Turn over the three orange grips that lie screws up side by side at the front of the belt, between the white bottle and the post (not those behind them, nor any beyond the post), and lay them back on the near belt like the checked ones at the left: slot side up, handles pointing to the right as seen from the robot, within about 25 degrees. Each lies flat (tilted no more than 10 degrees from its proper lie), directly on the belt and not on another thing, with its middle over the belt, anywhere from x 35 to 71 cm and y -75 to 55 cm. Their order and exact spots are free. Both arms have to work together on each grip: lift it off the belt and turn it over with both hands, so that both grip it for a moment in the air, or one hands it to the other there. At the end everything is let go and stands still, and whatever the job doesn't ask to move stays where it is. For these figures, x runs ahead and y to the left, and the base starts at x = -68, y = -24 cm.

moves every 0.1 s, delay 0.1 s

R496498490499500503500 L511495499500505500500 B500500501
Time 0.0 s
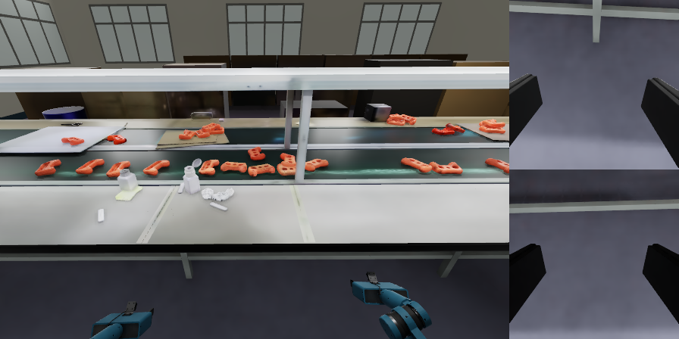C528 R602698389500568574600501498072e610657258 L394712371497569572600500504072e392660240 E500528

R491493481499499506500 L525491498499510501500
R479481477498498516500e527497488 L537485498499515502500
R468470477496498525500e536494494 L548480497499519501500
R466463478495497527500 L552477496498521501500
R462459479494497529500 L554475496498523502500
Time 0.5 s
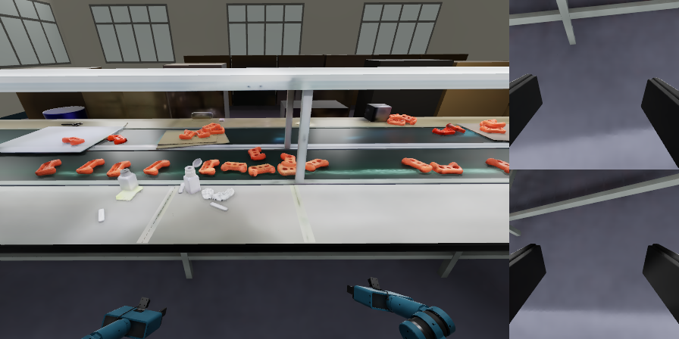C528 R590691377477569568595531500072e619656253 L411704369514571569598501479072e383658244 E500528

R462457481495497529500e517495500 L554473497499523502500
R463456482495498528500e515496498 L553472497499522502500
R465457481495498527500 L553471497499522502500
R464456482495497528500 L553470498499522501500
R465455482495497528500 L552469498499521501500
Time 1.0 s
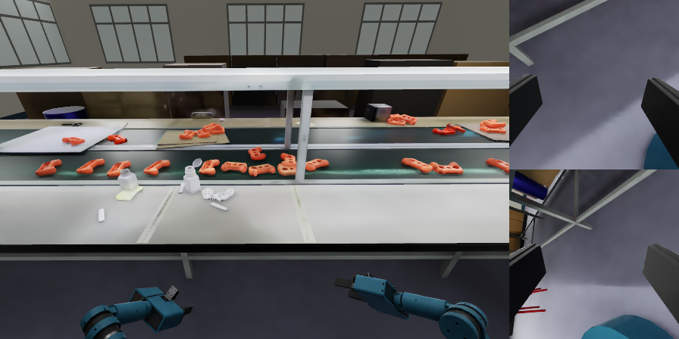C528 R569668365439553558564577497072e624655251 L439690367539574555580502440072e373653263 E500528

R465454483495498528500 L551468498499521502500
R464455483495498528500 L552467498499522501500e504478554
R464454483495498527500 L551467498500521501500e508475554
R464454482495498527500 L551467498500521502500
R465454482495498528500 L552467498499521501500
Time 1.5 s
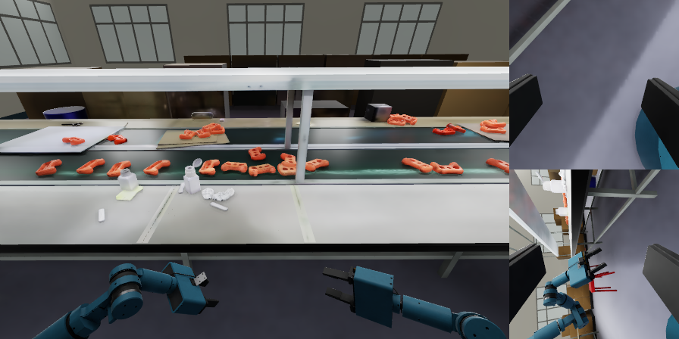C528 R548644354416519551515598488072e615658247 L466673364554577533550501413072e375642290 E500528

R467457483495498526500 L548468498499520501500
R469460485495498524500 L544470498500518501500
R477470489497498518500 L534478499500513500500
R485479493498499512500 L525485499500509500500
R494488497499500506500 L514492500500505501500e517497506
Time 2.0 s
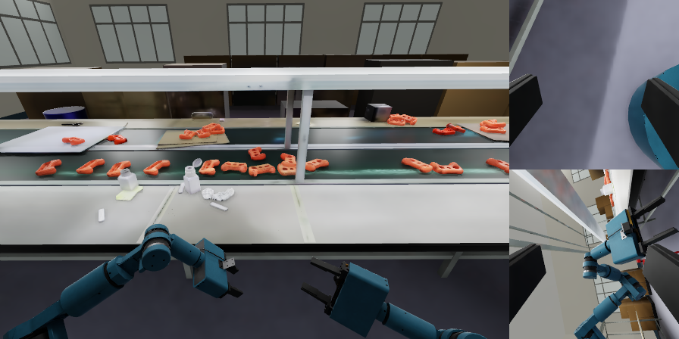C528 R532624346413487547474594479072e599660240 L487659363560579513521500402072e386629311 E500528

R499496500 L506497500e510502500
R501498502 L504499499
R501498502 L503500500
R501498501 L503500500
R501498501 L503500499
L502500500
L501500500
hold
R500492500e499493500 L501494500e500494499
R500486500e499486500 L500486500e500487499
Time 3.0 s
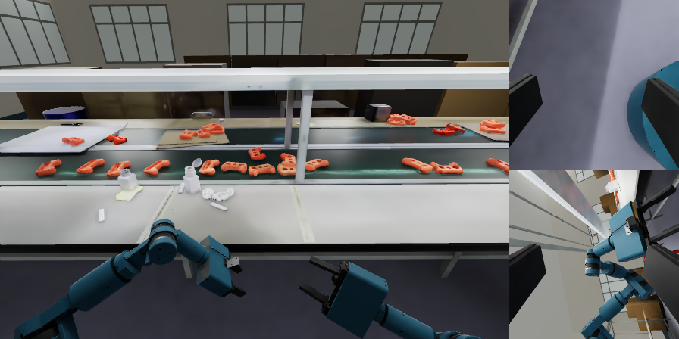C528 R531623345413484547471593478072e597659239 L489658363560579510518500402072e390628312 E500528

R500483500e500482499 L500482500e499483499
R500482500e500482500 L500483500e499483499
R500482500e500483500 L500483500e499483499
R500483500e500483500 L500482500e499483500
R500483500e500483499 L500482500e499483499
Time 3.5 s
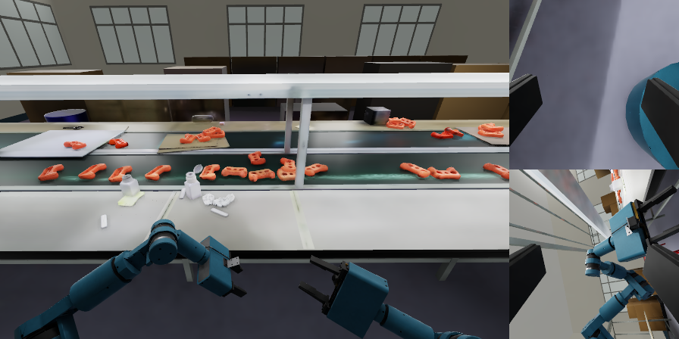C528 R531623345413484547471593478072e597660239 L489658363560579511518500402072e390628312 E500528

R500482500e500482499 L500483500e499483499
R500482500e500482500 L500483500e499483499
R500482500e500483500 L500482499e499483499
R500482500e500483499 L500482500e499483500
R500483500e500482499 L500483500e499483500
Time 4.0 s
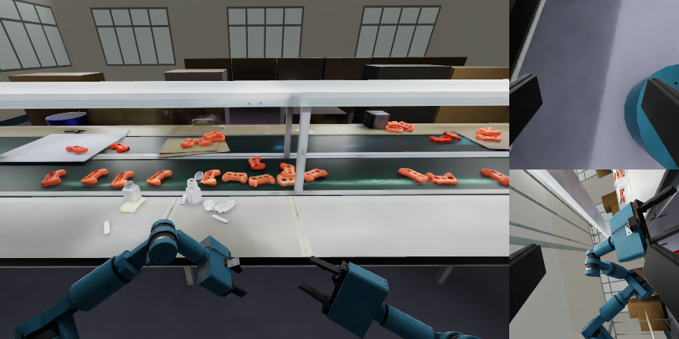C528 R531623346413484547471593478072e597660239 L489658363560579511518500402072e390628312 E500528

R500482500e500482499 L500482500e499483499
R500482500e500482500 L500482500e499483499
R500482500e500483499 L500483500e499483500
R500482500e500483500 L500483500e499483500
R500483500e500482499 L500482500e499483499
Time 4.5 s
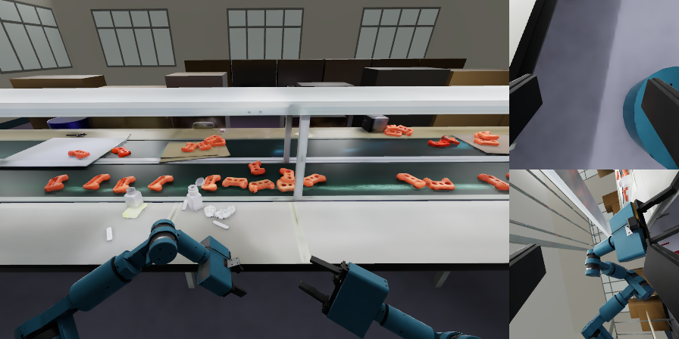C528 R531623346413484547471593478072e597660239 L489658363560579511518500402072e390628312 E500528

R500483500e500482499 L500482500e499483499
R500482500e500483500 L500482500e499483499
R500482500e500483500 L500482500e499483500
R500482500e500482499 L500483500e499483499
R499482500e500482499 L500483500e499483499
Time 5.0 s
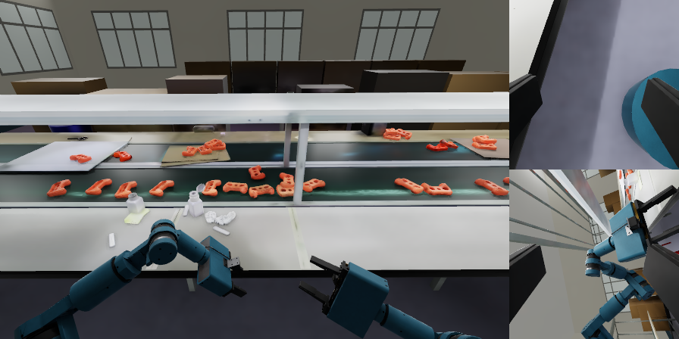C528 R531623346413484547471593478072e597660239 L489658363560579511518500402072e390628312 E500528

R499482500e500483499 L500482500e499483500
R500483500e500483499 L500482500e499483500
R500483500e500482499 L500483500e499483499
R500488500e500488499 L500489500e499489499
R500495500e500496500 L500495500e499496500
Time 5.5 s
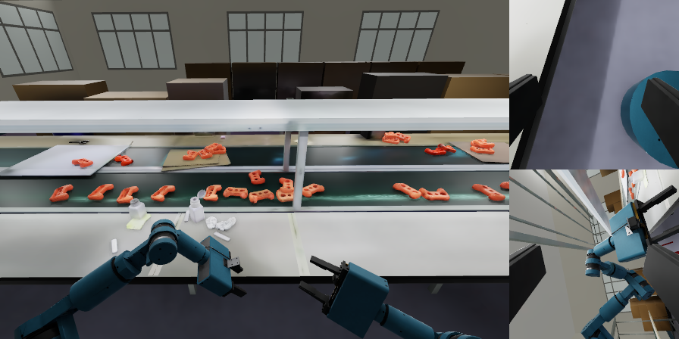C528 R531623346413484547471593478072e597660239 L489658363560579511518500402072e390628312 E500528

Re500499499 Le499500499
Re500499499 Le499500499
Re500499499 Le499500499
Re500499499 Le499500499
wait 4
B505501498
B509503496
B514505495
B516506495
B517507494
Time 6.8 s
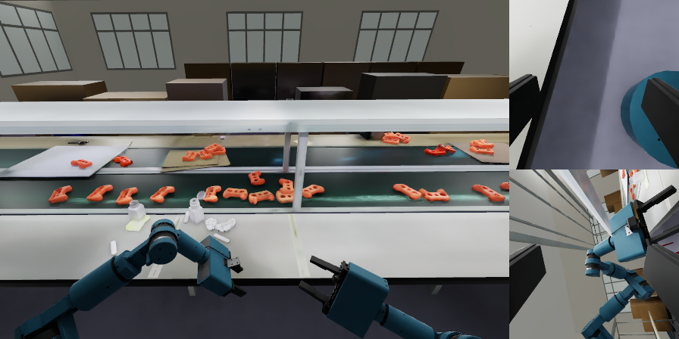C528 R531623346413484547471593478072e597660239 L489658363560579511518500402072e390628312 E500528

B517507493
B517507493
B517507493
B517507493
B517507493
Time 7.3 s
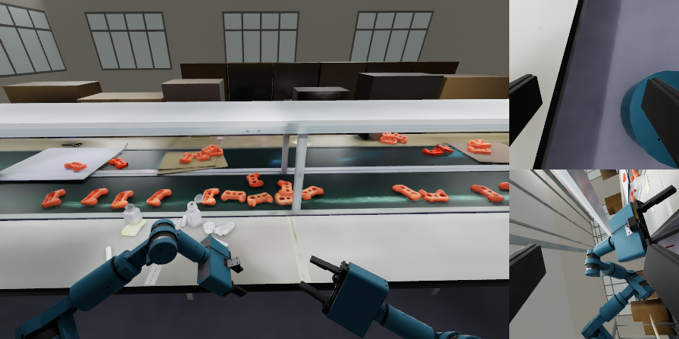C528 R531623346413484547471593478072e597660239 L489658363560579511518500402072e390628312 E500528

B517506493
B517506493
B517506493
B517507493
B517507493
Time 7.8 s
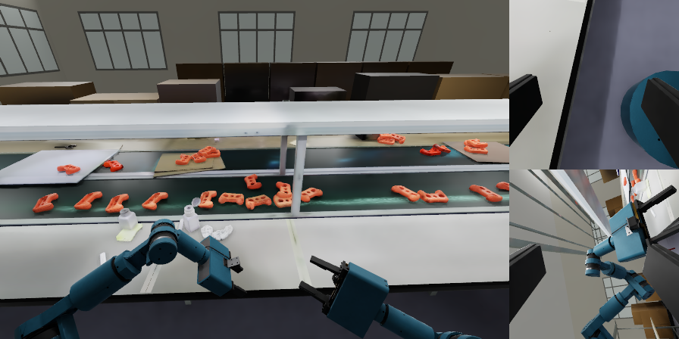C528 R531623346413484547471593478072e597660239 L489658363560579511518500402072e390628312 E500528

B517507493
B517507493
B517507493
B517507493
B517507492
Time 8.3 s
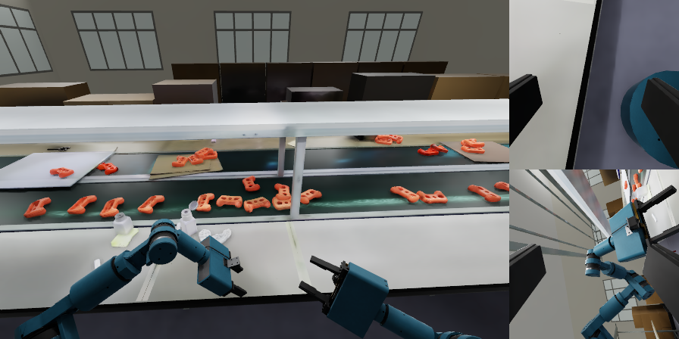C528 R531623346413484547471593478072e597660239 L489658363560579511518500402072e390628312 E500528

B517507492
B517507493
B517507493
B517507493
B516508493
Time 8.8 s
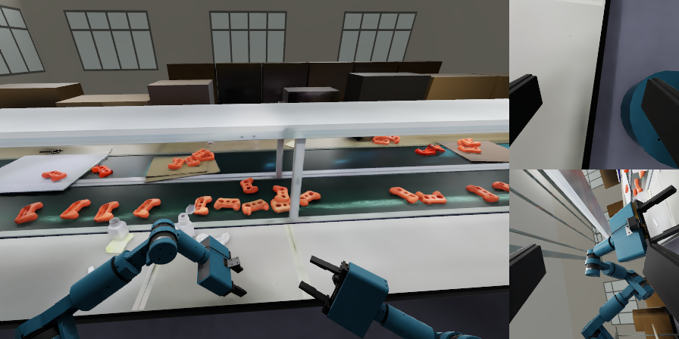C528 R531623346413484547471593478072e597660239 L489658363560579511518500402072e390628312 E500528

B516508493
B516508493
B517508493
B517508493
B517508493
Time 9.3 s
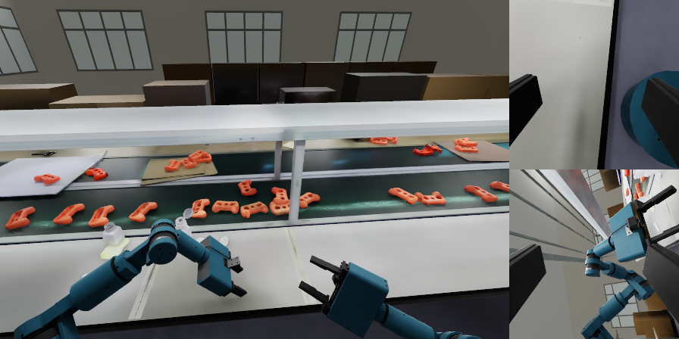C528 R531623346413484547471593478072e597660239 L489658363560579511518500402072e390628312 E500528

B516508493
B516508493
B516508493
B516508493
B517508493
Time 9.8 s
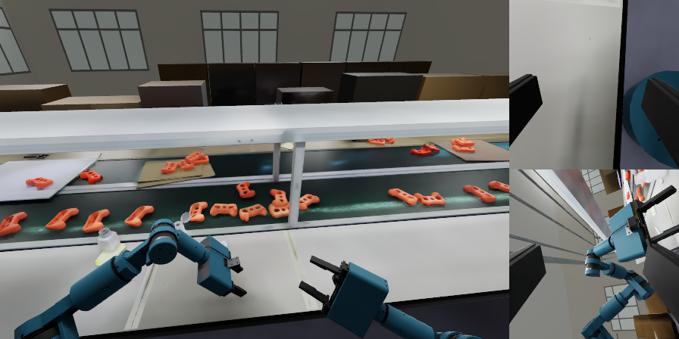C528 R531623346413484547471593478072e597660239 L489658363560579511518500402072e390628312 E500528

B517508493
B517508493
B517508492
B516508492
B516508493
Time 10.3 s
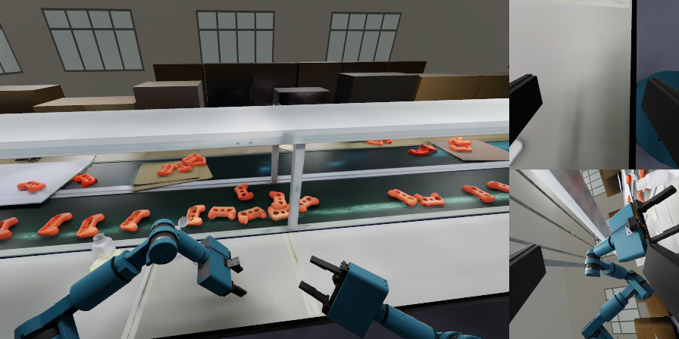C528 R531623346413484547471593478072e597660239 L489658363560579511518500402072e390628312 E500528

B516508493
B516508493
B517508493
B516508493
B516509493
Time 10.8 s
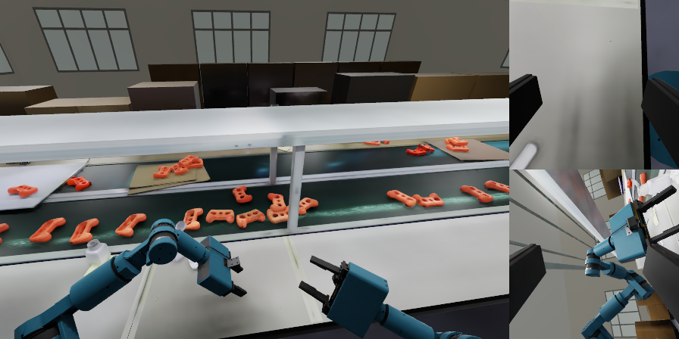C528 R531623346413484547471593478072e597660239 L489658363560579511518500402072e390628312 E500528

B516509493
B516509493
B516509493
B516509493
B516509493
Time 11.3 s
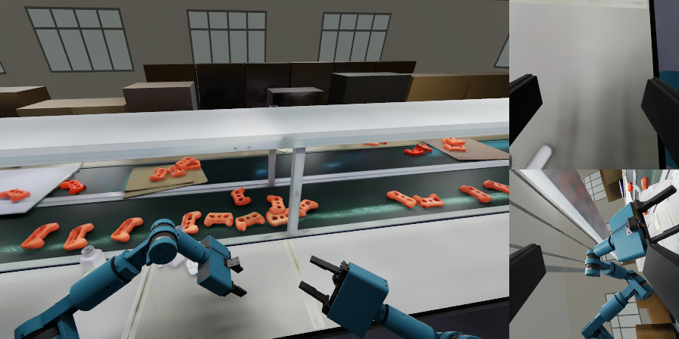C528 R531623346413484547471593478072e597660239 L489658363560579511518500402072e390628312 E500528

B516509493
B516509493
B516509493
B516509492
B516509492
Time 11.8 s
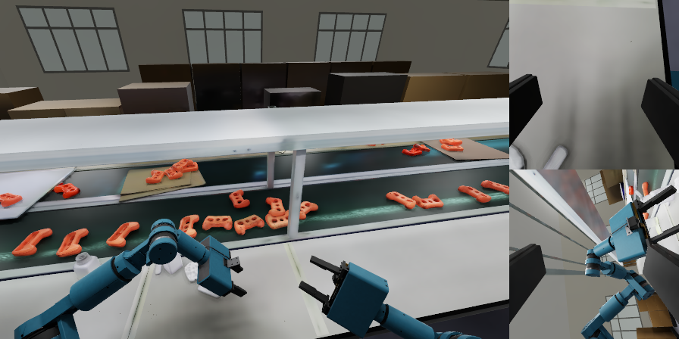C528 R531623346413484547471593478072e597660239 L489658363560579511518500402072e390628312 E500528

B516509493
B516509493
B516509493
B516509493
B516509493
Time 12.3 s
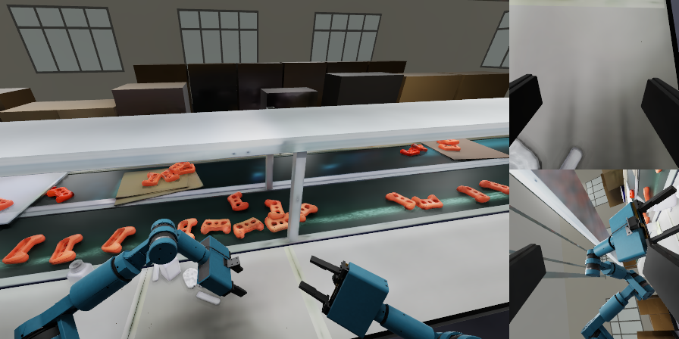C528 R531623346413484547471593478072e597660239 L489658363560579511518500402072e390628312 E500528

B516509493
B516509493
B516509493
B515510493
B515510493
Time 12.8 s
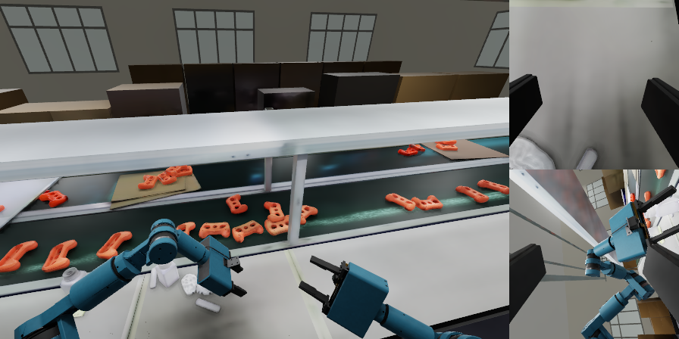C528 R531623346413484547471593478072e597660239 L489658363560579511518500402072e390628312 E500528

B515510492
B515510493
B515510493
B515510493
B515510493
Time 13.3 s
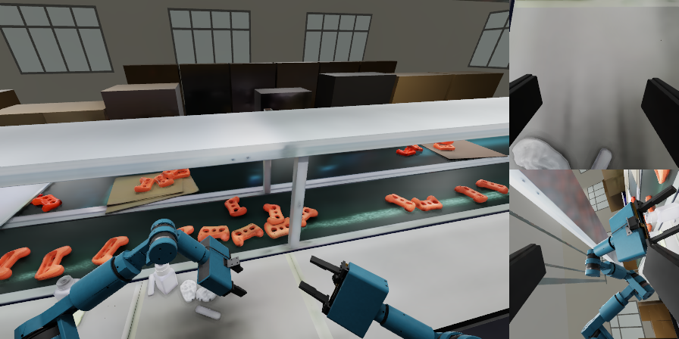C528 R531623346413484547471593478072e597660239 L489658363560579511518500402072e390628312 E500528

B516510493
B516510493
B516510493
B515510492
B515510493
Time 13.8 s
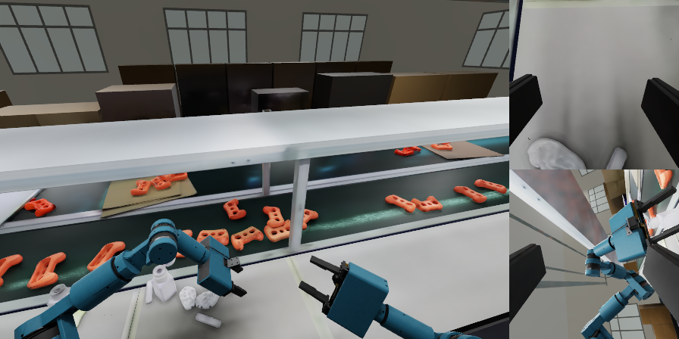C528 R531623346413484547471593478072e597660239 L489658363560579511518500402072e390628312 E500528

B515510493
B515511493
B515511493
B515511493
B515510493
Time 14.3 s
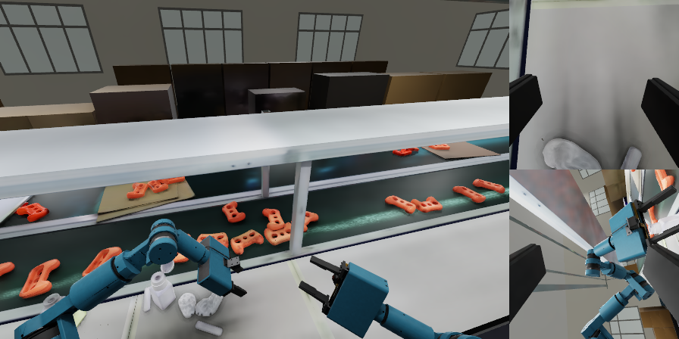C528 R531623346413484547471593478072e597660239 L489658363560579511518500402072e390628312 E500528

B515510493
B515510493
B515510492
B516510493
B515510493
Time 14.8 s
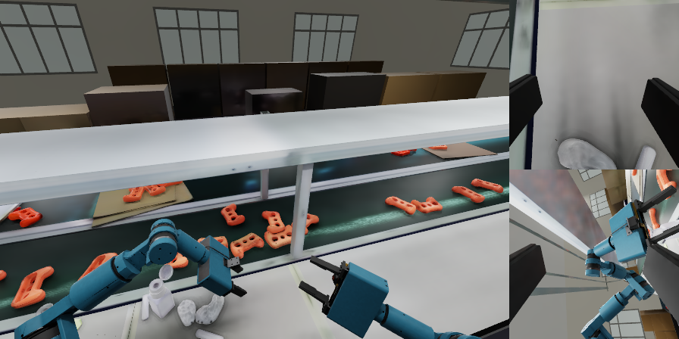C528 R531623346413484547471593478072e597660239 L489658363560579511518500402072e390628312 E500528

B515511493
B515511493
B515511492
B515511493
B515511493
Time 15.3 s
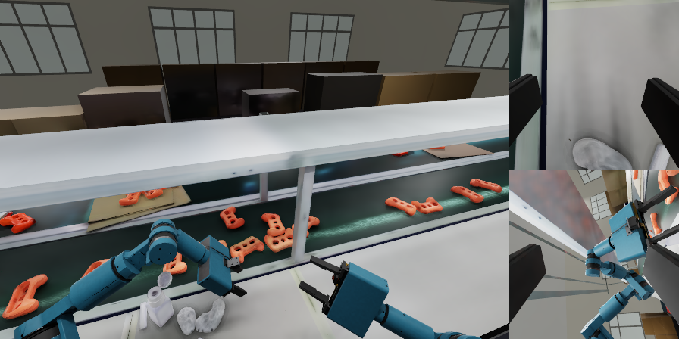C528 R531623346413484547471593478072e597660239 L489658363560579511518500402072e390628312 E500528

B514511493
B514511493
B514512493
B514512493
B515512493
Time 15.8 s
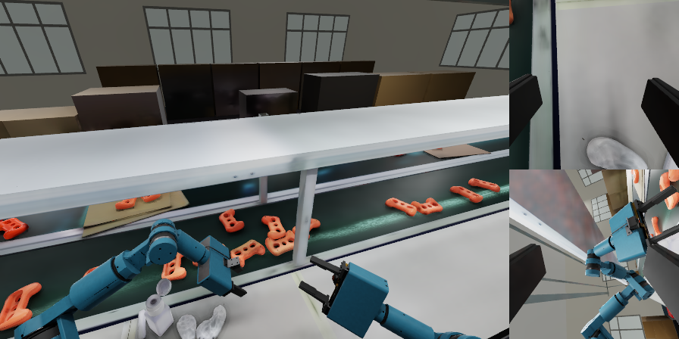C528 R531623346413484547471593478072e597660239 L489658363560579511518500402072e390628312 E500528

B515511493
B515511492
B514511492
B514511493
B514511493
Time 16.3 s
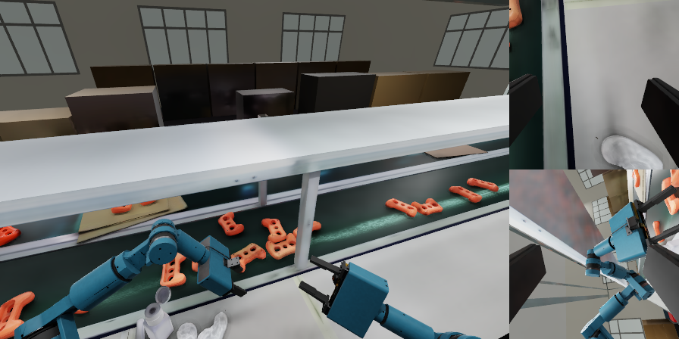C528 R531623346413484547471593478072e597660239 L489658363560579511518500402072e390628312 E500528

B514511493
B515511493
B515511493
B515511493
B514511493
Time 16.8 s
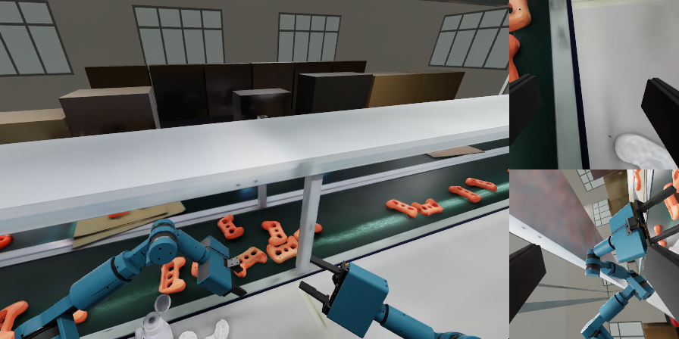C528 R531623346413484547471593478072e597660239 L489658363560579511518500402072e390628312 E500528

B510509495
B506506497
hold
hold
hold
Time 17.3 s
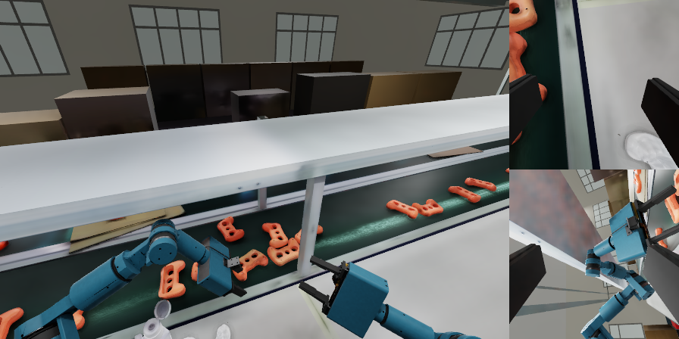C528 R531623346413484547471593478072e597660239 L489658363560579511518500402072e389628313 E500528

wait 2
L493501508
L485502516
L475503526
L468503534
L463504540
L461504542
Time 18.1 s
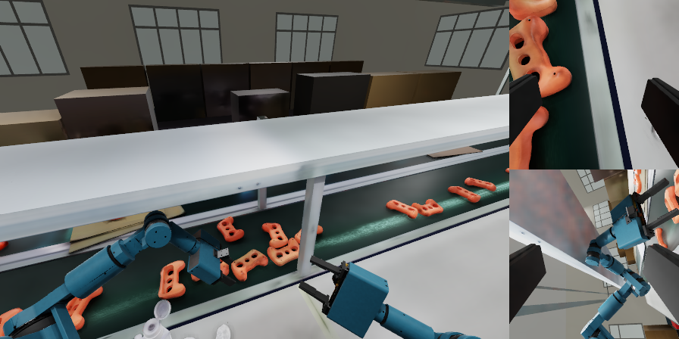C528 R531623346413484547471593478072e597660239 L478660375560579510516500401072e385623315 E500528

L461504542
L461504542
L466507538
L470510534
L484514520
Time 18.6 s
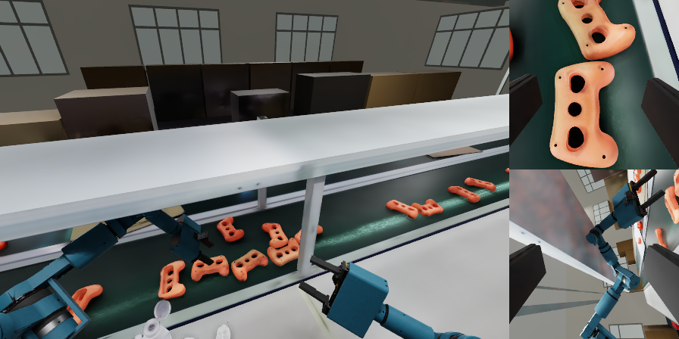C528 R531623346413484547471593478072e597660239 L457665396560580510517500401072e381614321 E500528

L496517508
L500510502
hold
hold
hold
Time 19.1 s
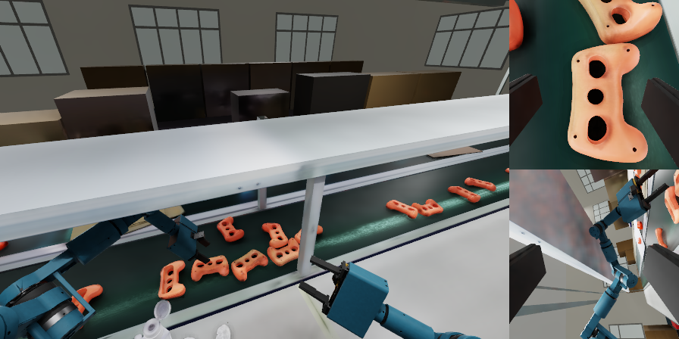C528 R531623346413484547471593478072e597660239 L454669401559580511518500402072e383612322 E500528

L503510498501499501500
L506521496501497502500
L504522495
L501518497
L500510499
hold
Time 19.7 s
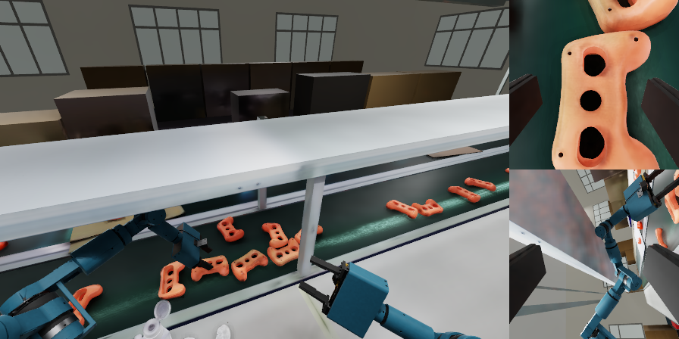C528 R531623346413484547471593478072e597660239 L456677400558580513520501402072e384616320 E500528

hold
hold
L499505500
L498510500
L499512500
L500513500
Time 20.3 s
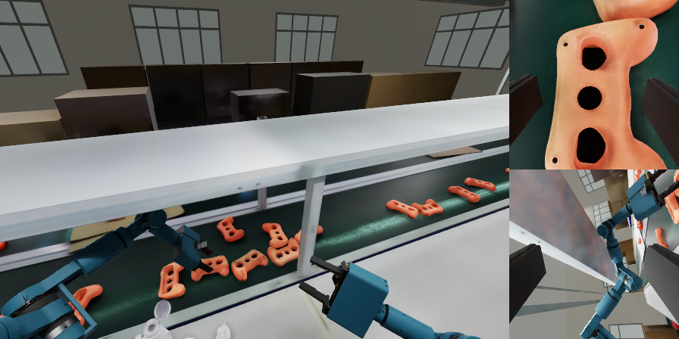C528 R531623346413484547471593478072e597660239 L456681400558580513520501402072e385617320 E500528

L500512500
L500512499
L500507499500500500478
L500501500500500500478
L500499500500500500481
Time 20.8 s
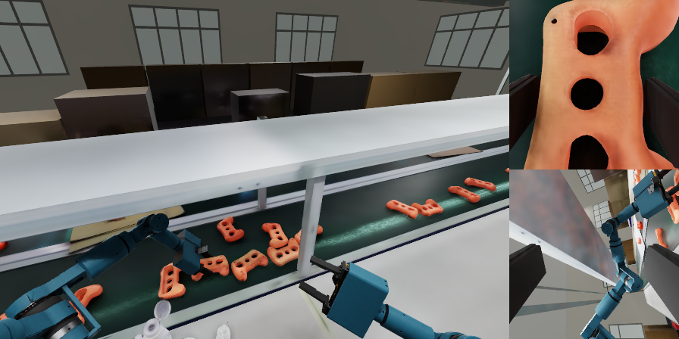C528 R531623346413484547471593478072e597660239 L456686400558580513520501402069e386618319 E500528

L500500500500500500482
L500500500500500500482
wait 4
R500499500500500500466 L499491500
R500499500500500500466 L498482499
R500499500500500500479 L498470499
R500499500500500500494e510499499 L497461499501501499490
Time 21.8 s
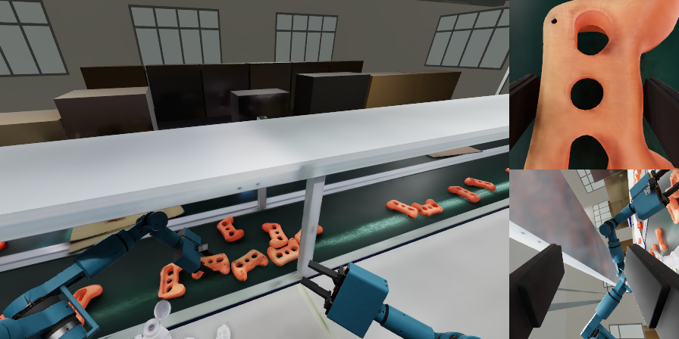C528 R531623346413484547471593478043e597660239 L456681399559580513520501402069e384618319 E500528

Re512499499 L510456489509510493490
L522455478516518488490
L528461471519522485490
L534464468522525483490
L535466467521525482490
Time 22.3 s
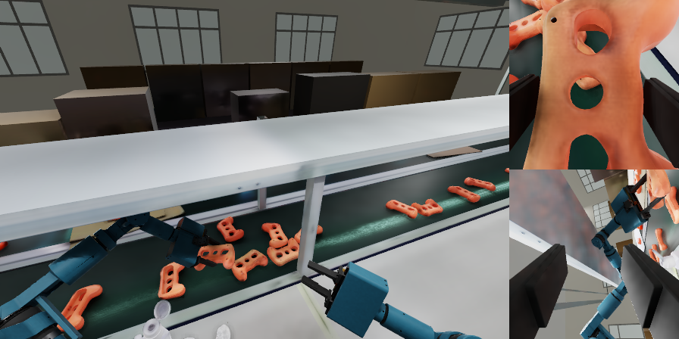C528 R531622346413484547471593479039e599660239 L467658389576563511492526404069e377621314 E500528

L535465467521524482490
Re509499499 L534465467521524483490e519511495
Re510499499 L536465467521525483490
L537464468521525482490
L536464467521525482490
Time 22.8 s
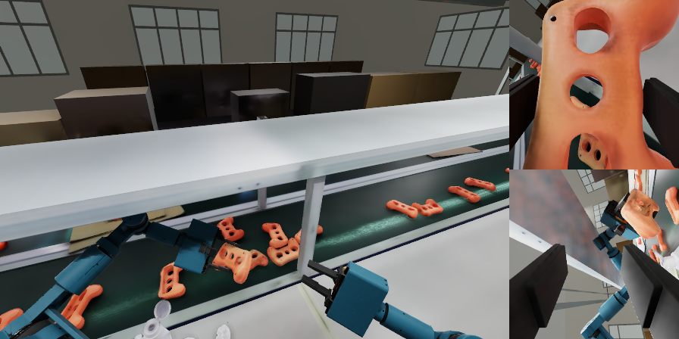C528 R531622346413484547471593479039e601660240 L486640370593534488467570436069e385627312 E500528

R489498501500500499500 L534465470520523483490
R477496502501500498500 L531468472519521485490
R475495502 L523475479514516489490
R476495502501500498500 L517483486509511492490
R487496501e503499505 L509491494504505496490
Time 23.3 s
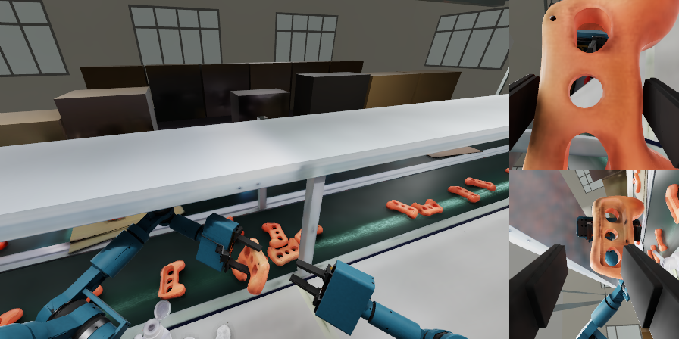C528 R523622346413486547474594479039e597660241 L501625355590517460472593477069e401622318 E500528

R497497499e509499502 L502496499
hold
hold
hold
R491495501501500501500
R481491501
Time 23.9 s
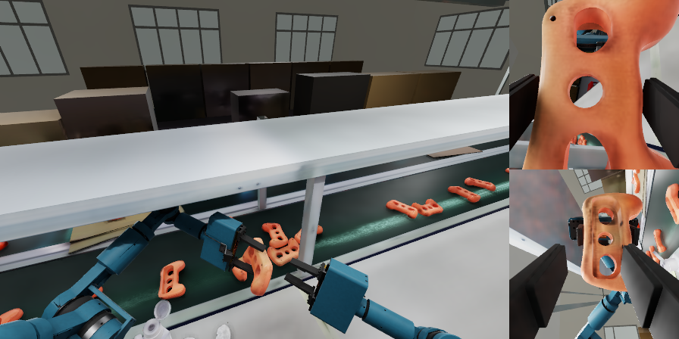C528 R520621347413486547474595480039e597659242 L503623354589516458474595480069e403620319 E500528

R477489501500500502500
R476489503e494498509
R481493503e503499510
R486497501
R488497502
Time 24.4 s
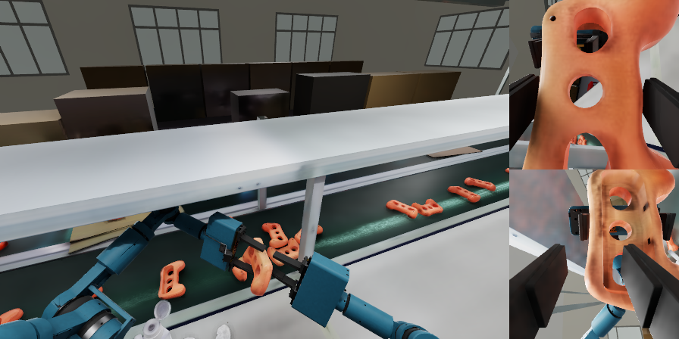C528 R509616348413484547472594480039e592659245 L503623354589516458474595480069e403620319 E500528

R489496502
R494497501501500500468e508499506
R499499500500500500468e512500505
R500501499500499499481
R500500500500500500487
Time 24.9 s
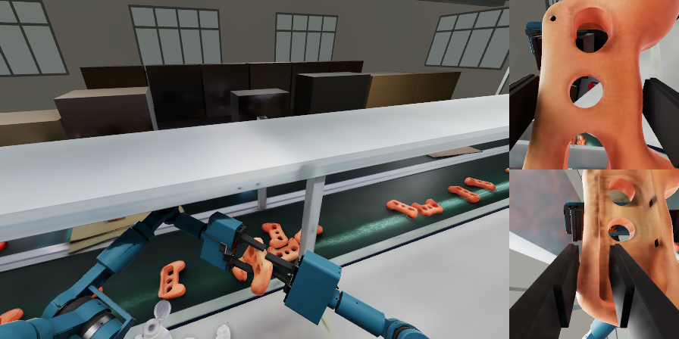C528 R506615349413484547472594480021e593659247 L503622354589515458474594479069e403620319 E500528

R500500501500500500487
R500499500500500500487
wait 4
B498502500
B494504500
B491506500
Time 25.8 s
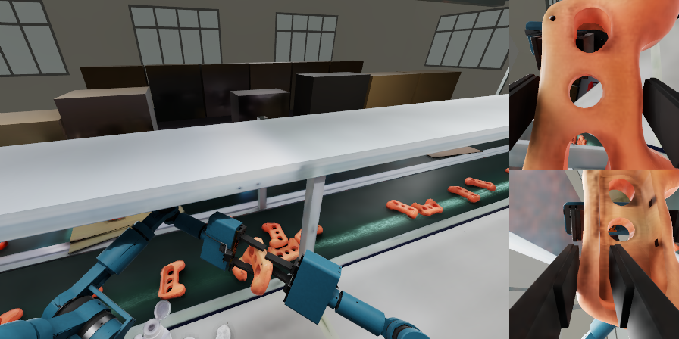C528 R506615349413485547473594480021e593659248 L503622354589515458474594479069e403620319 E500528

B489507499
B491509505
B494509510
B496510514
B497510516
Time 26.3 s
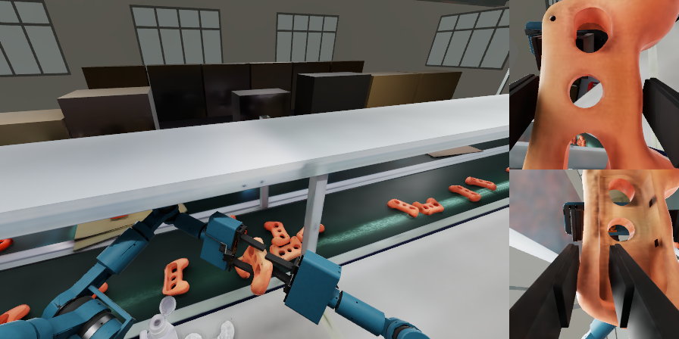C528 R506616349413485547473594480021e593659248 L503622354589515458474594479069e403620319 E500528

B498510518
B498511518
B499511519
B499511519
B499511519
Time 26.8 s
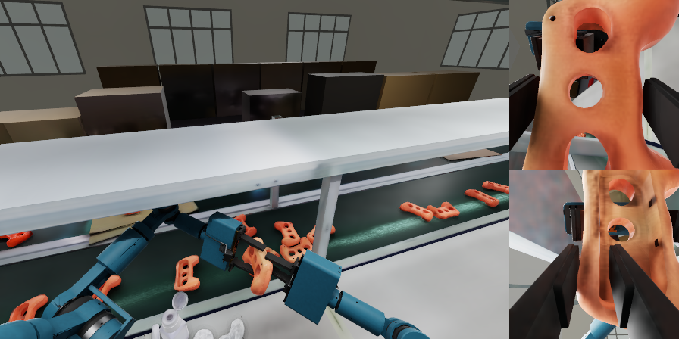C528 R506616349413485547473594480021e593659248 L503622354589515458474594479069e403620319 E500528

B499510519
B499510519
B500510519
B500511519
B500511519
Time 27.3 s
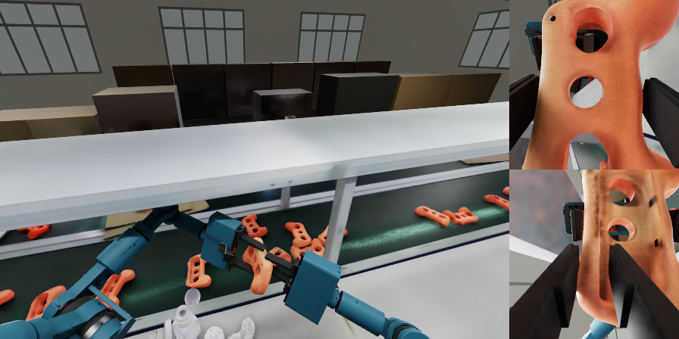C528 R506616349413485547473594480021e593659248 L503622354589515458474594479069e403620319 E500528

B499511519
B499511519
B500510519
B500510519
B500510519
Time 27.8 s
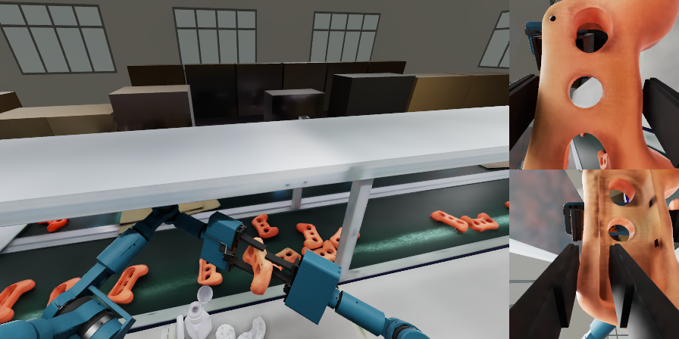C528 R506616349413485547473594480021e593659248 L503622354589515458474594479069e403620319 E500528

B500511519
B500511518
B501511519
B501511519
B501511519
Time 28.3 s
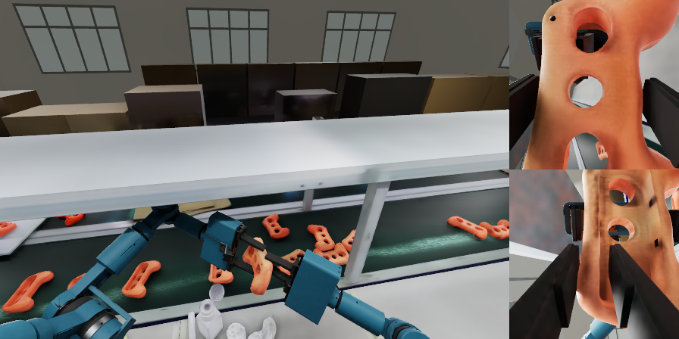C528 R506616349413485547473594480021e593659248 L503622354589515458474594479069e403620319 E500528

B501510519
B501510519
B501510519
B501511519
B501511519
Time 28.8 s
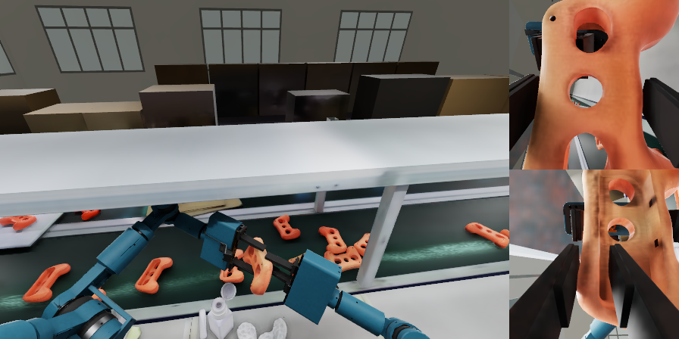C528 R506616349413485547473594480021e593659248 L503622354589515458474594479069e403620319 E500528

B501511518
B501510519
B501510519
B501508514
B501505508
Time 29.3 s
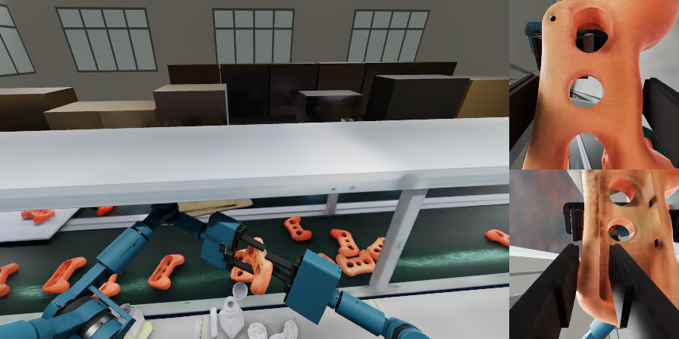C528 R506616349413485547473594480021e593659248 L503622354589515458474594479069e404620319 E500528

hold
hold
hold
hold
hold
L500500500500500500514
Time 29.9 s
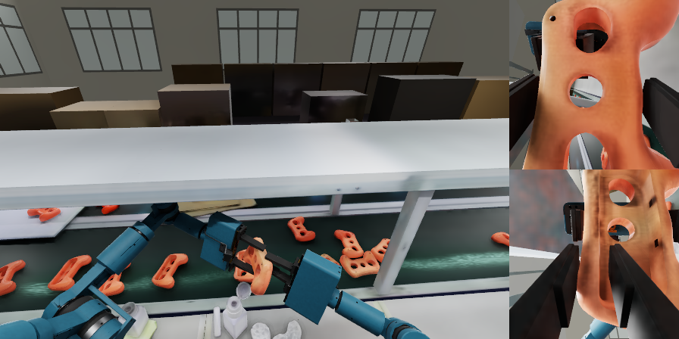C528 R506616349413485547473594480021e593659248 L503622354589515458474594479069e403620319 E500528

hold
hold
hold
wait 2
L488497506
L476495512
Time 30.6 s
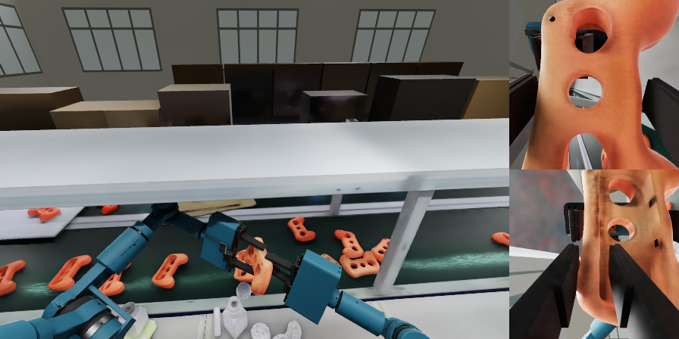C528 R506615349413485547473594480021e593659248 L502622354589515458474594480072e402619320 E500528

L463495518
Re512499504 L454494522
R501506506501500493490e516498515 L463496520
R502514512502500485490 L474499515e499487506
R504518522504501477490 L486500507e505496502
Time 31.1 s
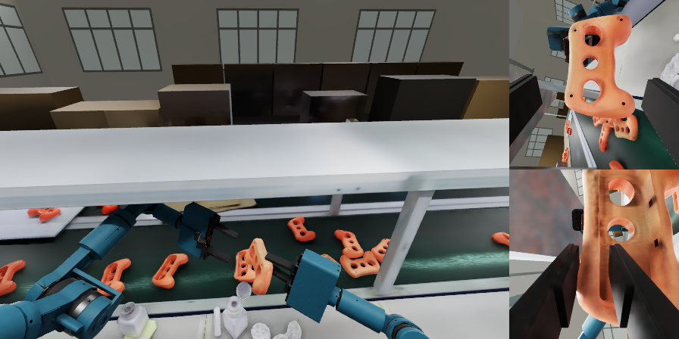C528 R506618351412491547480596481021e596658253 L482621363589516458474594480072e395612324 E500528

R504524528505501470490 L498497502
R505525531506501467490
R505526532506500465490
R505526533506500465490
R506525533506501466490
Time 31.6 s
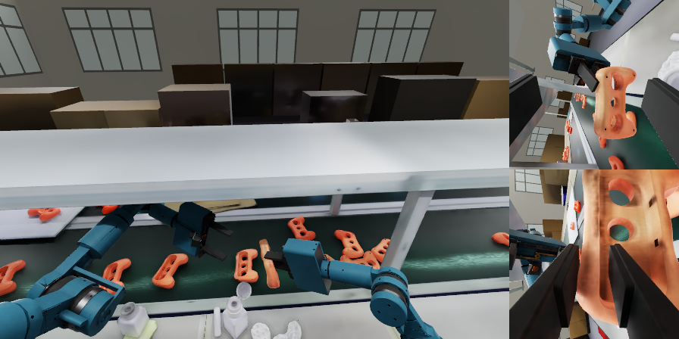C528 R509634365422540548540591489021e598651278 L480621364590516458474594480072e396612324 E500528

R506526533506501465490
R505525534506501465490 Le508502499
R505525533506500465490 Le509502499
R505526533506500465490
R505526534506501465490
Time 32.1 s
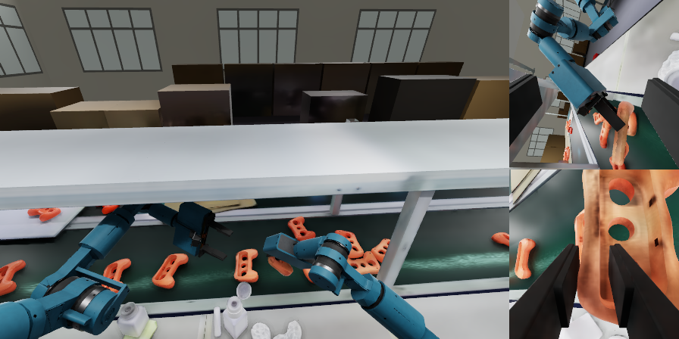C528 R513651383465576555589545495021e590634303 L480620364589516458474595480072e397612324 E500528

R505526533506500465490e467462528
R506532532505500466490e463466519
R506537532506501468490
R502539520504500481490
R501540508502500492490
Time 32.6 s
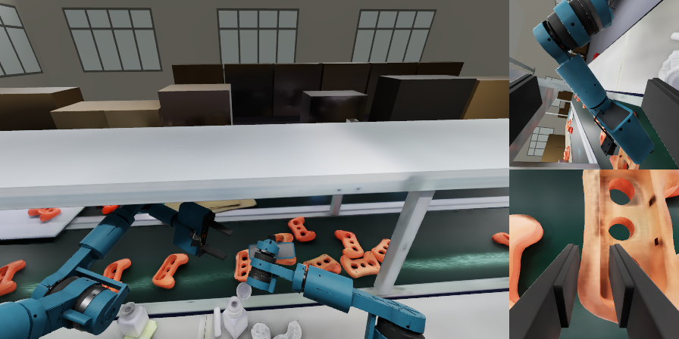C528 R516669399514577562599486496020e570619312 L480620365590516458474595480072e398612324 E500528

R502532504501500497490
R501521502
R502516502 Le506500499
R502513502e501497502 Le507501499
R501507502501500500514e502495504
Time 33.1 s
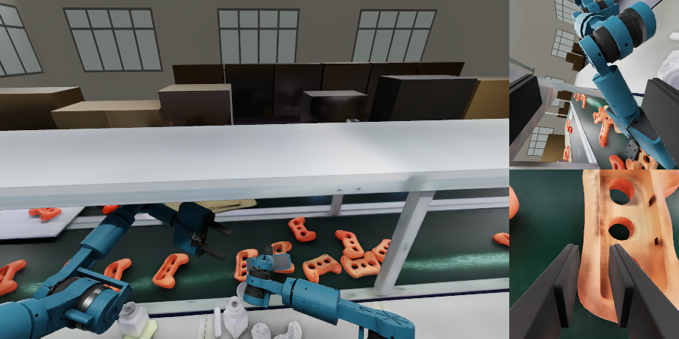C528 R516683400517576563598480496020e564620309 L480620365590516458474595480072e399612324 E500528

R502500504501500499512
R502500503501500500505
R502499503
R502500502
R502500503
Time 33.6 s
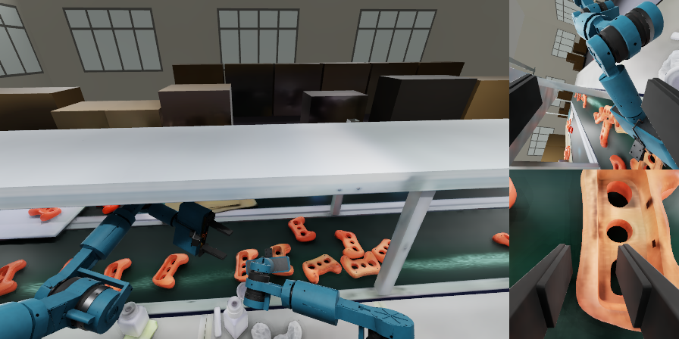C528 R517684400518576563598480496032e565620309 L480620365590516458474595480072e399613323 E500528

hold
hold
hold
hold
hold
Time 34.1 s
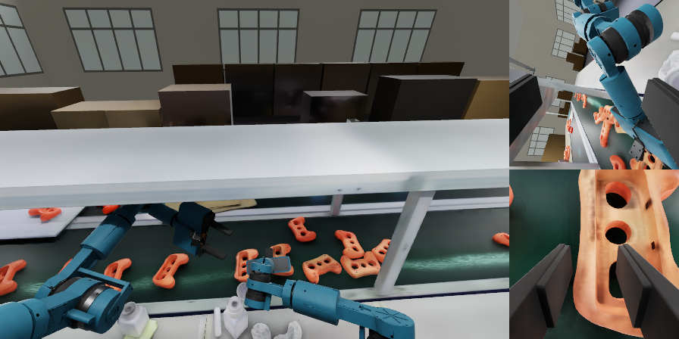C528 R517685400518575563598480496032e565620310 L480620365590516458474595480072e399613323 E500528

hold
R499490496
R498480493
R495467488
R495456483
R493450480500500501500
R493447477499500502500
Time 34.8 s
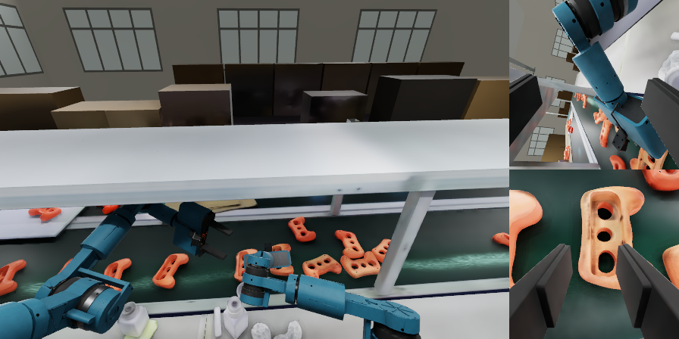C528 R515669393518575563598480496032e569619312 L480620365590516458474595480072e399613323 E500528

R493453471496501514500 L504505505496495502500
R493460466493503526500 L507511509491489505500
R498473470491505531500 L510519514485483507500
R499484471490506534500e535525489 L513524519481478509500
R500488472489506535500e536529483 L515526521479475510500
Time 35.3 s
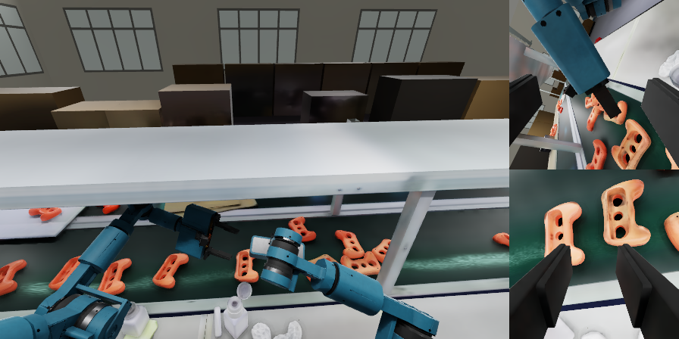C528 R511647377489584554598520490032e579623312 L485625370595517475473586458072e400622317 E500528

R500488473490505534500 L516528521479474511500
R501489472490506534500 L516529520479474511500
R501489471489506535500 L516528520479474511500
R501489471489505534500 L516528521478474511500
R501489472489506534500 L517527521478474510500
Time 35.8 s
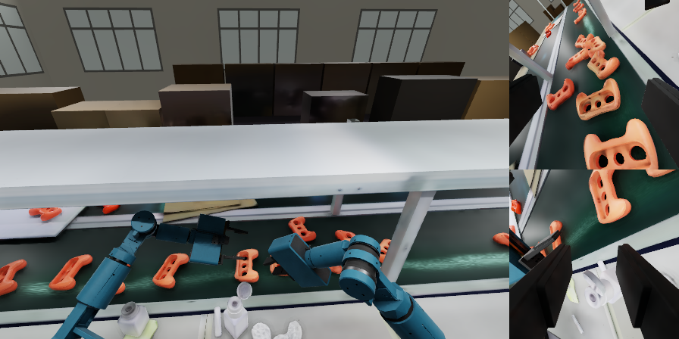C528 R510640362440568541563573472032e594642293 L492642384592537514492553415072e404636305 E500528

R501489471489506535500 L517526521479474511500
R501489471489506534500e507528431 L518525520479474511500e525493505
R501490471489506534500e503522428 L518525521479474511500e524485512
R502490471489505534500 L516527521479475511500
R502491473489505532500 L517526519481477509500
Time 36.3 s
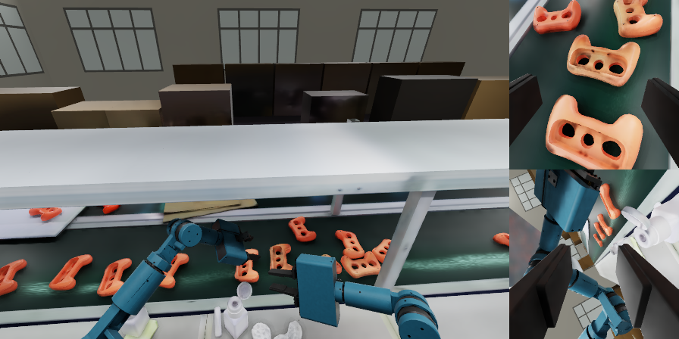C528 R510632346412524540501587451032e597657259 L500659397566566535535514407072e419634305 E500528

R501491475490505530500 L517528518482479509500e527465523
R501494481492504522500 L512523511490488505500e507474521
R500497487494503515500e505498471 L504517506498497503500
R500498494497501508500e509499488 L501512502
R500503498 Le496498503
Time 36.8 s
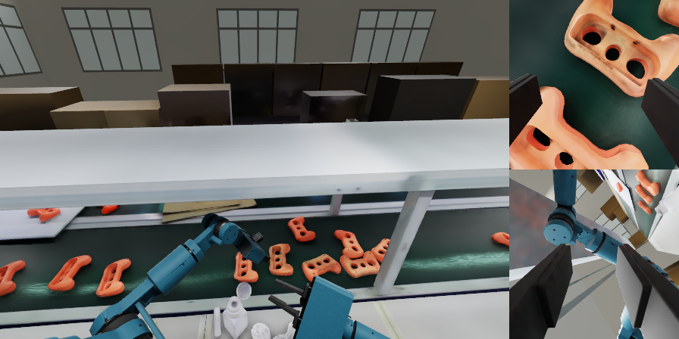C528 R510627336412490546462571441032e594659233 L506672403550580534557500418072e430623313 E500528

Le495499502
hold
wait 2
B500496497
B500491492
B500487489
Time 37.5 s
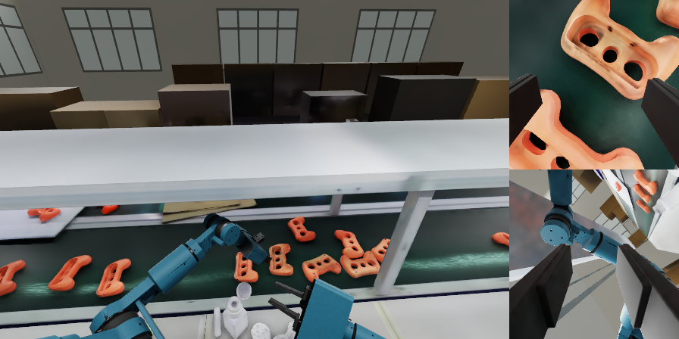C528 R510628336411490545462571440032e595659232 L507672403550580534556500417072e430622313 E500528

B500484487
B499483485
B499483485
B499483484
B499483484
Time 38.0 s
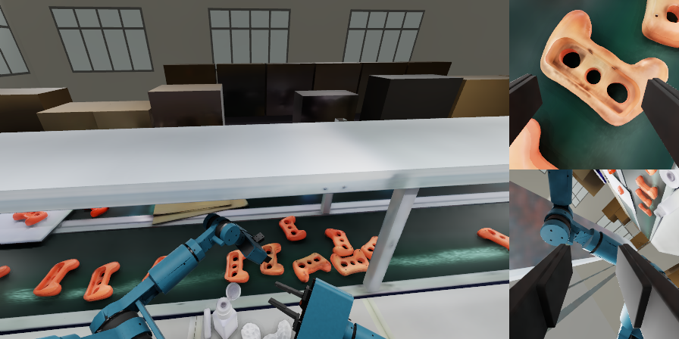C528 R510628336411490545462571440032e595659232 L507671403550580534556500417072e430622313 E500528

B499483484
B500483484
B500483484
B500483484
B500483484
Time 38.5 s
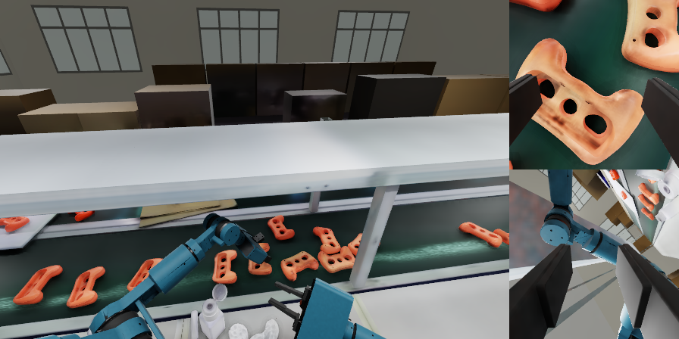C528 R510628336411490545462571441032e595659232 L507671403550580534556500417072e430622313 E500528

B500483484
B500483484
B500482484
B501482484
B501483485
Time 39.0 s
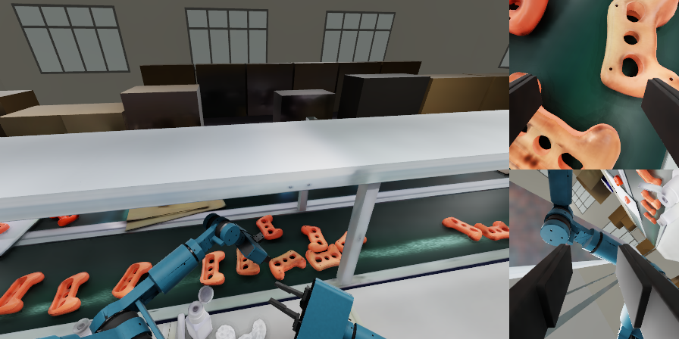C528 R510628336411490545462571441032e595659232 L507671403550580534556500417072e430622313 E500528

B501483484
B501483484
B501483484
B502483484
B502483484
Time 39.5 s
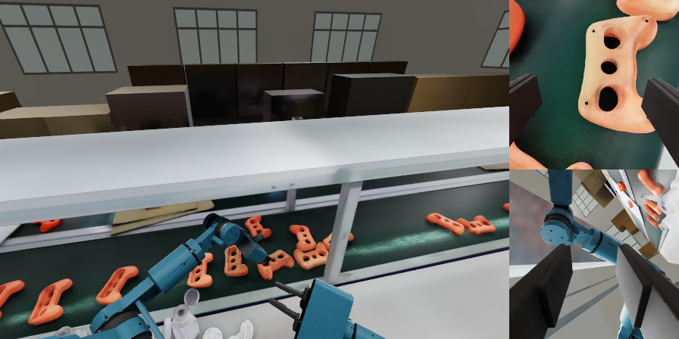C528 R510628336411490545462571441032e595659232 L507671403550580534556500417072e429622313 E500528

B502483484
B501487489
B500492493
hold
hold
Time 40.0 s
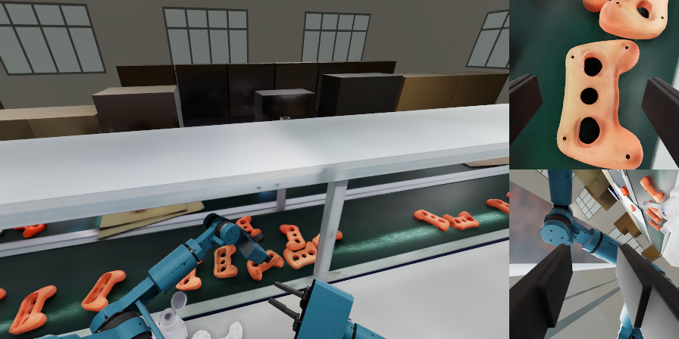C528 R510628336411490545462571441032e595659232 L507671403550580534556500417072e429622313 E500528

hold
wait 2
L500507502500502500500
L501515503501503500500
L500515502
L500513500e487496508
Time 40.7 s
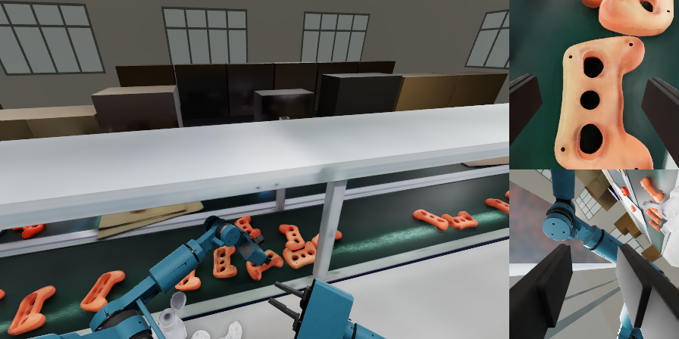C528 R510628336411490545462571441032e595659232 L507675404551579534554501416072e429621314 E500528

L500507500e487495508
L496502501
hold
hold
hold
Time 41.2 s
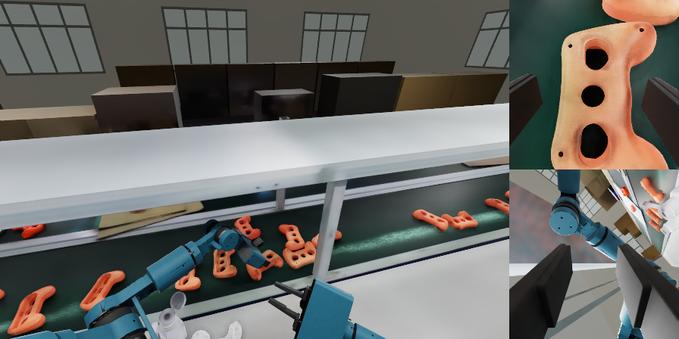C528 R510628336411490545462571441032e595659232 L506679404551580533555500416072e425621316 E500528

L502503499
L504507499
L503510499
L501512499e492495506
L500513499e490494508
L497514500
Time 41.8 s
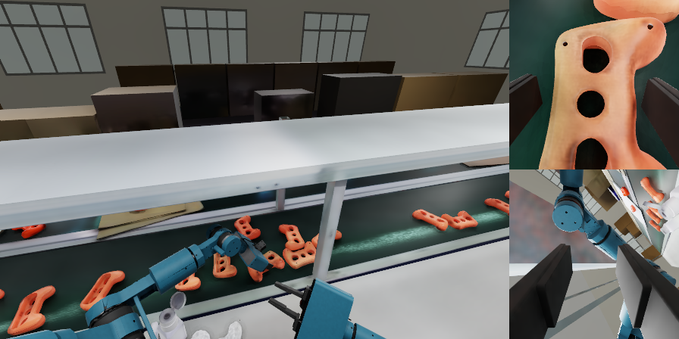C528 R510628336411490545462571441032e595659232 L509683403551579533554500416072e425620316 E500528

L498507501500500501477
L500501500500500500477
L500499500500500500481
L500500500500500500481
L501499500500500500481
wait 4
R500499500500500500507 L499491500
R500499500500500500507 L498483499
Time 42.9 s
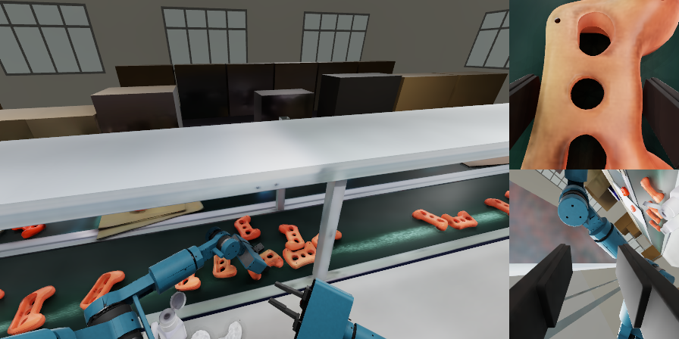C528 R510628336411490545462571441034e595659232 L507685404550580533555501416070e423620317 E500528

L497471498
Re510500502 L496462497501501499490e479493510
Re512500502 L491457485507510494490e454508502
L484457472512519490490
L480466462514523487490
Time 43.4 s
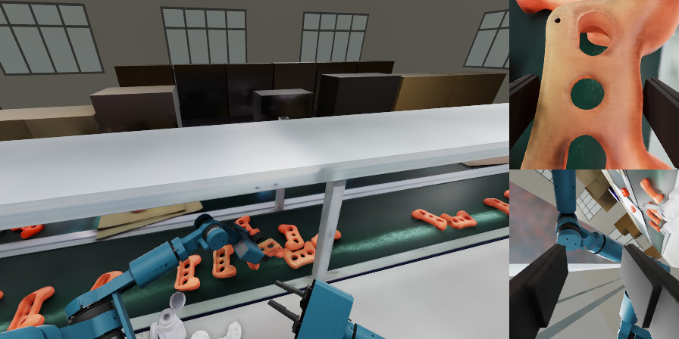C528 R510628336411491545462571441039e597659232 L505665398560573533545504411070e410621318 E500528

L479469457516527486490
L477471457516527486490
L477470458517527485490
Re509499502 L477469457516527485490
Re509499502 L478469457515526485490
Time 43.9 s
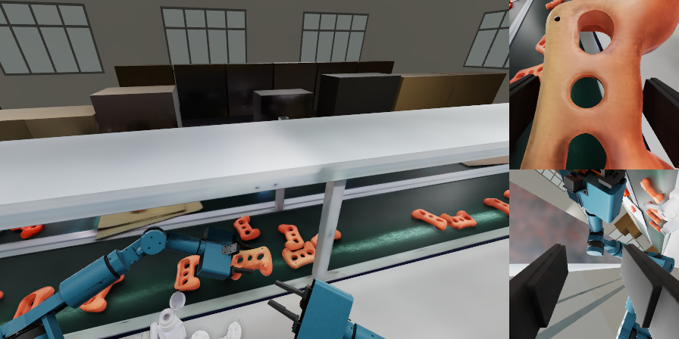C528 R510628336411490546462571440039e598659233 L495647373589544511496530405070e380627310 E500528

L479468458516526484490
L479468458516527484490
R489496502 L481469461515525486490
R478493505 L483471464514523487490
R475491505501500500500 L488478474510517490490e510498505
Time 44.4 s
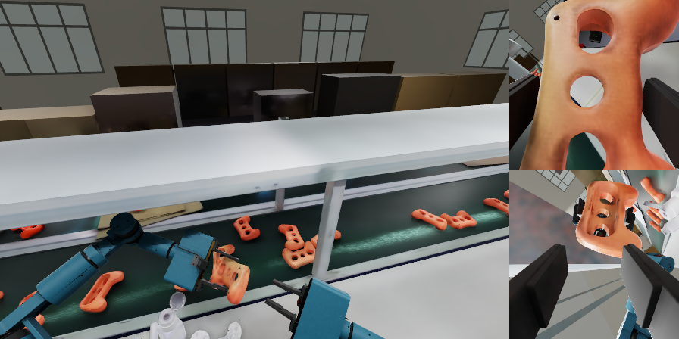C528 R507627336411491545462571440039e597659234 L483631349594520471465562430070e374628308 E500528

R476491505 L493484484507511493490
R487494503e499499509 L497492492504506497490
R497497501e508500505 L499498499
hold
hold
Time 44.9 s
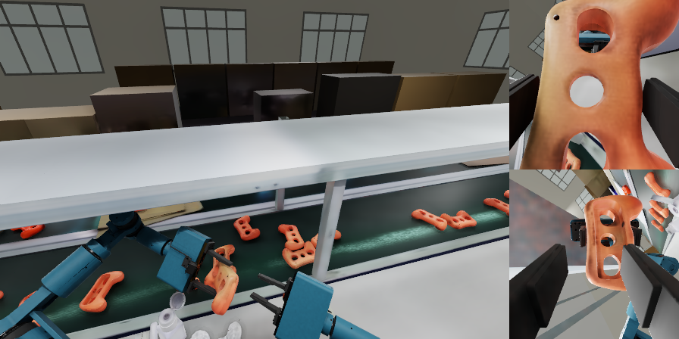C528 R499625338411491545462571441039e592659238 L480626342590516459461572442070e377627309 E500528

hold
R491495501502501500500
R482490502503502500500
R477488503502501500500
R476489504502501501500e491498512
R481491503e501499513
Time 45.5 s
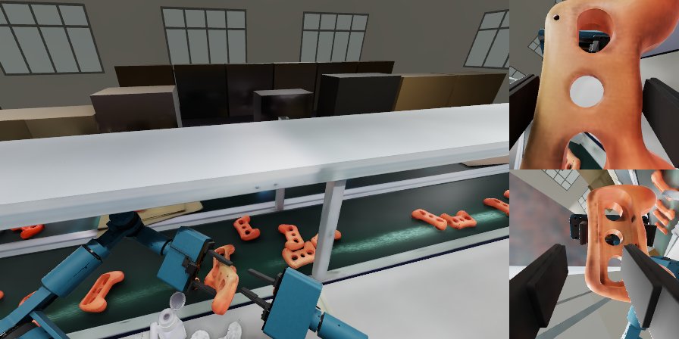C528 R492621340413489547460573444039e585658239 L480626342590516459461572442070e377627309 E500528

R486496502
R488495503
R489495502
R494497501500499500468e506500509
R499498500500499500468e510501508
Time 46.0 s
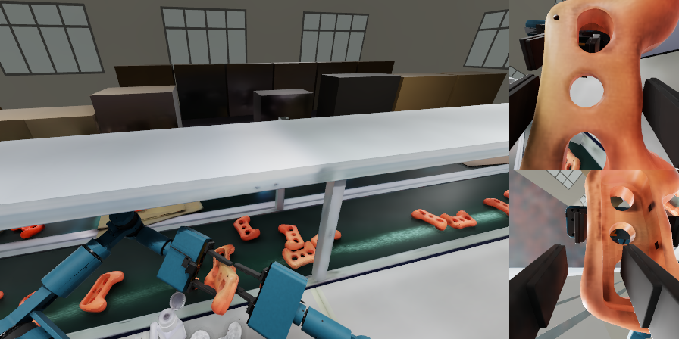C528 R485618341413488547460573445032e582658243 L480626342590516459461572442070e377627309 E500528

R501500500501500499481
R500500500500500500487
R500500500500500500487
R500500500500500500487
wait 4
L501499500500500500514
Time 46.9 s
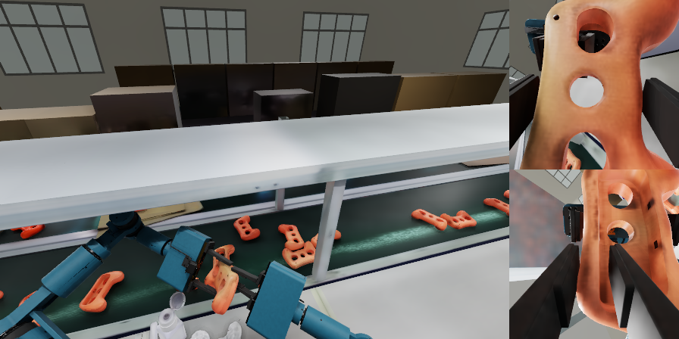C528 R484618341412488546461574445021e584658245 L481626343590516459461572442070e377627309 E500528

hold
hold
hold
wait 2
L488498505
L476496511
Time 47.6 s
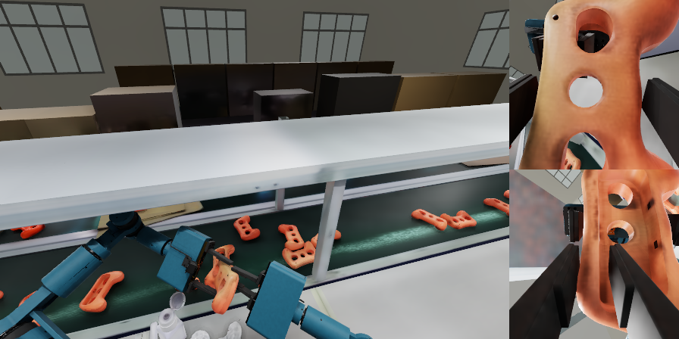C528 R484618341412488546461574445021e585658245 L480625343590516459461571442072e376626310 E500528

L464495517
Re511500506 L455495521
R500506506504499492490e520500523 L463498519
R501513511508497484490 L474500514e497494503
R503516519513494477490 L487500506e501499500
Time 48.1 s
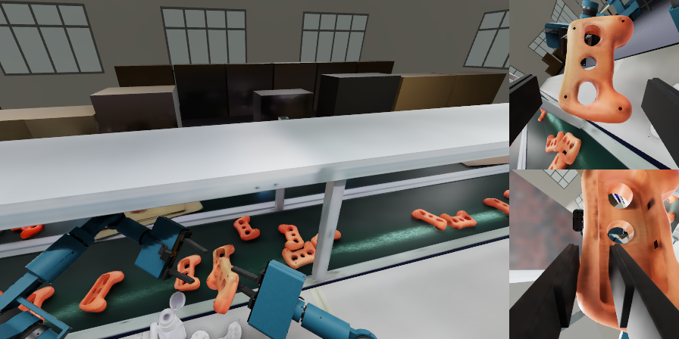C528 R485621343411494545468579447021e589657252 L461624351590516459461571442072e370620312 E500528

R503522525516493470490 L498499502
R505524529518493467490
R504524529519492466490
R505524531519492465490
R504524531519492465490
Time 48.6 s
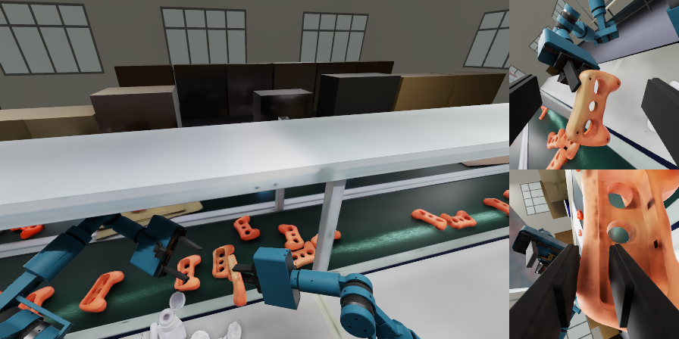C528 R486635355414536535529593475021e599647284 L459624352590516459461571442072e370619312 E500528

R505523532519492466490
R505524531519493466490
R504524531519493466490e479465536
R503524530519492466490
R503523530519492466490
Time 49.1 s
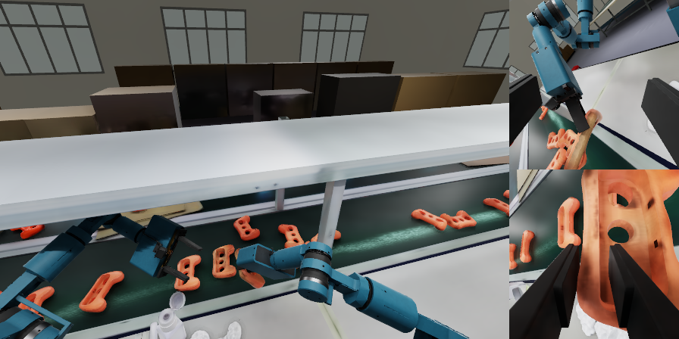C528 R489651371446572543583554514021e593628309 L459624352590516459461571442072e370619312 E500528

R504523531519492465490
R504528531519493466490
R504533530519493467490e459488498
R502539520512495479490e471504489
R499544509506498491490
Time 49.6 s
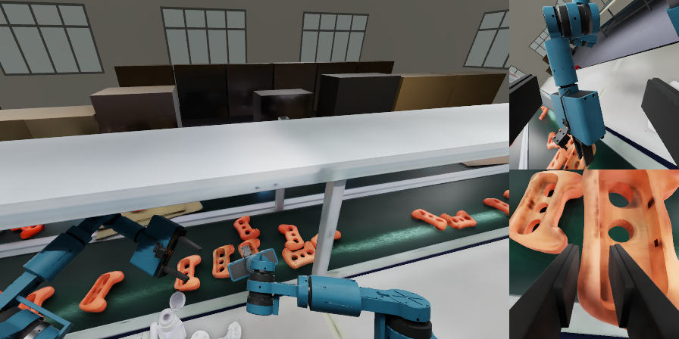C528 R491667387486575564593487535021e575616316 L459624352590516459461571442072e370619312 E500528

R502535505503499496490
R502523502
R501516502
R501512504
R501507503501501501514
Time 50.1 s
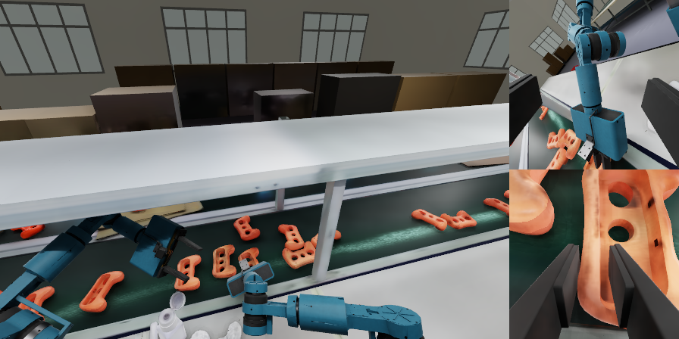C528 R492683388490574566591480537021e570621311 L459624352590516459461571442072e370619312 E500528

R502501502501501501512
R501499502501500500505
R501499503
R501499503
R501499503
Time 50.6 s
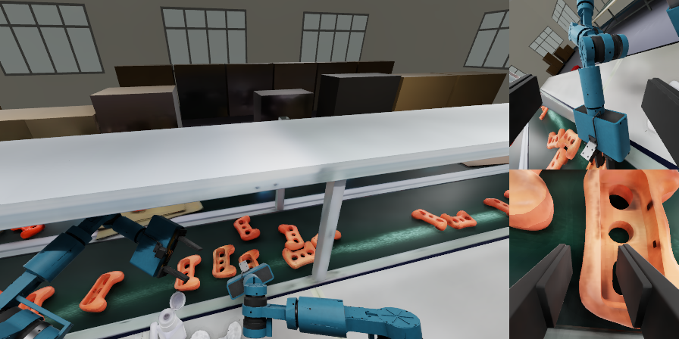C528 R492684388490574566591480536032e570621310 L459624352590516459461571442072e370619312 E500528

R501500502
hold
hold
hold
R501490496
R501480493
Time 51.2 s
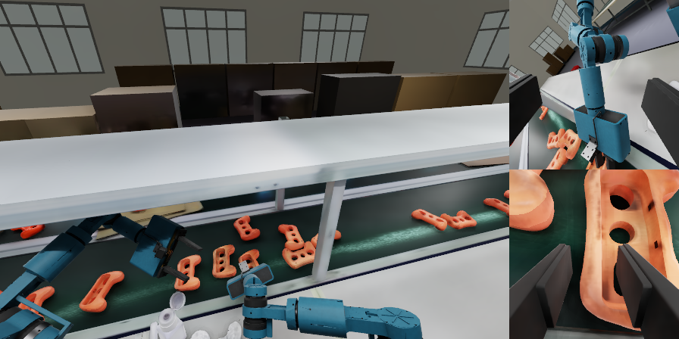C528 R492684387490574567591480536032e570621310 L459624352590516459461571442072e370619312 E500528

R501467488
R503457483
R503451479500500501500 L506505508496494503500
R503448476500501502500 L513511516493489506500
R503449479500508514500 L520519524490484509500
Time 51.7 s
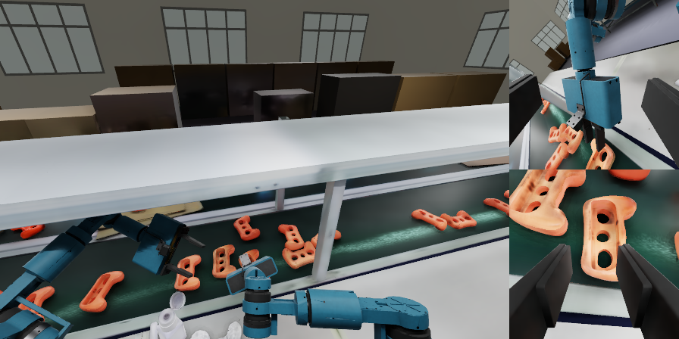C528 R493663378490574567591480535032e574619313 L461625355592517465463568437072e370620312 E500528

R502450482499516526500e509516490 L526525532486479513500
R503463487498520532500e507525482 L528528535485477514500
R501473492499522536500 L530529536485476515500
R502477494499523536500 L531530536484476515500
R502478494498523536500 L530529536485476515500e522501508
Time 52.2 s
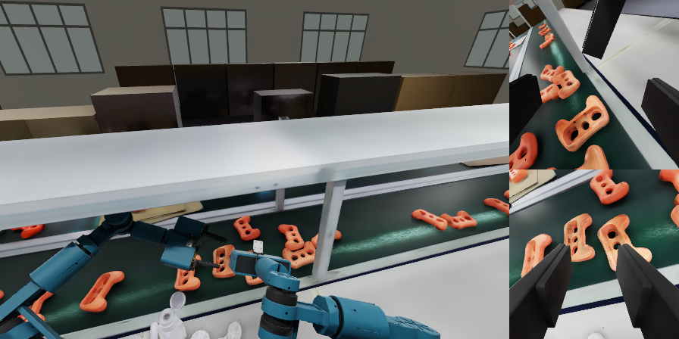C528 R495640372476564573594535501032e578628307 L476640375593537499484537409072e372623311 E500528

R502477494498523536500 L531529536485476515500e530498513
R501477493498522536500e494519474 L532528537485475515500
R501477493499522537500e492516475 L532528537485476516500
R502476494499523536500 L533526537485477515500
R502480494498521533500 L530526532487479513500
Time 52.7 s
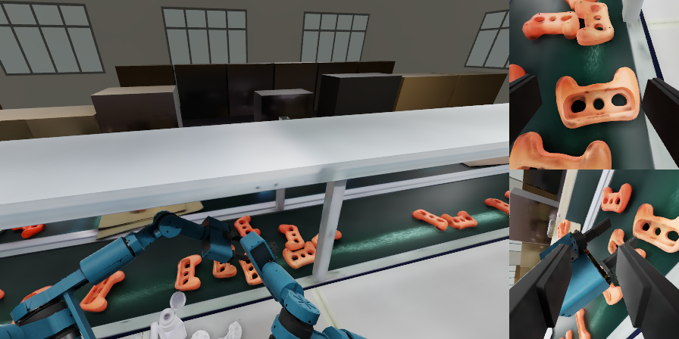C528 R496626369472546584539586467032e574639292 L492658397571566524526507404072e390619319 E500528

R501480494499519531500e483505482 L527527528489482511500
R500486495499514523500e491499495 L518523516494490506500
R500489498499509514500 L511518505498497502500
R500494499500505507500 L503510503
Re502498504
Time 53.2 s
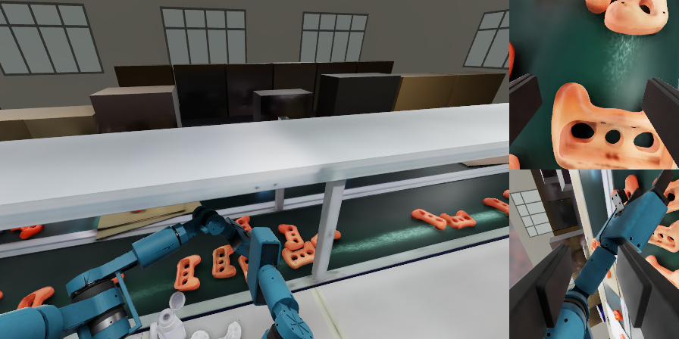C528 R497618367478536591488591461032e567642284 L501671407555579528547499412072e413610325 E500528

Re503498505
hold
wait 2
B501495496
B502490492
B503486489
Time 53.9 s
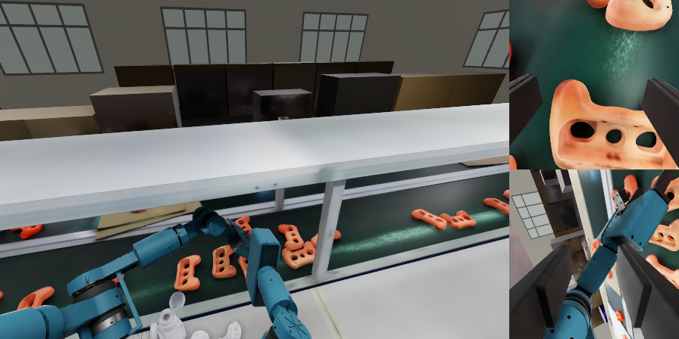C528 R497618367478536591487591461032e567642284 L501672407555579528547499412072e414611325 E500528

B504483487
B504482486
B504482485
B504482485
B503483485
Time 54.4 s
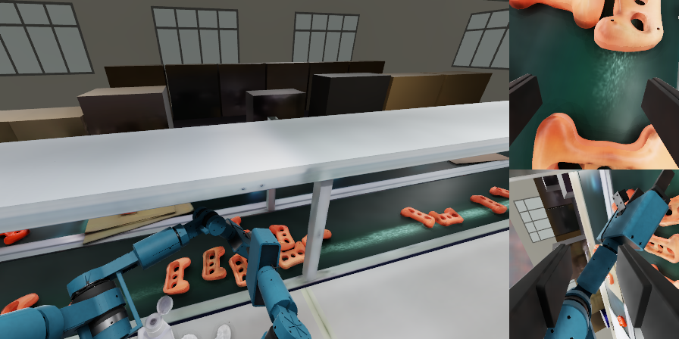C528 R497618367478536591487591461032e567642284 L501672407555579528547499412072e414611325 E500528

B503483485
B503483485
B504482485
B504482485
B505482486
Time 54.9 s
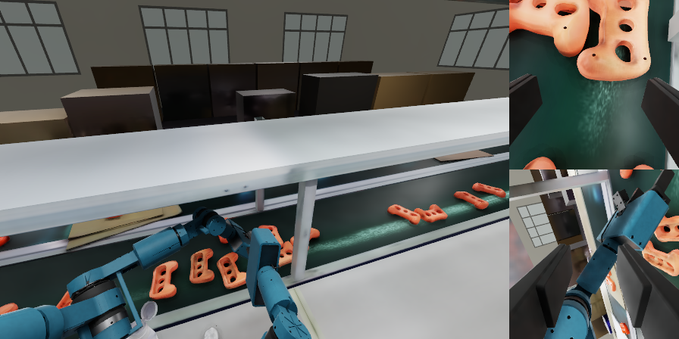C528 R497618367478536591487591461032e567642284 L501672407555579528547499412072e414611325 E500528

B505483486
B505483485
B505483485
B505483485
B504482485
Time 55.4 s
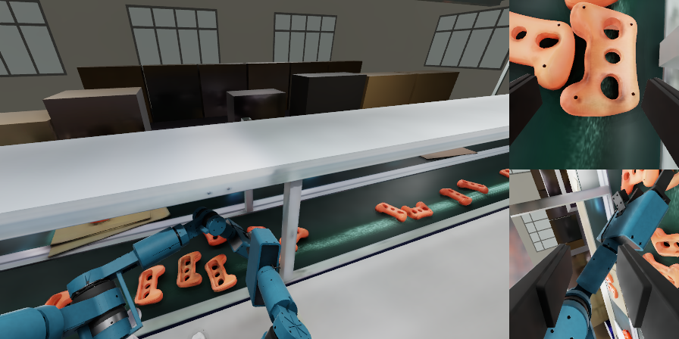C528 R497618367478536591487591461032e567642284 L501672407555579528547499412072e414611325 E500528

B504482485
B504482485
B503487489
B502492493
hold
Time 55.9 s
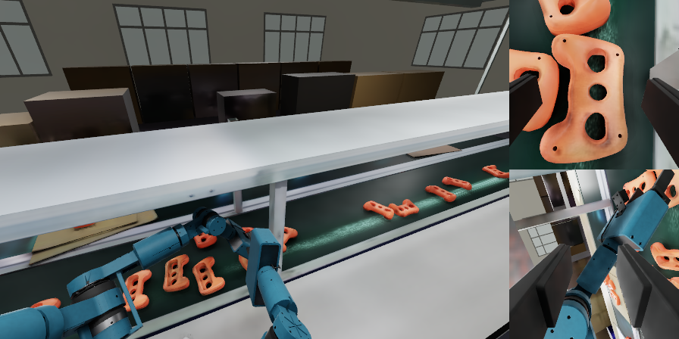C528 R497618367478536591487591461032e567642284 L501672407555579528547499412072e414611325 E500528

hold
hold
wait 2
L503506501
L506513502501499500500
L504514500
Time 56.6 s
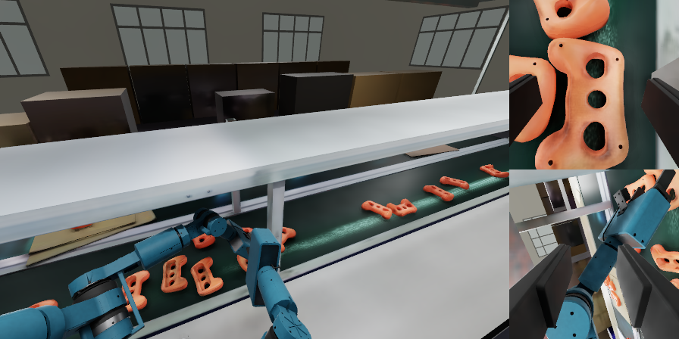C528 R497618367478536591487591461032e567642284 L502673408555579529547500412072e415611325 E500528

L501513499
L500508499
hold
hold
hold
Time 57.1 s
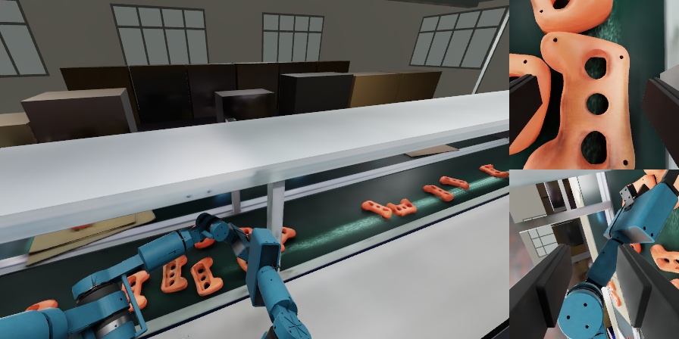C528 R497618367478536591487591461032e567642284 L502677408555578529548500412072e417612324 E500528

L500506499
L500513498
L499515498
L500514499
L500512499
L500512499
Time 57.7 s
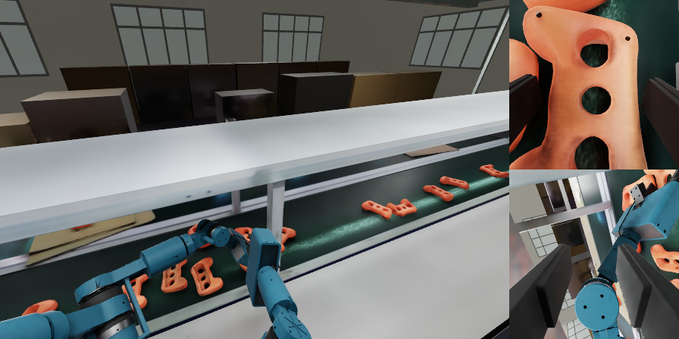C528 R497618367478536591487591461032e567642284 L502684407554579530547501412072e418613323 E500528

L500507500499500500477
L500501500499499500477
L500499500500499500481
L500499500500500500482
L500500500500500500482
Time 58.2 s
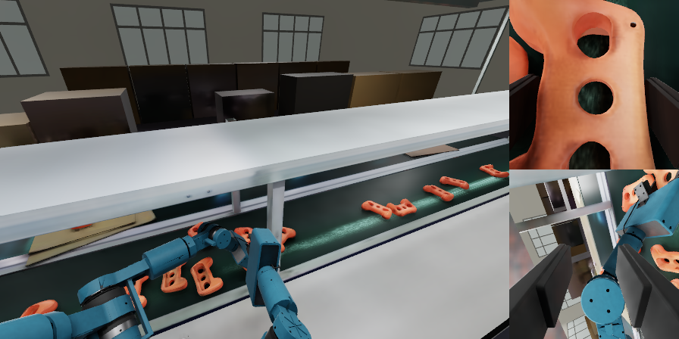C528 R497618367478536591487591461032e567642284 L503686407555578530548500412069e420613323 E500528

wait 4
R500500500500500500507 L499491499
R500500500500500500507 L498482499
Re509493517 L496470499
Re512491521 L494460498499500499490
R501497501 L476462492490496494490
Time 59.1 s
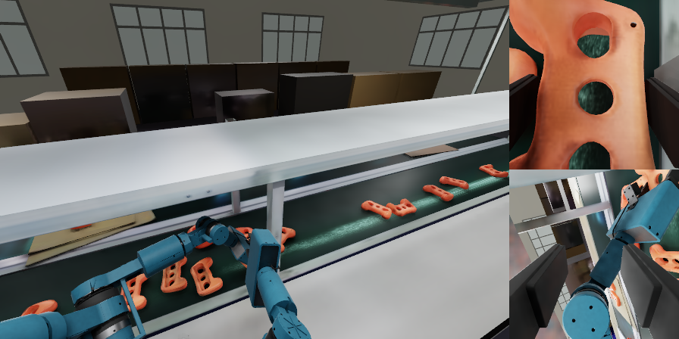C528 R497618367479536591487591461039e569640288 L502677405555578528548498412069e414613323 E500528

L459466487482492490490
Re510490519 L451470487477490487490
Re512488523 L450473486473488484490
R501499501 L465472488470486482490
L481471490468485481490
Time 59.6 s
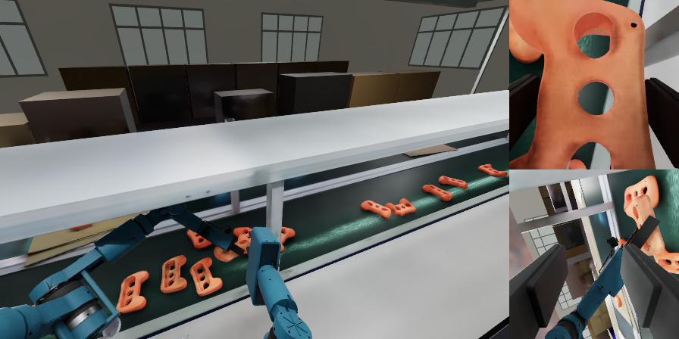C528 R497617367479535591487592462039e571638293 L481660397570571507556452432069e396612325 E500528

Re508490517 L496469493467486481490
Re510488520 L507470495467486481490
R501499502 L512470496467486481490
R501500500 L513471495468486481490
R494504509 L512472495470487483490
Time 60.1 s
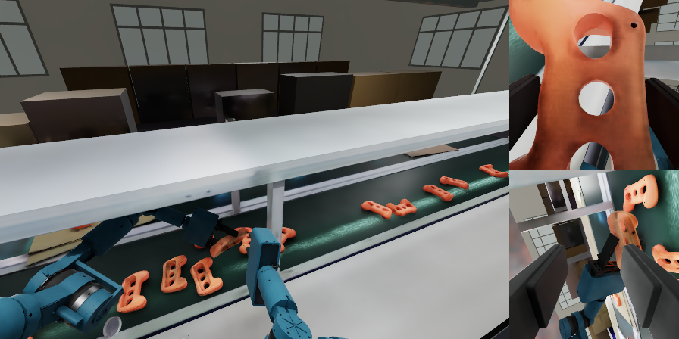C528 R497618367479535591487592462039e573635297 L481643393592539493539408494069e395609325 E500528

R487507519e503484520 L510476495472488484490
R488507521e503482521 L508483497479491488490e506523485
R489505521500500499500 L505490497486495492490e508518487
R495503511 L504493498493497495490
hold
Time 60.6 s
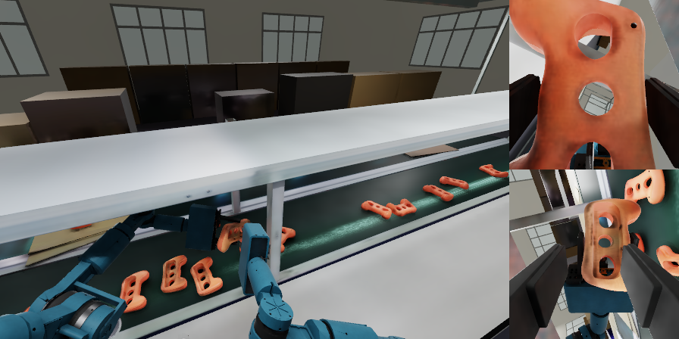C528 R491622375479536591488591461039e573631302 L486633392599515499515408537069e396619320 E500528

hold
hold
hold
hold
hold
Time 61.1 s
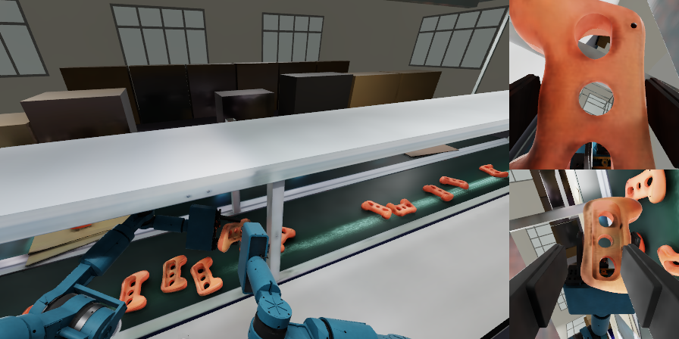C528 R491622376479536591488591461039e573630303 L486633391599514499514408537069e396620319 E500528

hold
hold
R494500509
R487500517
R485501520
R486502522e494482514
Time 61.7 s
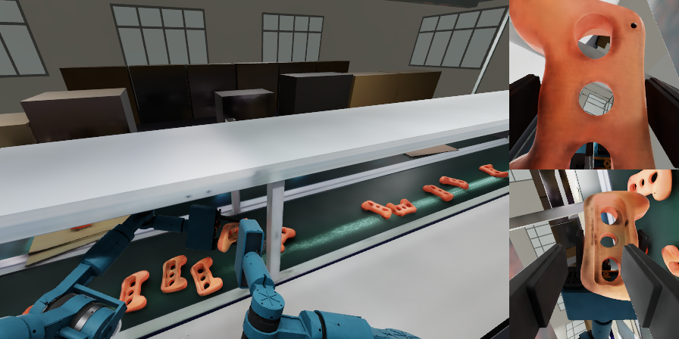C528 R487622380479536591488591461039e571628305 L486633391599514499514408537069e396620319 E500528

R489502517e497483514
R493501513
R495502510
R495502509
R496501505500500500468e500492506
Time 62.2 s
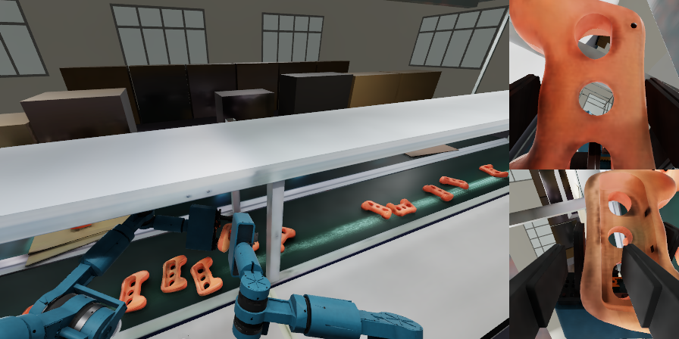C528 R483624389479536591487591461039e569622309 L486633391599514499514408537069e396620319 E500528

R499500501500500500468e501494505
R500498500500500500481
R500499500500500500487
R500499500500500500487
R500500500500500500487
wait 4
L500500500500500500514
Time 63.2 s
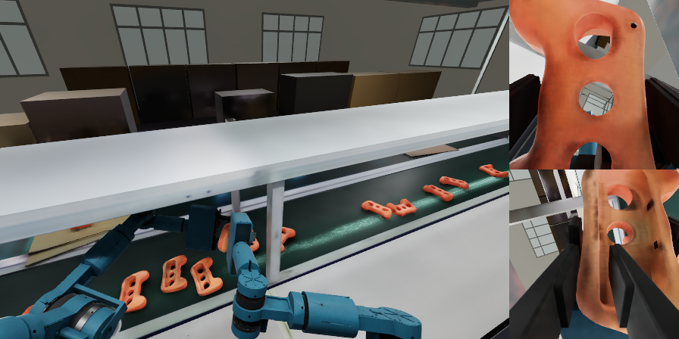C528 R482624389478536591488591461021e569621310 L486633391599514499514408538069e396620319 E500528

hold
hold
hold
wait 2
L490498500
L480497501
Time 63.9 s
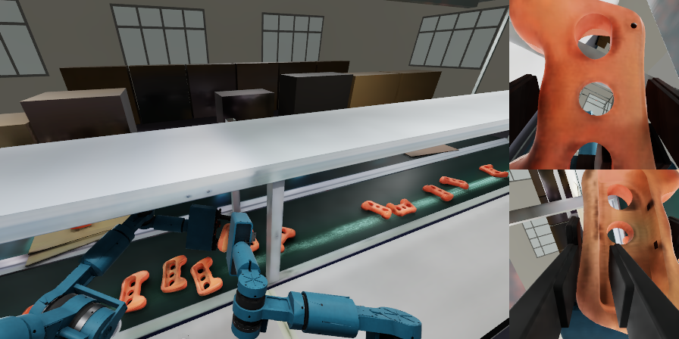C528 R482624389478536591487591461021e569621310 L486632391599514499513408537072e396619319 E500528

L468495501
L458493501
R499505500501495493490e510493509 L457494502
R498511500502489486490e516491513 L459494502
R499517501505483477490 L469495502
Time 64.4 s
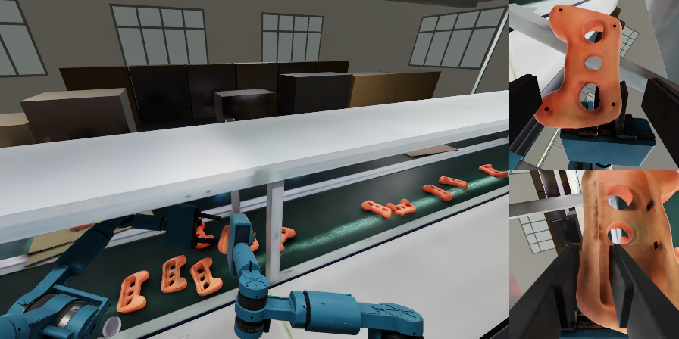C528 R481626389476537590497592461021e571619312 L467630391599514499513409538072e386619318 E500528

R498524501506478470490 L478496501
R498527502506477467490 L489498500
R498527501506476466490e515489510 L498500501
R497526501506475465490e511491507
R497528500506475466490
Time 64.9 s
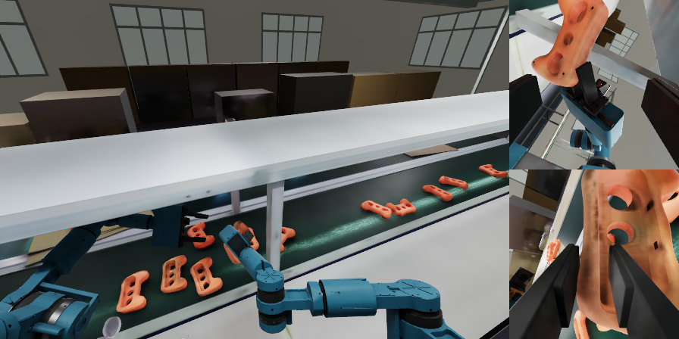C528 R478640388462547580564576486021e581612320 L459629391599514499513409539072e381617318 E500528

R497526501506475466490
R498526502506475466490e493483508
R496525502507474466490e487491502
R495528499506475466490
R496532500506476467490
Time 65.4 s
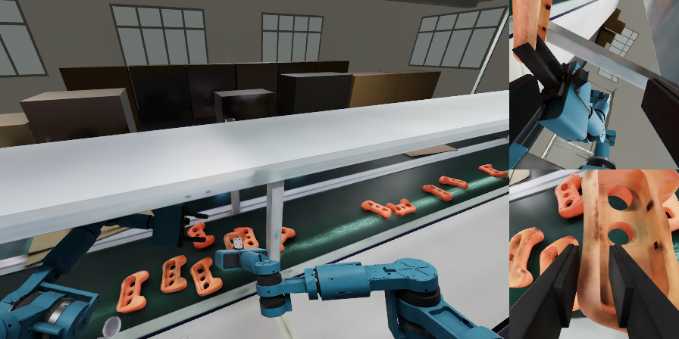C528 R477657388463565566592517534021e579603324 L459629392599514499513409539072e381617318 E500528

R496538501506477469490e470499492
R497540500504486481490e478525482
R497543496500496494490
R499533498
R500521499e495522486
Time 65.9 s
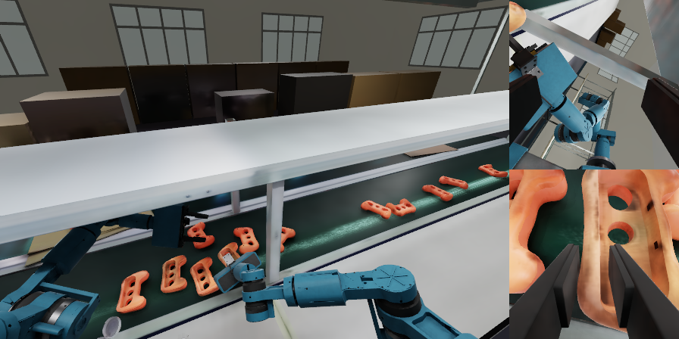C528 R476677388472573562579481558020e568605320 L459629392599514499513409539072e381617318 E500528

R500515499e497521486
R500516497
R500508499500500500514
R499501499500500500512
R499500500500500500505
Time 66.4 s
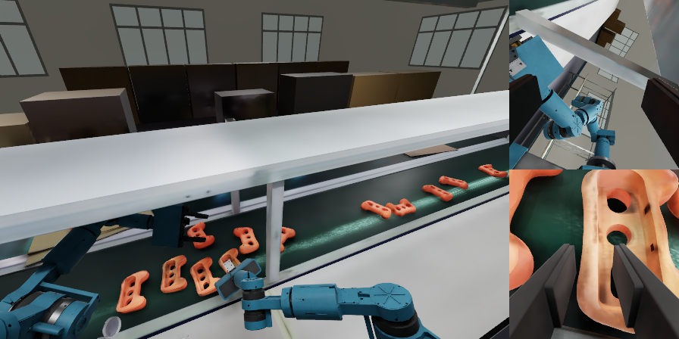C528 R476684389472573562579481558029e567612316 L459629392599514499513409538072e381617318 E500528

hold
hold
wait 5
R502490496
R504480492
R506466488
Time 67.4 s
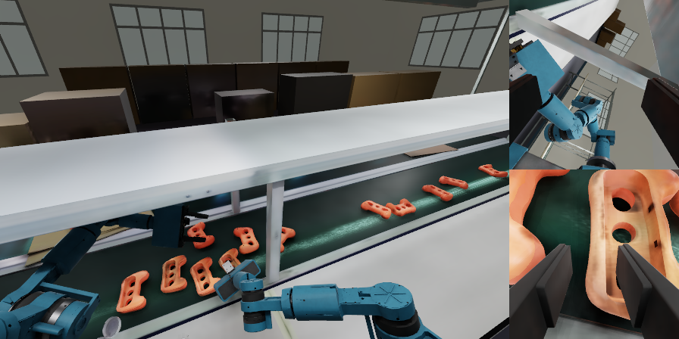C528 R476682386472573562579481559032e568611317 L459629392599514499513409539072e381617318 E500528

R508456484e519500506
R509454481500500500540e517505502
R509456477499500501540
R507466483500499501526
R505476490500500500511e503506497
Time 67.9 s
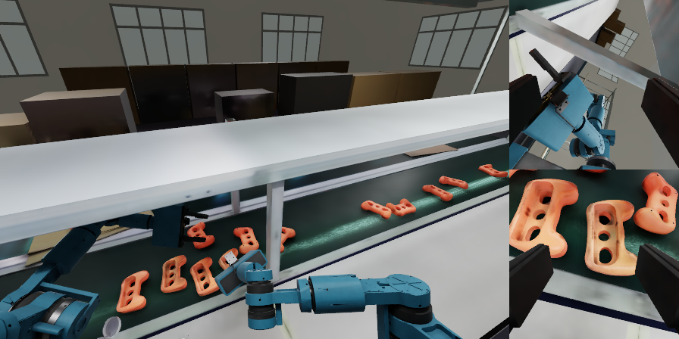C528 R480659377472573562579481559066e576610320 L459629392599514499513409538072e381617318 E500528

R502488495e499509494
R498498497
hold
hold
hold
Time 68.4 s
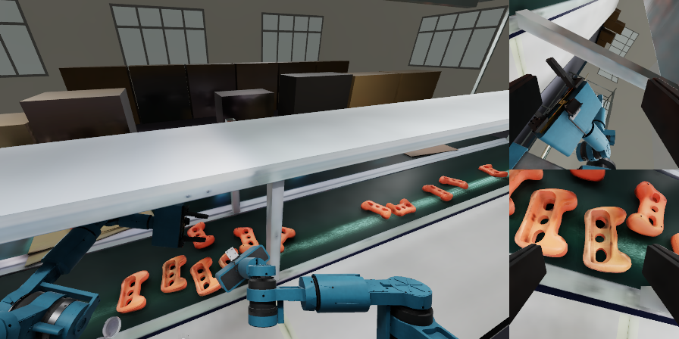C528 R482654376472573562579480558071e577611320 L459629392599514499513409538072e381617318 E500528

hold
hold
hold
hold
hold
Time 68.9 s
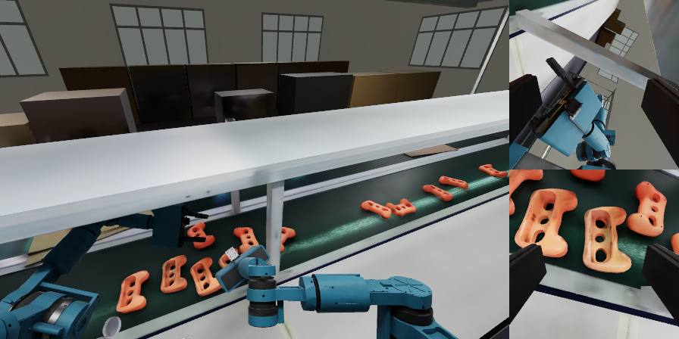C528 R482654376472573562579480558071e577611320 L459629392599514499513409538072e381617318 E500528

hold
hold
hold
hold
hold
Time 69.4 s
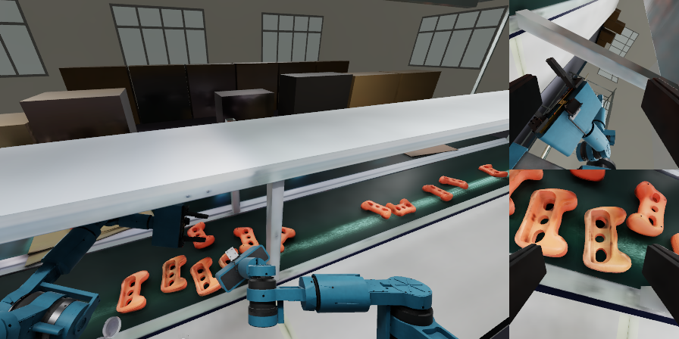C528 R482654375472573562579480558071e577611320 L459629392599514499513409538072e381617318 E500528

done
